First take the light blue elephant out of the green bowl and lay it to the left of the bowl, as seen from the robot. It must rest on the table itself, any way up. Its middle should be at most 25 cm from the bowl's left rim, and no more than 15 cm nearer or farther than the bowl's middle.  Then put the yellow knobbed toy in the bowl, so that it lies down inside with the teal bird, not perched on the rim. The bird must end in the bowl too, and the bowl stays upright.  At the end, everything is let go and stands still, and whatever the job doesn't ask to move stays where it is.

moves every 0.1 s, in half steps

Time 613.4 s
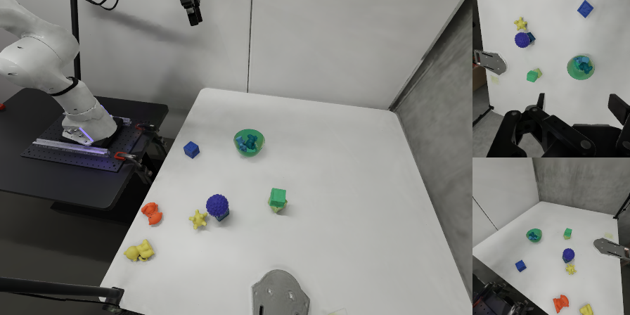C553 R471559410519594473500527596088e337495415

R510526503500502503470
R524554505500506503470
R542594511501510506473
R559626514500516507484
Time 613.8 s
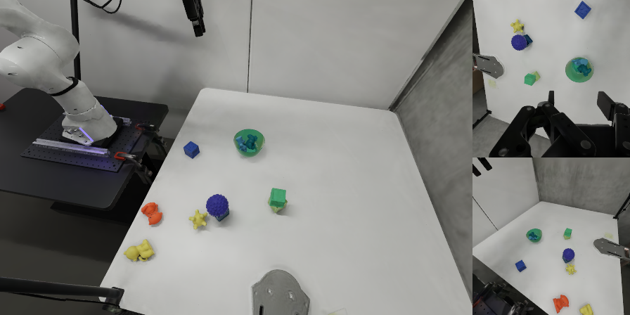C553 R473567412516595474502526597061e342495415

R572650514500520510494
R580662513499522512500
R587666510499526514500
R593662512499528514500
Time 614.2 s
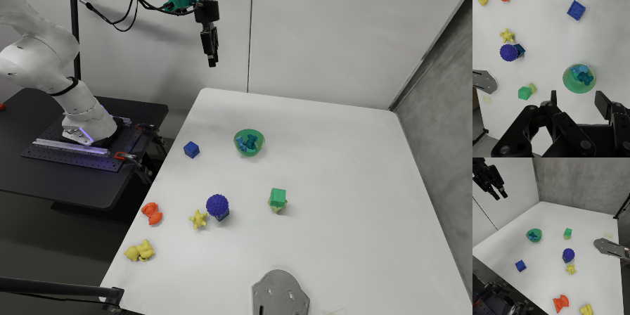C553 R481592414506596472510527596058e361497412

R599658514502528514500
R604658515502530514500
R602660517502530514500
R601664518501530516500
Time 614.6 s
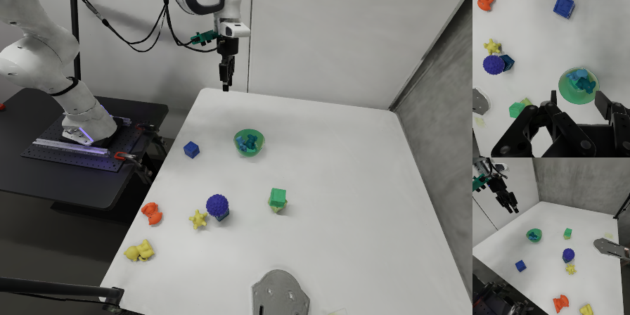C553 R491617416495596474521526594058e385506409

R595668516501528516500
R587670510498528516500
R576670502497528518500
R567668497495526516500
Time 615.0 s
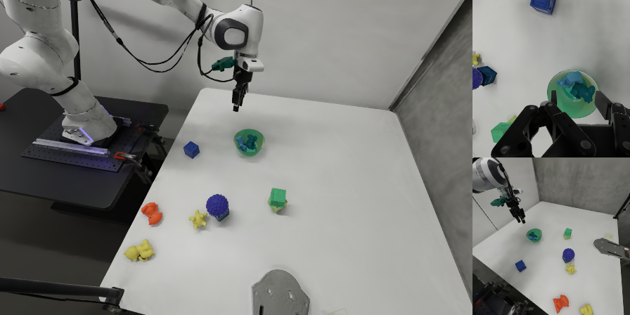C553 R500643418484596478531526591058e406523408

R553652492495522514500
R540636487494520511500
R526600485495514506500
R519570484495510504500
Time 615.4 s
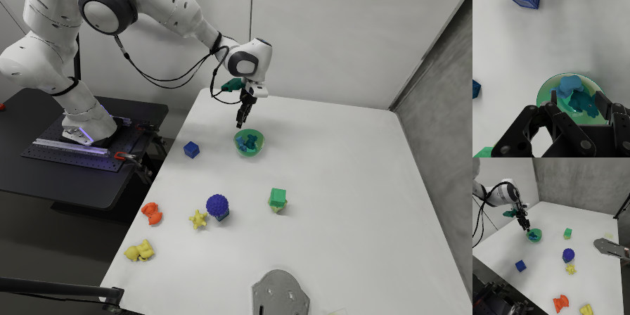C553 R503665417476595480536528589058e417539408

R517534488494506501500
R517510490494504498500
R518496493494502498500
R516492492494502498500
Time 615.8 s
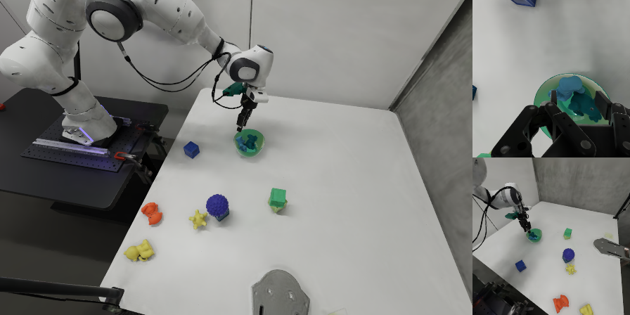C553 R504668417475595480537528588058e419542408

R513492492494502498500
R512494491493502500500
R508496493
R504500495
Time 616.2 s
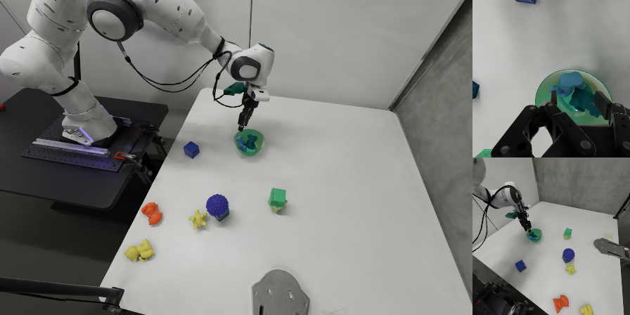C553 R505667416476595478538530587058e419543409

hold
hold
hold
hold
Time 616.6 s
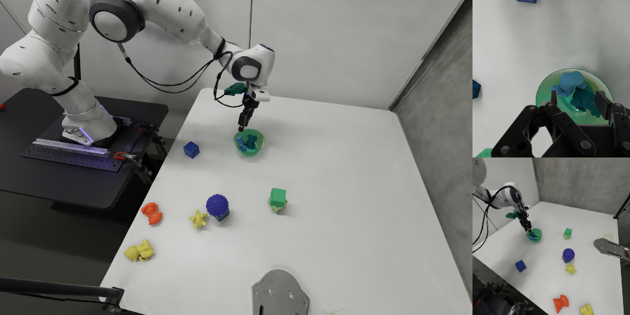C553 R505668416476594477538531587058e419544409

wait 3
R495522496501502498500
R493544492
R493544492
R494554491501502496500
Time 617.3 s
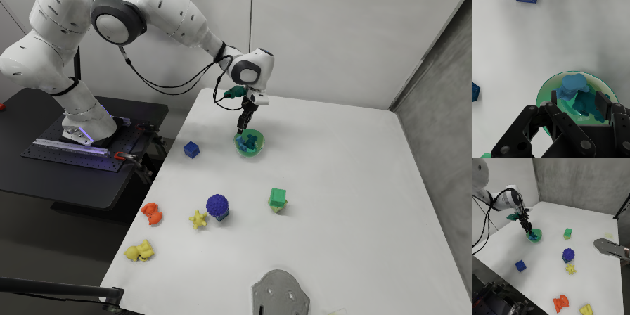C553 R504672415474594477539532586058e420546409

R496552492
R498550493501504496500
R496544495
R500534497
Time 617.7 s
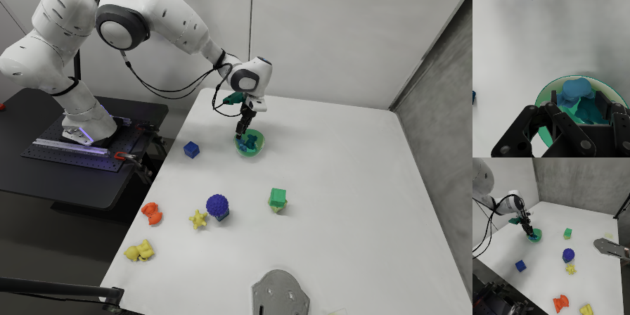C553 R502679413474594477540533586058e421549409

R501528498502500494500
R503524500502500494500
R503522500502500494500
R501522498
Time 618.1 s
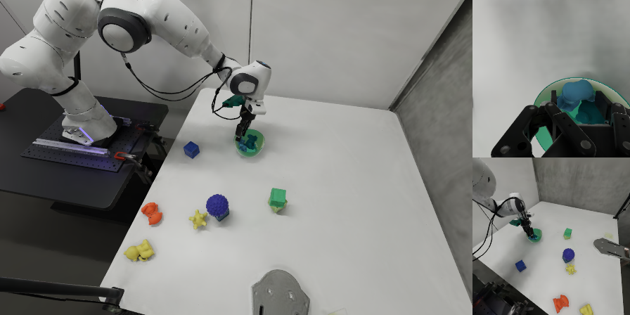C553 R502682413474594477540532586058e422550408

R500524497
R500520500
R500516500
R502510501
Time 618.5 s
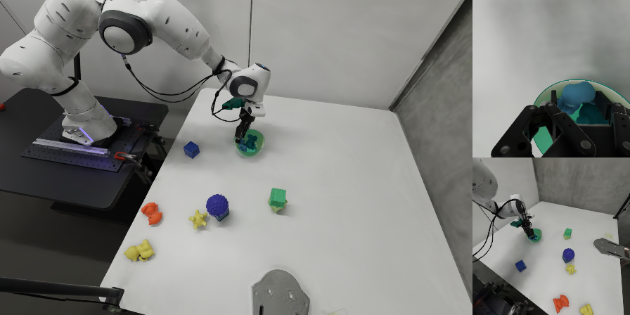C553 R502684412474594477540532586058e422551408

R503506502
R503504502
R503504502
R499504502
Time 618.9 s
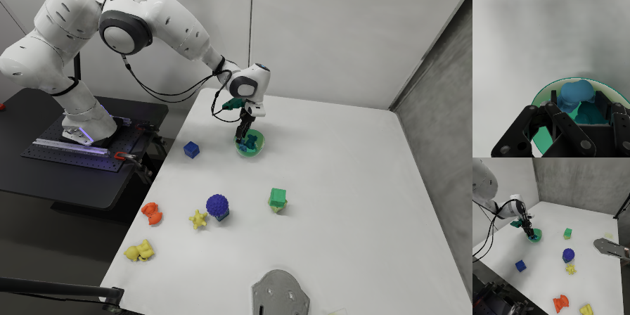C553 R503684412476594477541531586058e422551408

R496504499
R494502501
R496498499
R496496499
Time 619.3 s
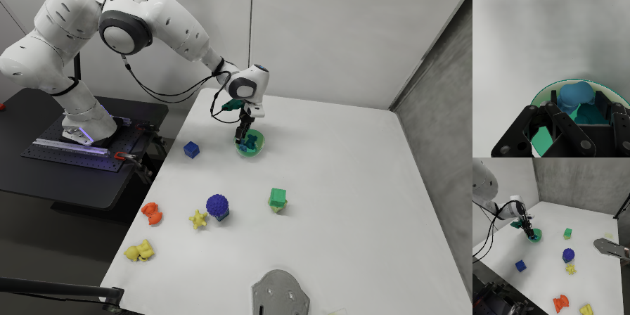C553 R502685413476594477541531586058e422551408

R498494499
R498494499
R498494499
R498494499
R498494499
R498494499
R498496499
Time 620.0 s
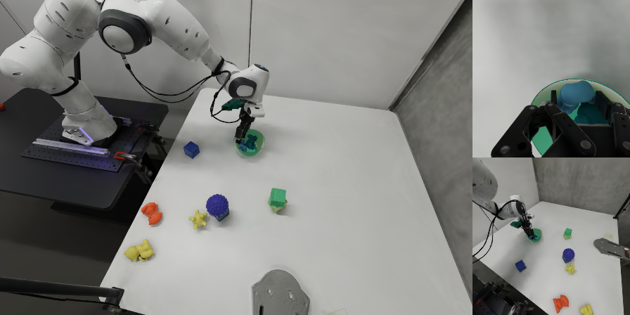C553 R502685412476595477541531586058e422551408

hold
hold
hold
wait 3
R499500502500500500460
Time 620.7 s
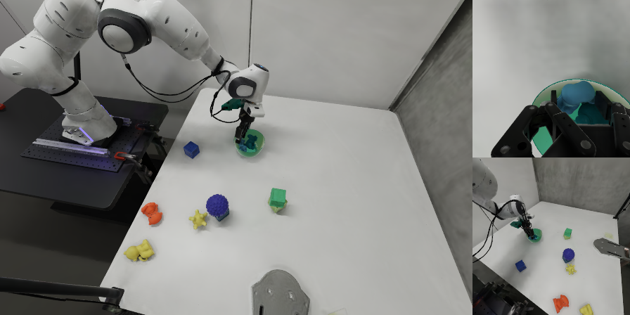C553 R502685412476594477541531586057e422551408

R499500502500500500460
R499500502500500500460
R500500500500500500460
R499502502500500500462
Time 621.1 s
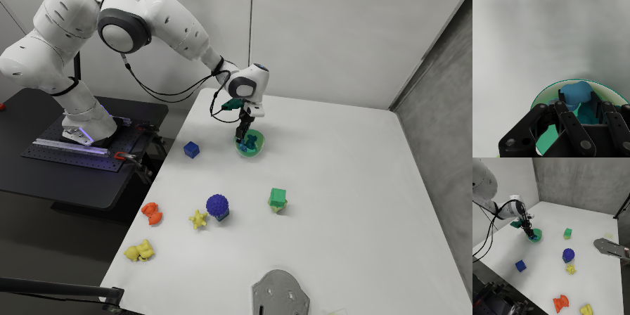C553 R502684412476594477541531586038e422551408

R499502502500500500462
R500502500500500500462
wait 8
R501498498497488510490
R501494496493474520490
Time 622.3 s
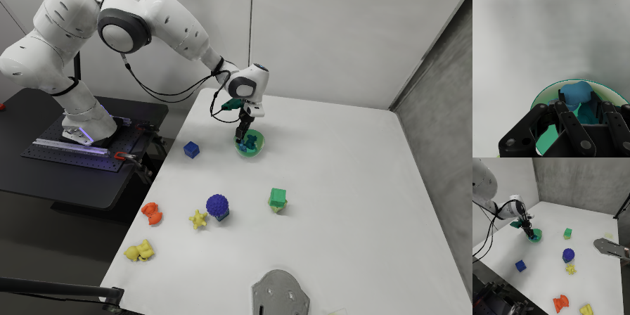C553 R501684412475594476539532586038e422551409

R501490496490464530490
R511490498489458534490
R517494500488456536490
R520498500488454536490
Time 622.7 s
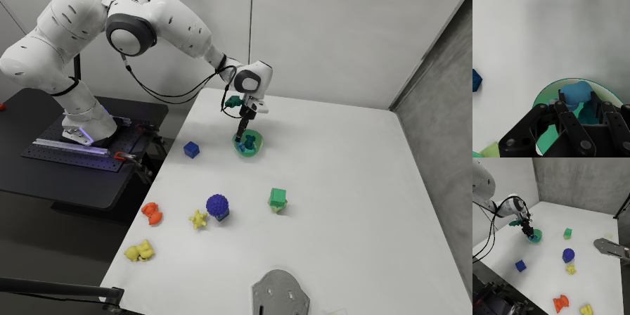C553 R500681411467587465516542589038e423555412

R518494499494466528490
R516486495500478520490
R513466490505488514490
R511448486509494512490
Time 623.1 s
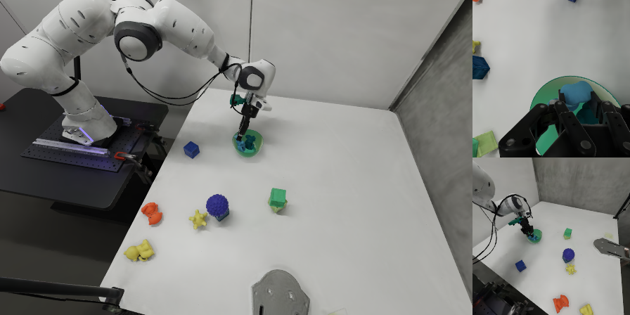C553 R501679411464584459503544590038e424559415

R509424494508496509490
R507402508509498504490
R514394548518500493490
R518392583526500482490
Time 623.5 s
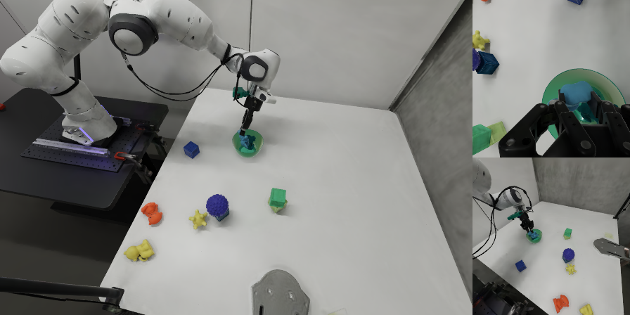C553 R505667412466586462504542591038e423553414

R517418600530500477490
R515446604529502472490
R508472586525504476490
R508494583525504476490
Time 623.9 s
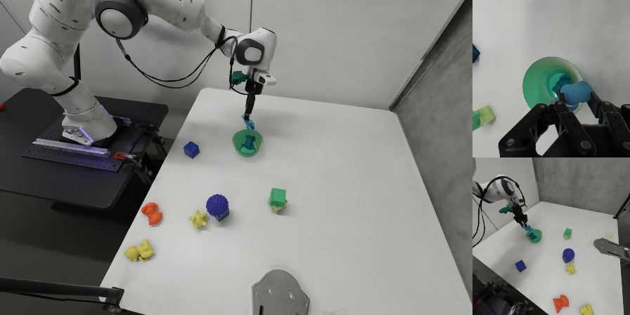C553 R510659426480594472508530595038e419543414

R512504584528504473490
R511504573524504478490
R511514573524506475490
R515522574526506472490
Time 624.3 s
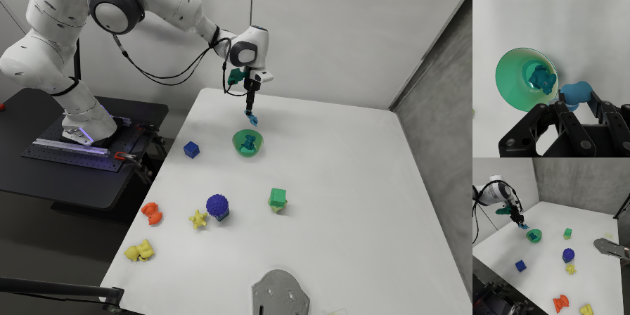C553 R514662438494598483512518598038e417540413

R512522564522506477490
R508538553522506477490
R508552546524504475490
R510556537522504477490
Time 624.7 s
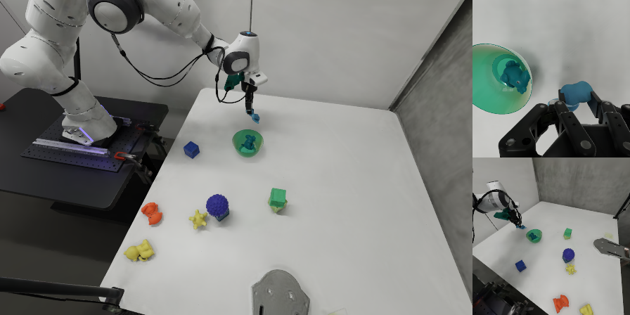C553 R515668447507600495515504599038e417540413

R508568523518504479490
R512572511514504481490
R512570504512504481490
R514562501509502484490
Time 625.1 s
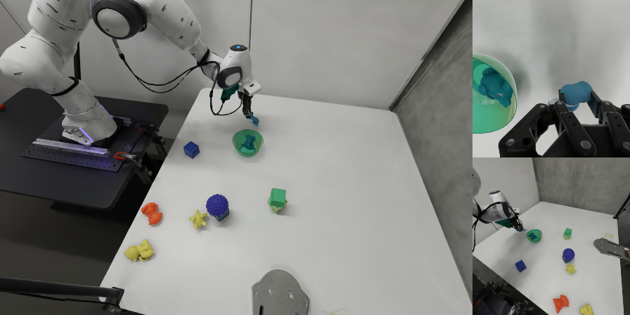C553 R515678450516599503516495599038e419543412

R516548499507502488490
R516536499503502492490
R517530498
R517526498
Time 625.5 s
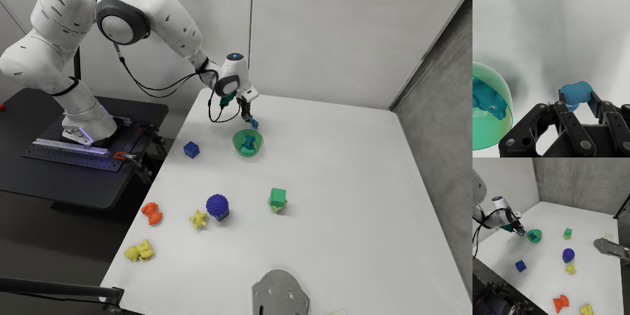C553 R514683450519598506516491598038e420546412

R518524496
R520526497
R522526497
R524528498
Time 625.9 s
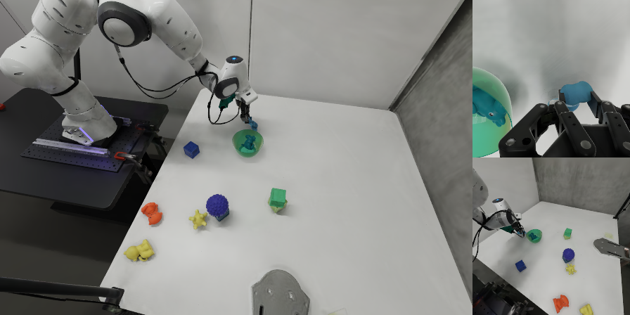C553 R514686450518598506516491598038e421547412

R524522498
R527518498
R528512499
R530510497
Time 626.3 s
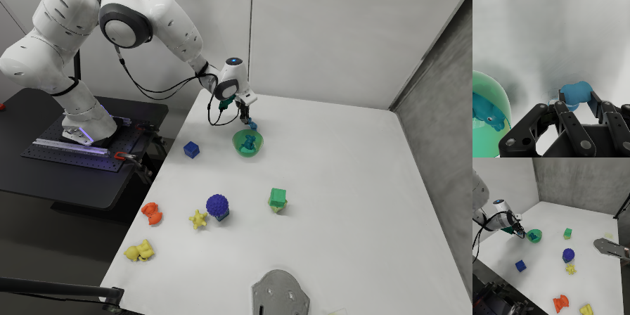C553 R513687450518598506516491598038e421548412

R530508497
R527508498
R524510498
R517508500
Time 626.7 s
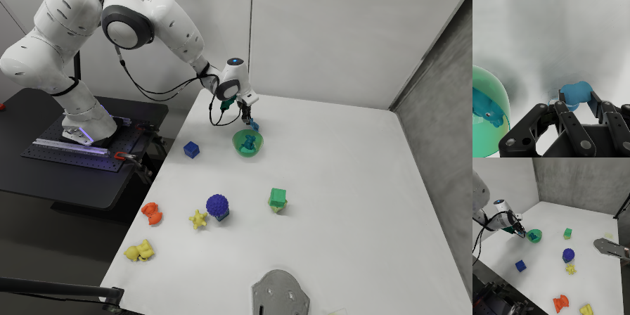C553 R516688450520598505517492598038e422550413

R510506500
R504502501
hold
hold
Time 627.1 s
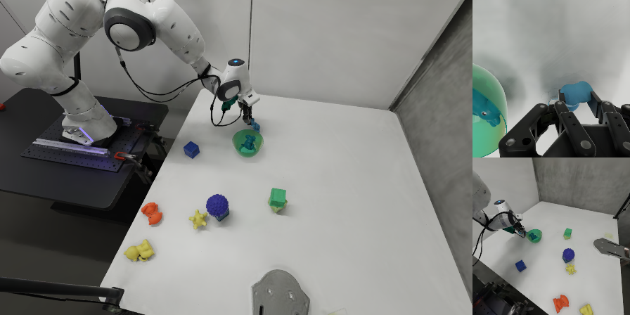C553 R517688450521598505517492598038e422551413

R497498498
R497498498
R496498499
R496498499
R496498499
R496498499
R496498499
R496498499
R496498499
R496498499
R496498499
R496498499
R496498499
R496498499500500500534
R496498499500500500534
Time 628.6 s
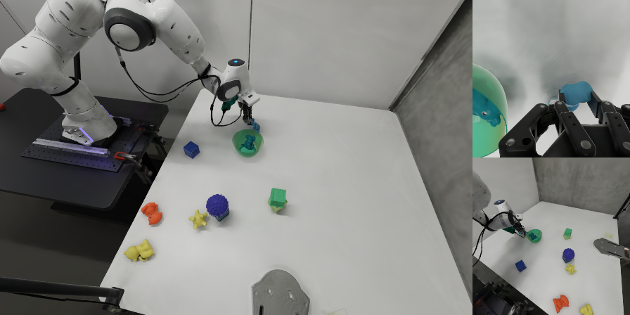C553 R517689450520598505517492598042e422551413

R496498499500500500534
R498498499500500500526
R498496499500500500516
R498496499500500500506
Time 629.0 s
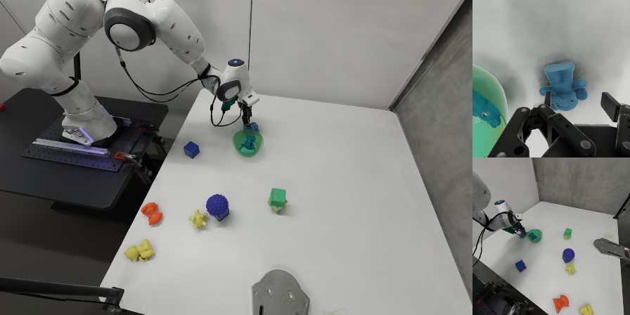C553 R517689450520598505517492598073e422551413

R498496499
hold
hold
hold
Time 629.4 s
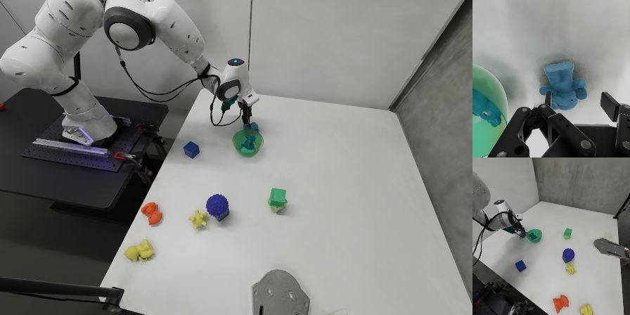C553 R517688450520598505517492598072e422551413

hold
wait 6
R498472499
R494444498
R480406480497500500500
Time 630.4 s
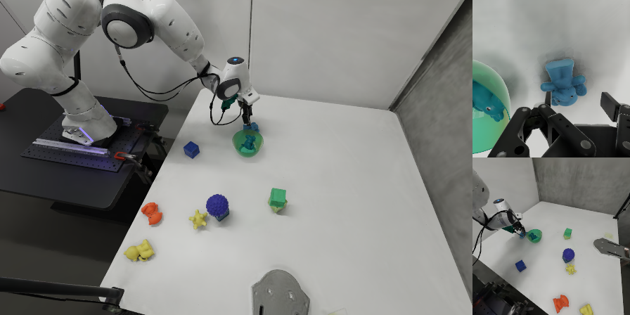C553 R517685449521598505517492598072e421548413

R465378464496500502500
R437386423491500506500
R414404388490500507500
R398440359487500508500
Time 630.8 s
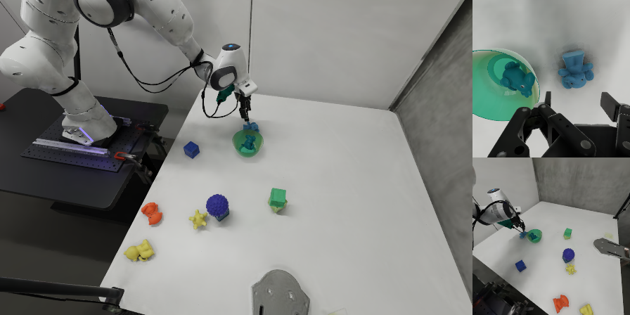C553 R512670438521598500519495598072e414534408

R392470344487498508500
R394488341485496506500
R402494347485494504500
R407492353486494502500
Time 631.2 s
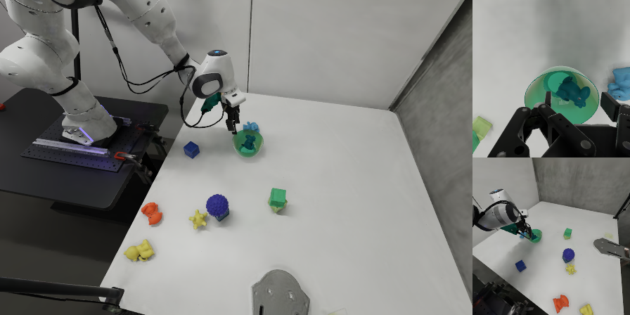C553 R497668412517598492521505598072e406523402

R413490355486494502500
R416488355486494502500
R419486355484494501500
R422488354486494499500
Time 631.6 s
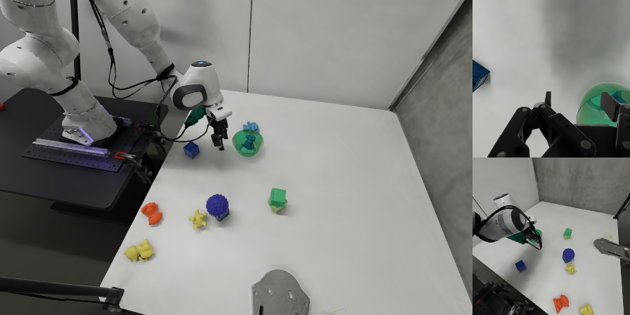C553 R483668388516597483521513597072e401518398

R424488354487494500500
R427494353487494500500
R432496350487494500500
R438504349487494500500
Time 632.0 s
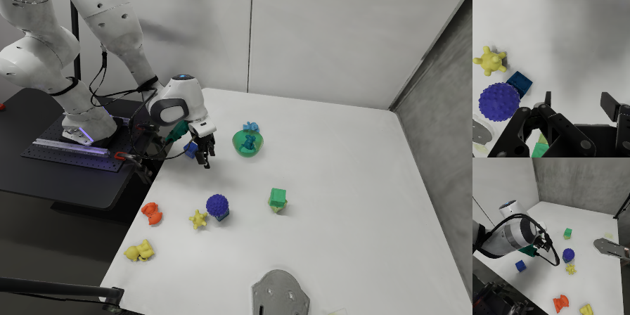C553 R470668364514596476522520595072e397516394

R443508345487494500500
R450516346487492500500
R459528344489492502500
R471538358490492503500
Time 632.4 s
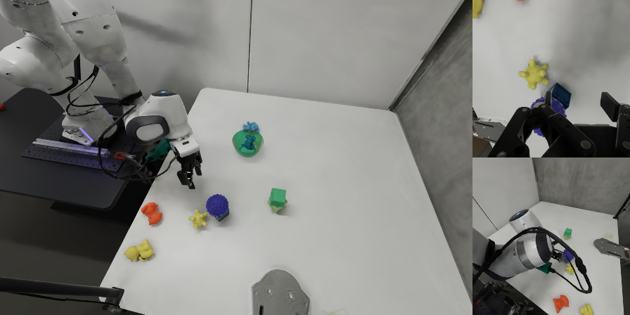C553 R458669342513595471523526594072e397517389

R484544371492490501500
R503540395493490500500
R515536414496488499500
R525528444496488499500
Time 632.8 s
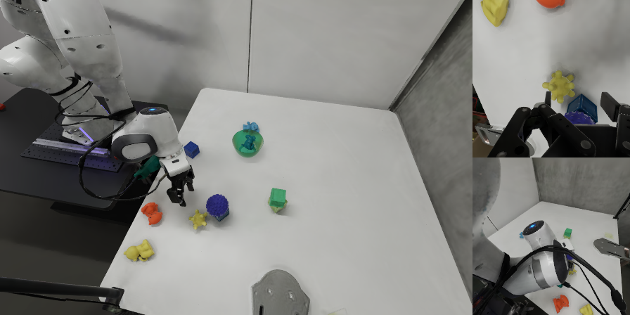C553 R452673328512594469524528593072e399521384

R530520463496488499500
R532516477497488500500
R533512482497488500500
R533510482497490500500
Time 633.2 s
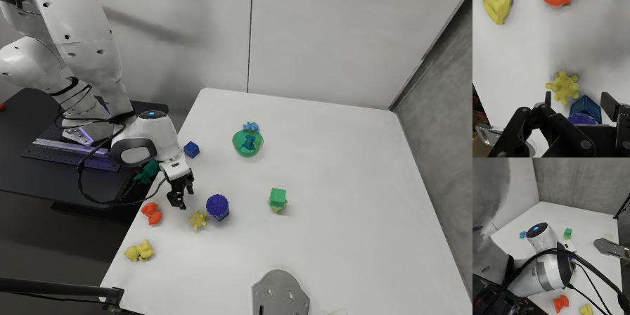C553 R453673326513594469522528593072e400522382

R530510483497490500500
R525510484497492500500
R517510488
R508508493
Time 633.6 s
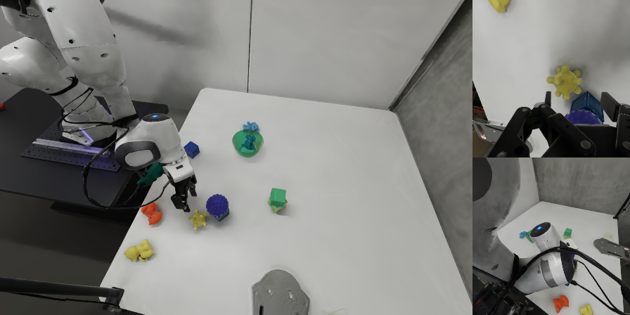C553 R456675324514594468519529594072e401524381

R504504498
hold
R499496502
R497496500
R496496502
R496496502
R498496503
R498496503
R498496503
R498496503
R498496503
R498496503
R498496503
R498496503
R498496503
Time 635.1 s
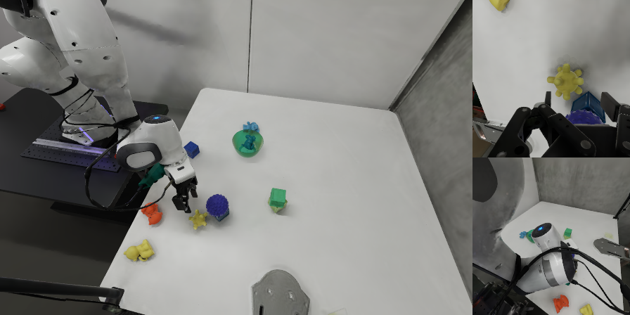C553 R456675324514594468518529594072e401525381

R498496503
R498496503
hold
hold
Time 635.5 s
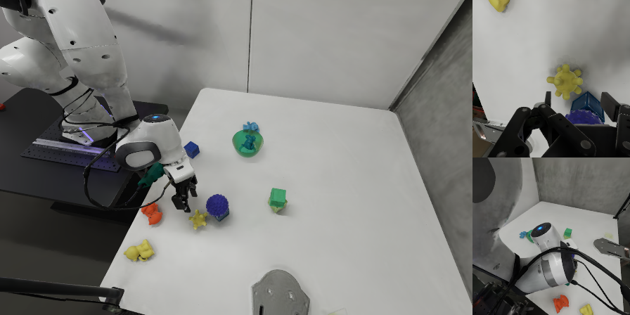C553 R456675324514594469519529594072e401525381

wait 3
R502522491
R502542481
R502544481
R507556478
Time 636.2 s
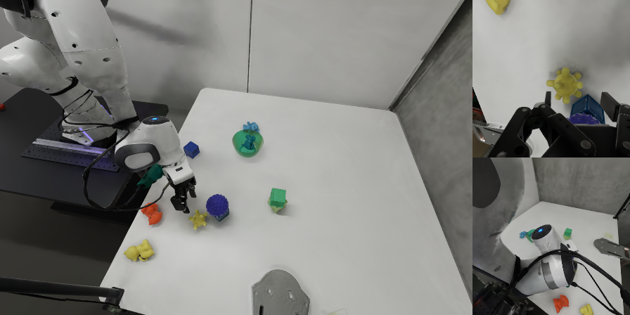C553 R455677324513594469519528594072e402526381

R514560475
R519560472
R520556473
R519550474
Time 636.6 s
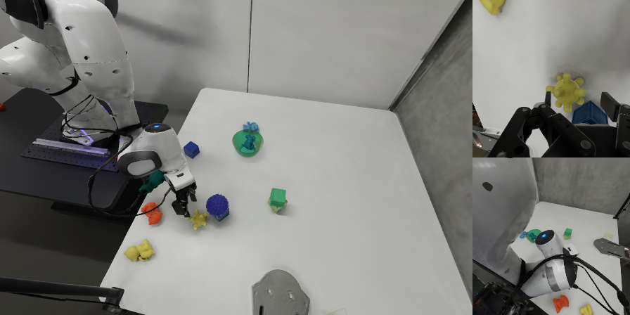C553 R455682322513594469519528594072e406531380

R520544477
R518540479
R517538480
R517538480
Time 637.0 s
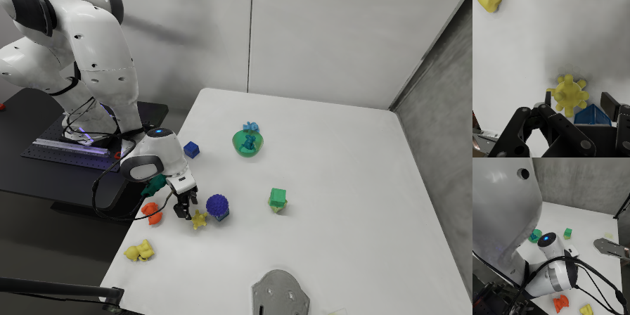C553 R456685321513594469518528594072e408534379

R516540482
R515534484
R514530485
R512524487
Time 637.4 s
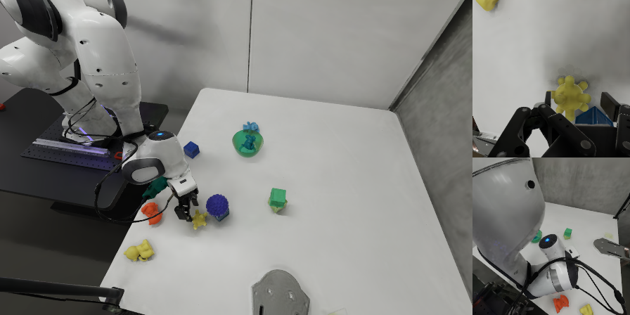C553 R456687320513594469518528594072e409536379

R512522487
R511520488
R511520488
R510518490
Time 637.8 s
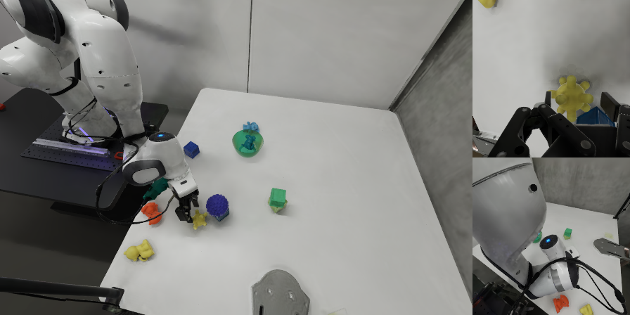C553 R457688319514594469518529594072e410537379

R509516494
R505510496
hold
hold
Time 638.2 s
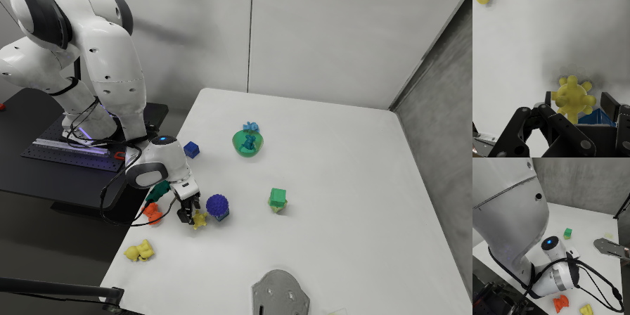C553 R458691319514594468518529594072e411540379

R499494502
R499494502
R498494503
R498494503
R498494503
R498494503
R498494503
R498494503
R498494503
R496496502
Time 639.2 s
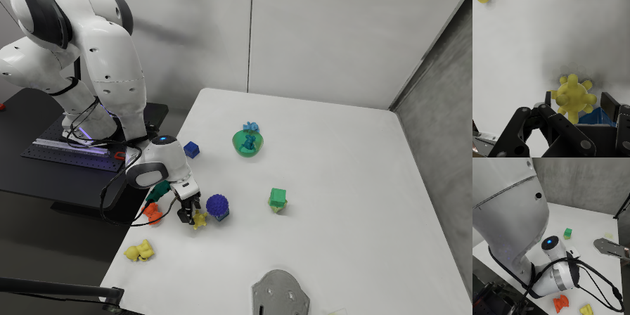C553 R458690319514594468518529594072e411540379

R496496502
R493498502
R493498502
R493500502
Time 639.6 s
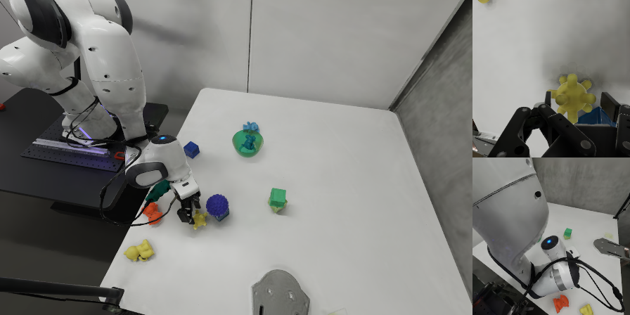C553 R458690319514594468518529594072e411539379

R497500500
hold
hold
hold
R498500499500502500460
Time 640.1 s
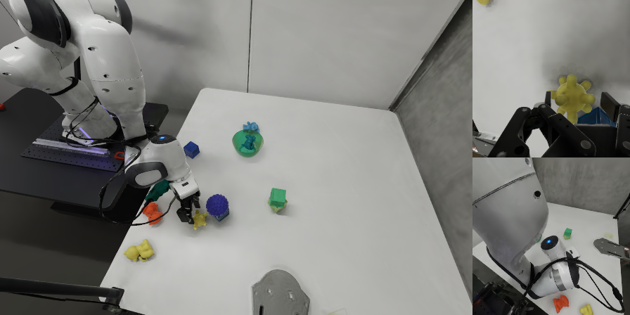C553 R458690319514594469518529594071e411539379

R498500499500502500460
R498500499500502500460
R498500499500502500460
R500504503500500500460
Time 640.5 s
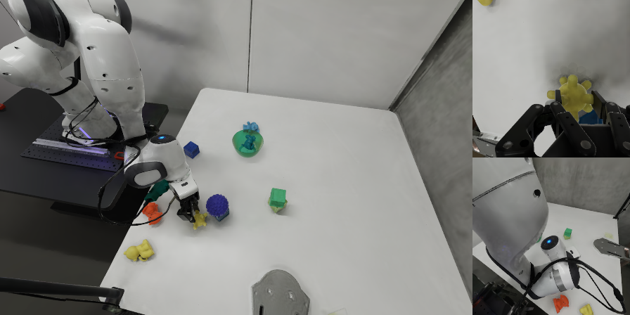C553 R457689319514594468519529594047e410539379

R500504503500500500460
R502504501500500500460
R502504501500500500460
R502504501
R502504501
R502504501
R502504501
R502504501
R502504501
R502504501
R502504501
R502504501
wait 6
R493476502
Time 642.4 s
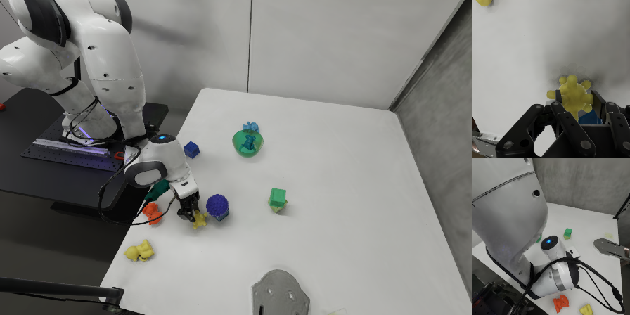C553 R457689319514594468519529594046e410538379

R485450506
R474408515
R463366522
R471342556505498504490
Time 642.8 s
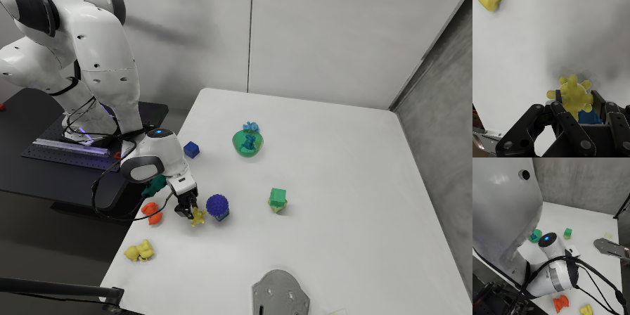C553 R456683321514594468521528594045e406532380

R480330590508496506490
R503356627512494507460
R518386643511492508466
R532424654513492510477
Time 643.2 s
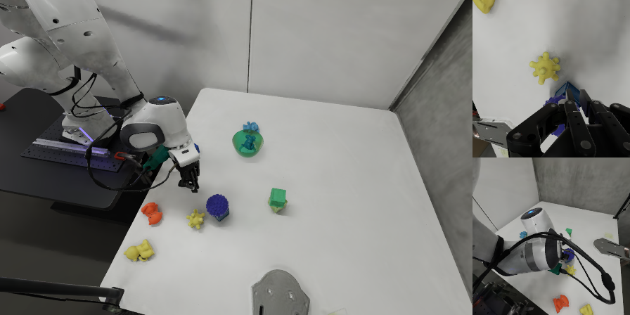C553 R461666339512596474521523595011e393516382

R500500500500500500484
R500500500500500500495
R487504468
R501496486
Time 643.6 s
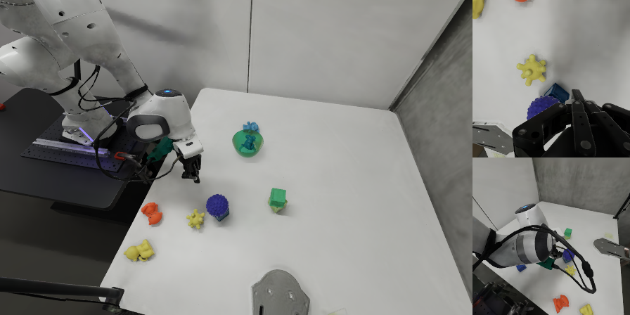C553 R460667344509596475521522595000e392515385

R510488490
R513486490
R513486490
R508496476490494497540
R502506464480492500540
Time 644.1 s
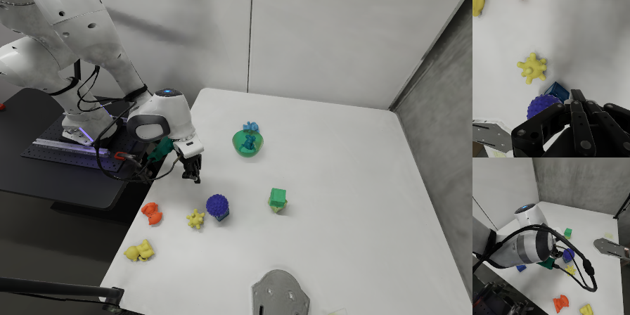C553 R461666343510596474520524595008e393515385

R496516455469494504540
R498526456465494506540
R504530458464492508540
R506532455461492508539
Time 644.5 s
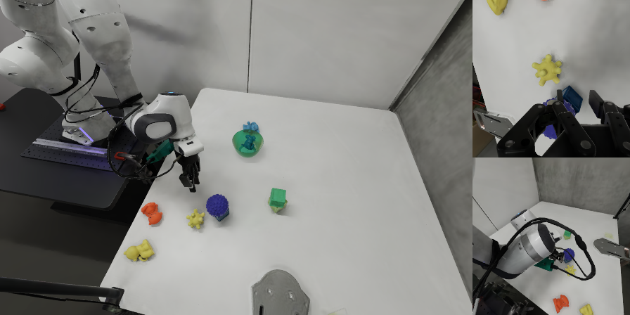C553 R458669339508591459515539591048e399518393

R507522460471494506529
R505518456472496504520
R503514455474496505510
R502510454474496505500
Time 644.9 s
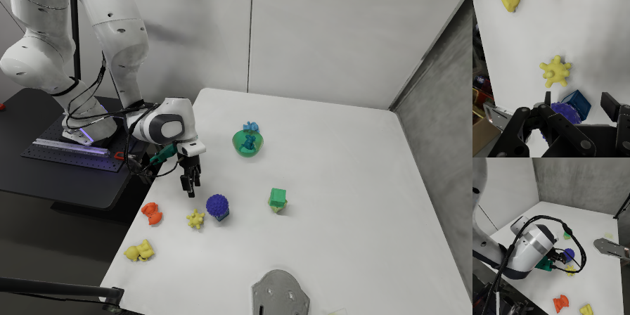C553 R458673335506586449512550586073e406523399

R503508460478496503500
R504506465480498503500
R504506465482498504500
R502504467482498504500
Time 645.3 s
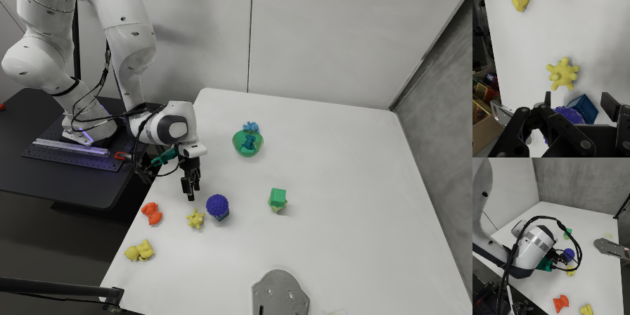C553 R458675332505582443510557582073e409527402

R502504467483496502500
R503502472486498502500
R504498475490498500500
R506494479491498498500
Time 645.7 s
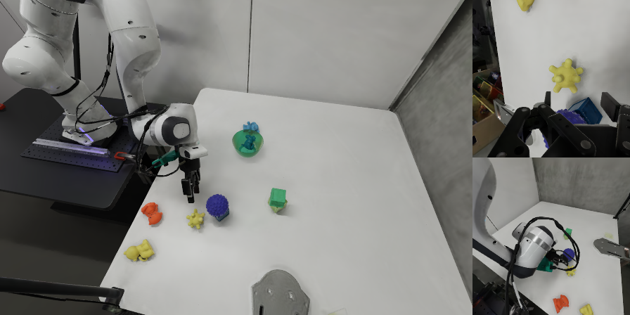C553 R457676331505580440509560580073e411529404

R504492481493498500500
R505492484493500500500
R504492485
R504494488
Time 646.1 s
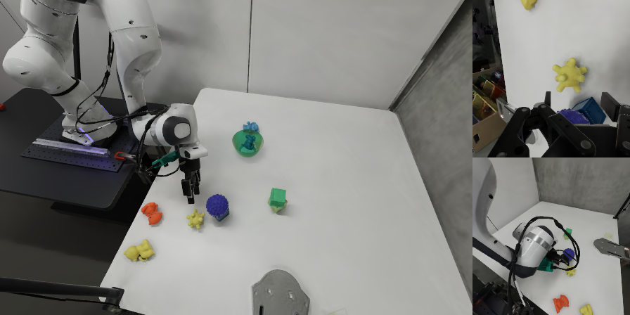C553 R458675329505578438509561578073e411529404

R503496492
R501498496
hold
hold
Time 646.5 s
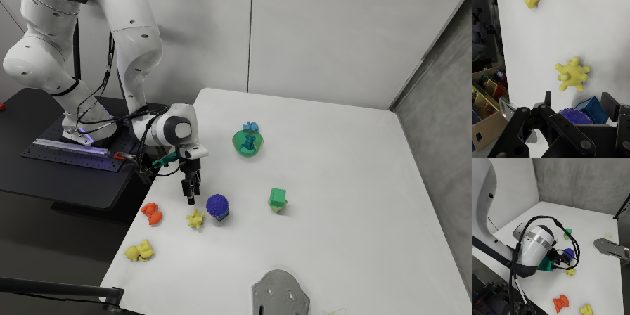C553 R458675328505577437509563578073e411530405

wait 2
R494522491
R489542482503500502500
R490542483
R494550478
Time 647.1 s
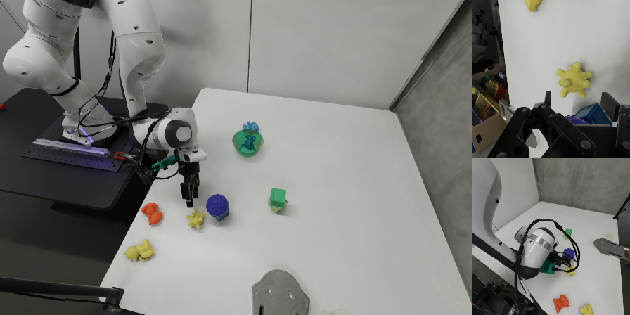C553 R456678326504577436508564577073e413532404

R500550480506502502500
R502548481507502500500
R502546484507502500500
R504540491508502499500
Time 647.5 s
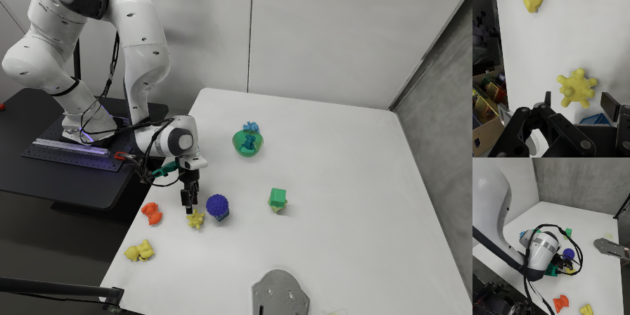C553 R456683322502576435507565576073e416538403

R506536495508500499500
R507532498510500497500
R507530498510500497500
R505530496510500497500
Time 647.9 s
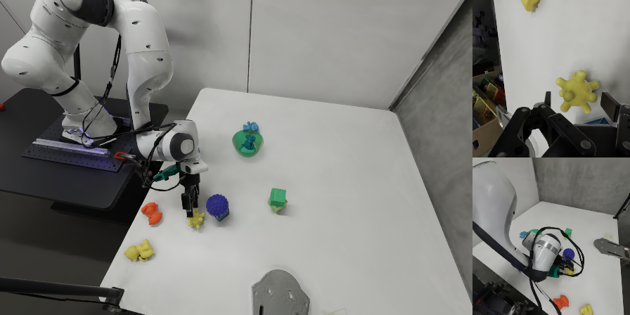C553 R456686320502576435507565576073e418541402

R505530496508500499500
R504526501508500499500
R506522505510500497500
R506516509510500497500
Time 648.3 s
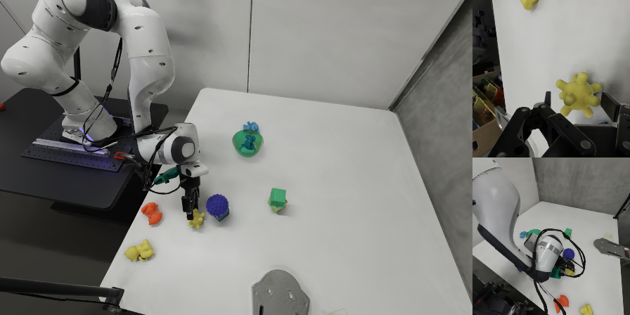C553 R456688319502576435507565576073e419543401

R506514509510500497500
R503512510508500499500
R503512510508500499500
R500510507508500499500
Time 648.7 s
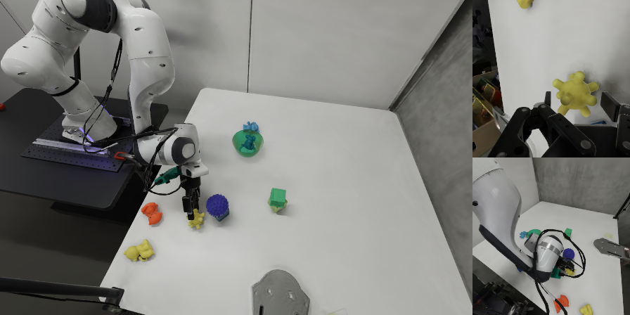C553 R456689320503577436508563577073e419543400

R500506503
hold
hold
R502498504
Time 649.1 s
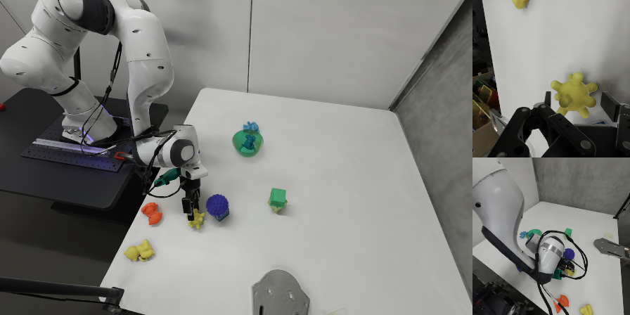C553 R456690319503579438509561579073e418544398

R502498504
R500496503
R499496502
R498496499
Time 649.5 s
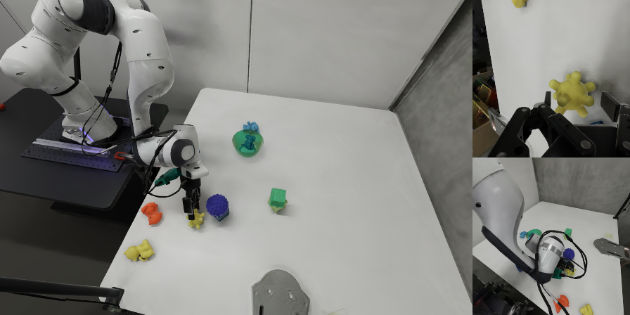C553 R457690320503579439508561579073e419544398

R498496499
R498496499
R498496499
R498496499
R498496499
R498496499
R498496499
R498496499
R498496499
R498496499
R498496499
R497496500497502500460
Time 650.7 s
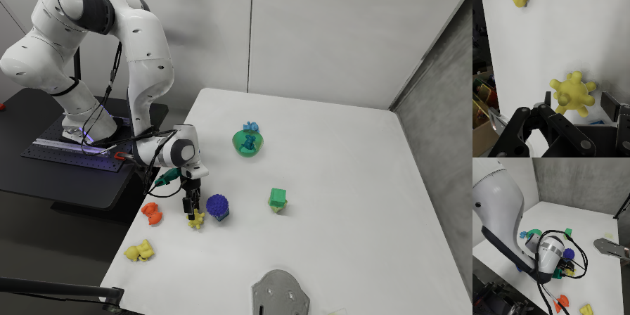C553 R457690320503579438508561579071e418543398

R497496500499502502460
R497498500499502502460
R496498502500502500460
R495500504500502500460
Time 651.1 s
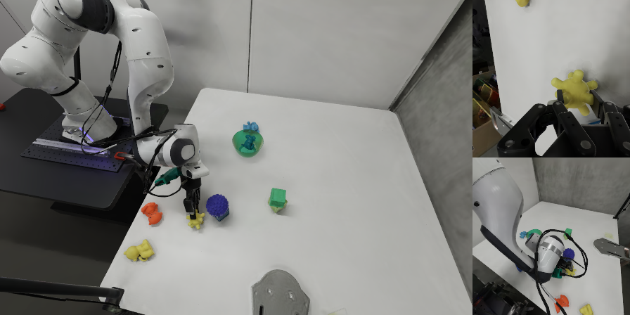C553 R457689319503578438508562578042e418543399

R495504504500500500460
R498504503500500500460
R499502502500500500460
R500502500500500500460
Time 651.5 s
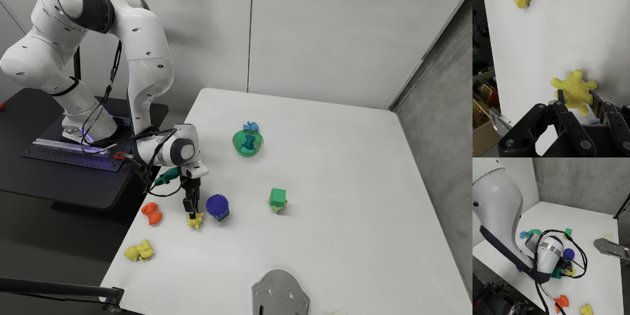C553 R456689320503578438508562578040e418542399

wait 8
R496480505
R492458507
R488420513
R484386518
R486358539507508498490
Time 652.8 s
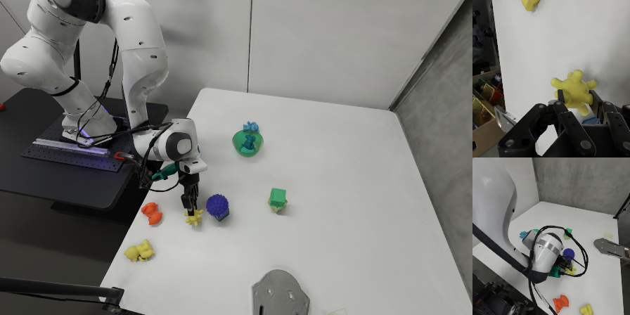C553 R456682321503578438508562578040e414536400

R488344563514516495490
R500362600522522494490
R512386628528524493490
R527422648530526493490
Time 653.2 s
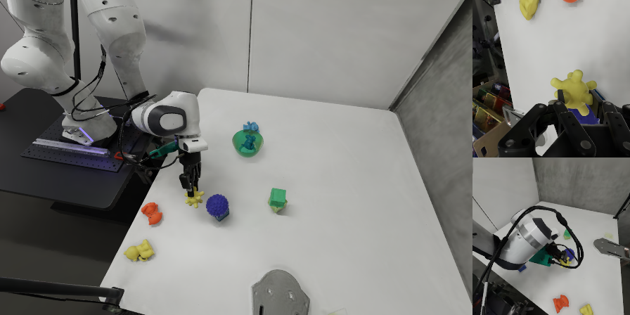C553 R459664334499583445521554582040e401518401

R539448652530528493490
R554468642533530492490
R568478633533532492490
R583484619533534490490
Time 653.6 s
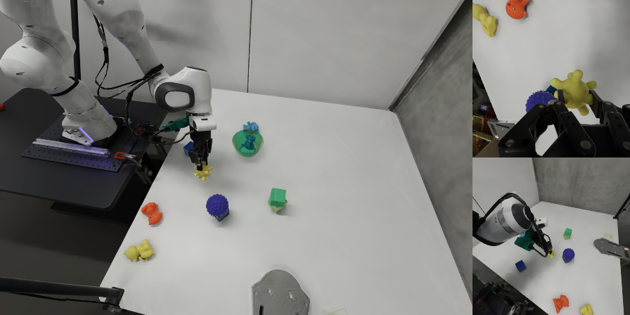C553 R466660359495592460537539585040e395512403

R601484608531534488490
R615488601531534488490
R625492596530534490490
R633502592530534490490
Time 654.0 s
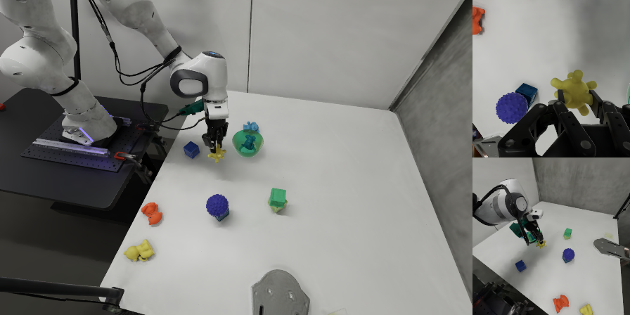C553 R479657378495597477554522581040e396514404

R640510590532534491490
R643520589529532492490
R644524588528532493490
R634530578523528492490
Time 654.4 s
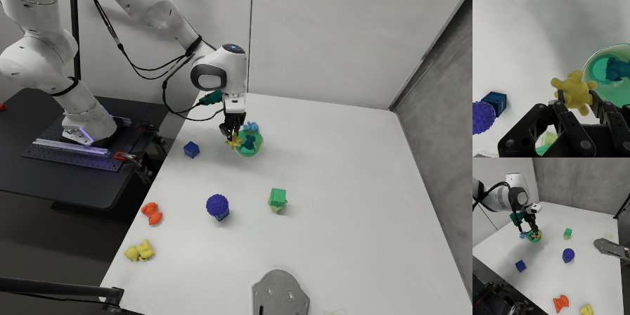C553 R496657393497600491566508575040e403520404

R623536569519526494490
R600536550515522496490
R584536535511518498490
R561528518507512498490
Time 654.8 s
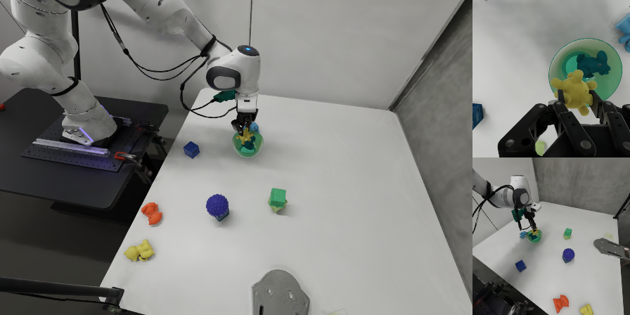C553 R507660402498600498571502570040e409527404

R545518506504510498490
R533512500503508500490
R525506496503508500490
R524506495503506500490
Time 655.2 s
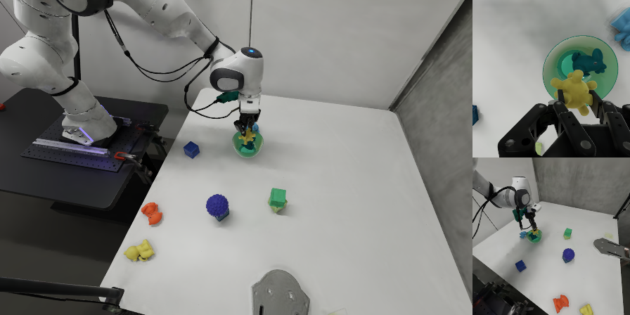C553 R509661403498600499572502570040e411529404

R522506497503506500490
R518508496
R514508495
R507506498
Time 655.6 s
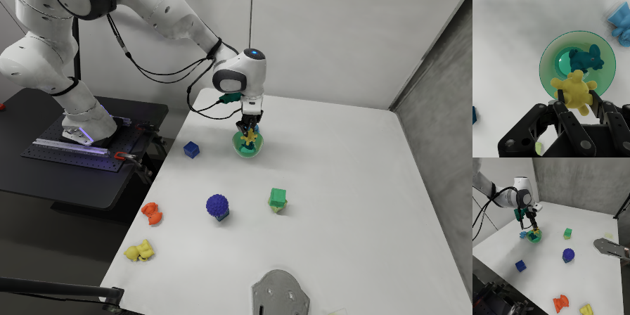C553 R512662402499600500573501568040e412531404

hold
hold
R499496502
R499496502
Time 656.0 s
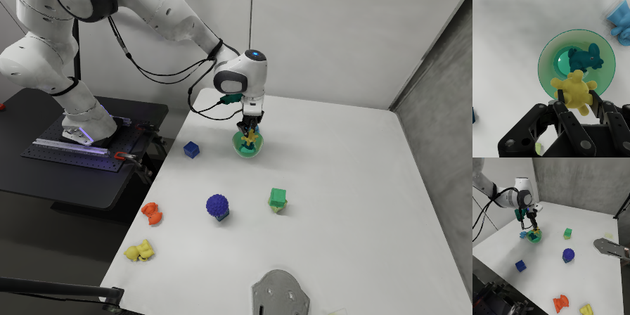C553 R512663402499600500574501568040e413532404

R497496500
R496496499
R496496499
R496496499
R496496499
R496498499
R496498499
R496498499
R496498499
R496498499
R496498499
R496498499
R497516498
R495534496
R495556496
R501568496
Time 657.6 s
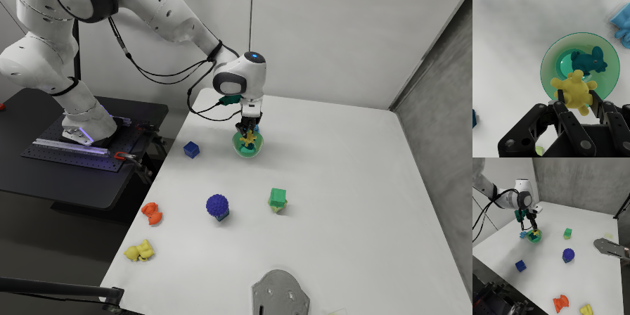C553 R510665403497600500574502568040e413533403

R508570496
R514568495
R516560495498500493490
R521552496498500493490
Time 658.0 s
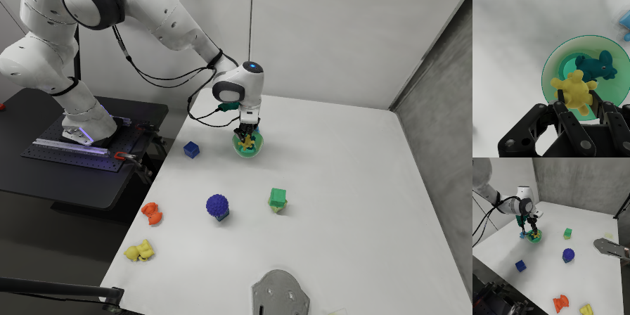C553 R508673403496600501574502568040e415536403

R522544494498500493490
R523536492496500495490
R523534492496500495490
R526534492496500495490
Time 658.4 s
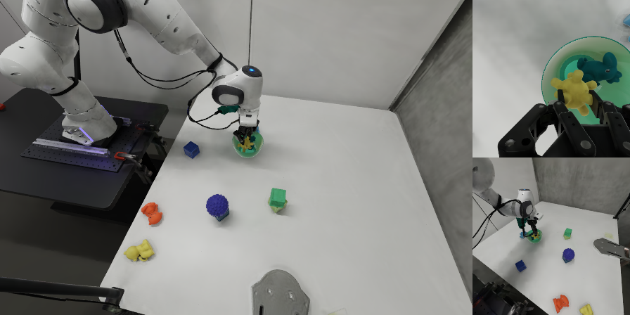C553 R508676403496600501574502567040e416538403

R528538493498500493490
R529538492498500493490
R529534492498500493490
R529528492496500495490
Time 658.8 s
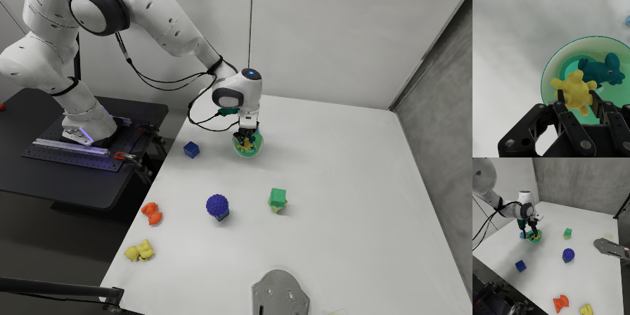C553 R508678403496600501574502567040e417539403

R529522492496500495490
R528520493496500495490
R526520492496500495490
R525520494496500495490
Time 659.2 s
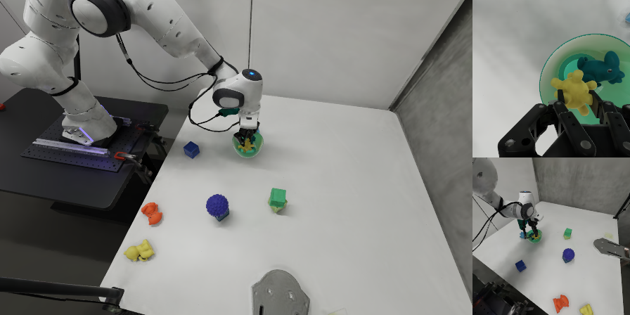C553 R509679403497600501574501567040e417540403

R522520494496500495490
R515516496
R508508499
R506502499
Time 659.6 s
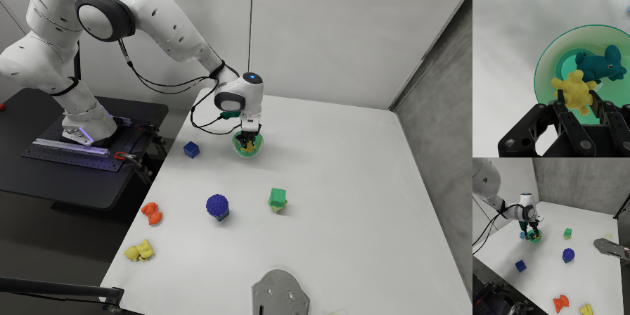C553 R511682402499600500574501567040e419543403

R501496498
R498494499
R497494498
R494496498
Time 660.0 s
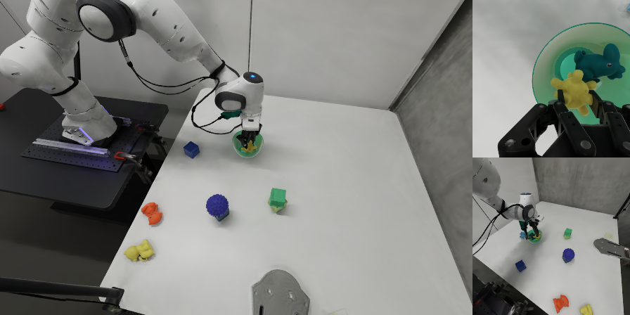C553 R512681402499600500574501567040e419543404

R496496499
R494496501
R494496501
R494496501
R494496501
R494496501
R494496501
R494496501
R494496501
R494496501
R494498501
R494498501
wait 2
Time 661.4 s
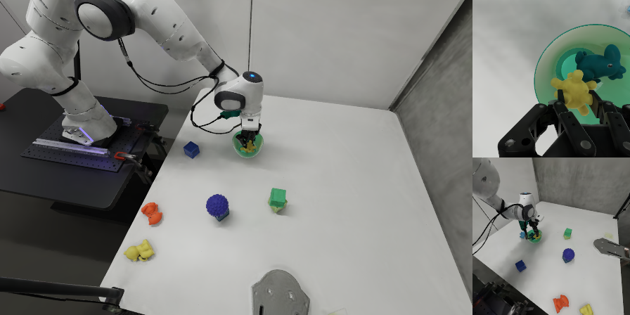C553 R511681402499600500574501567040e419542404

hold
hold
hold
R502500501500500500524
R502500501500500500524
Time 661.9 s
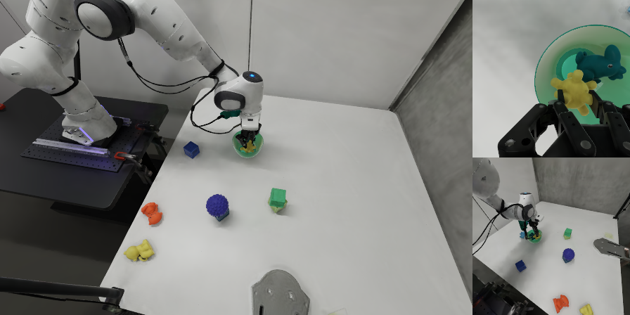C553 R511681402499600500574501567044e418542404

R502500501500500500524
R502500501500500500517
R500502500500500500507
R500502500
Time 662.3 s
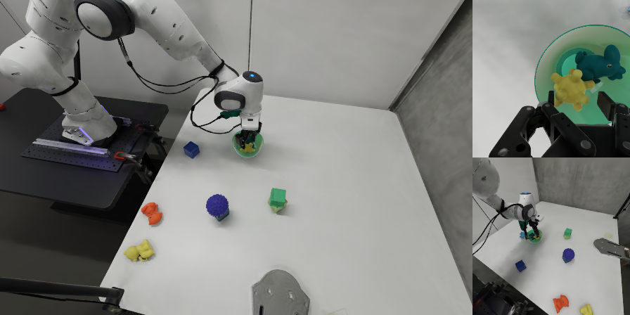C553 R511681402499600500574501567065e418542404

hold
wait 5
R500484500
R500466500
R500432500
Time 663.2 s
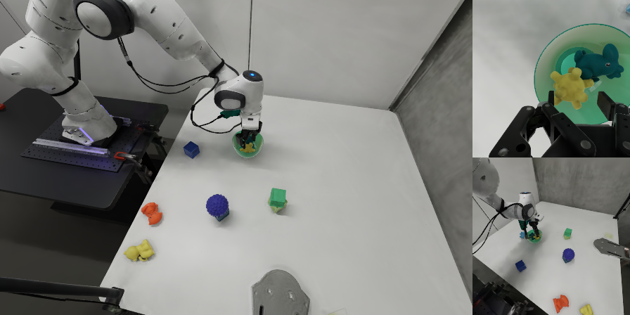C553 R512679402500600499574501567065e418541404

R497404500
R493384500
R489376502
R485394504
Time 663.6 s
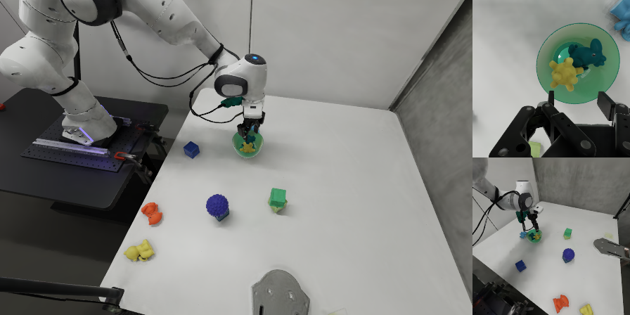C553 R513664401500600499574501567065e414533404

R484414505
R484450505
R485476504
R488494503
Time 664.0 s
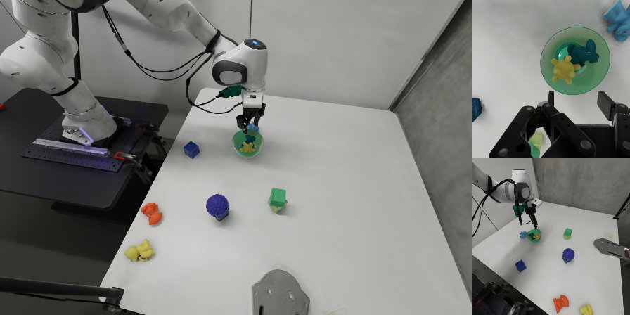C553 R512655401500600498574501567065e410528404

R490500503
R494500505
R496498505
R496498505
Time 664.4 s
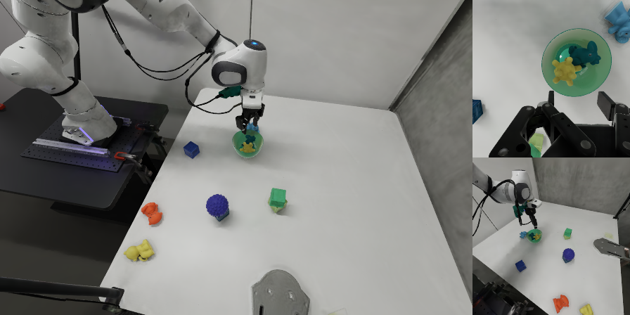C553 R512655401499600498574502567065e410528404

R498496503
R498496503
R500496503
R500498503
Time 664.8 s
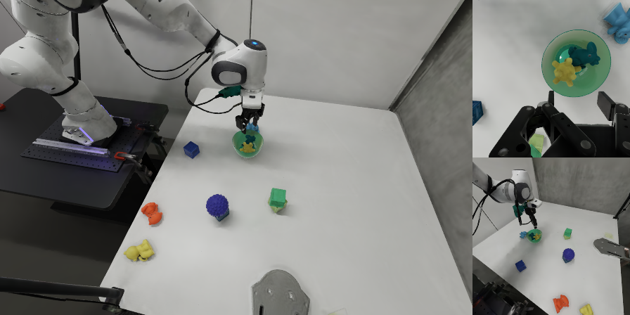C553 R511655402499600499574501567065e410527404

hold
hold
hold
hold
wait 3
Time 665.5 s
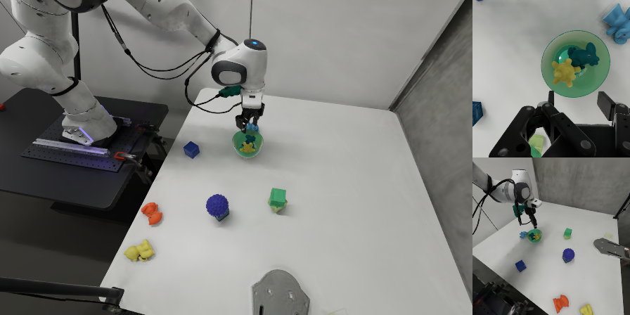C553 R511655402499600500574501567065e410527404

hold
hold
hold
hold
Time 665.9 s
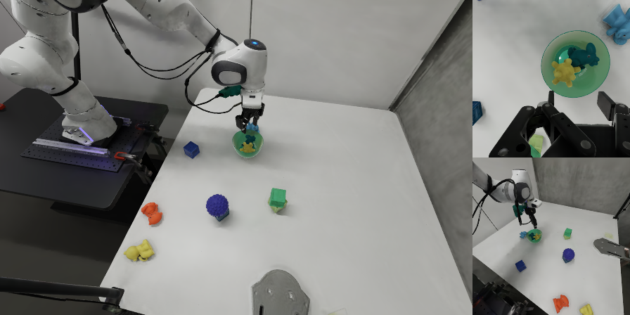C553 R511655402499600500574501567065e410527404

hold
hold
hold
hold
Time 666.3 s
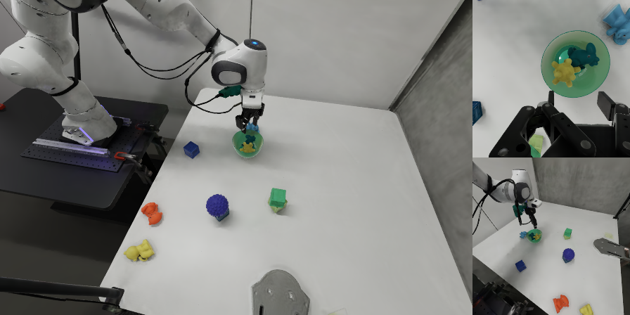C553 R511655402499600500574501567065e410527404

done
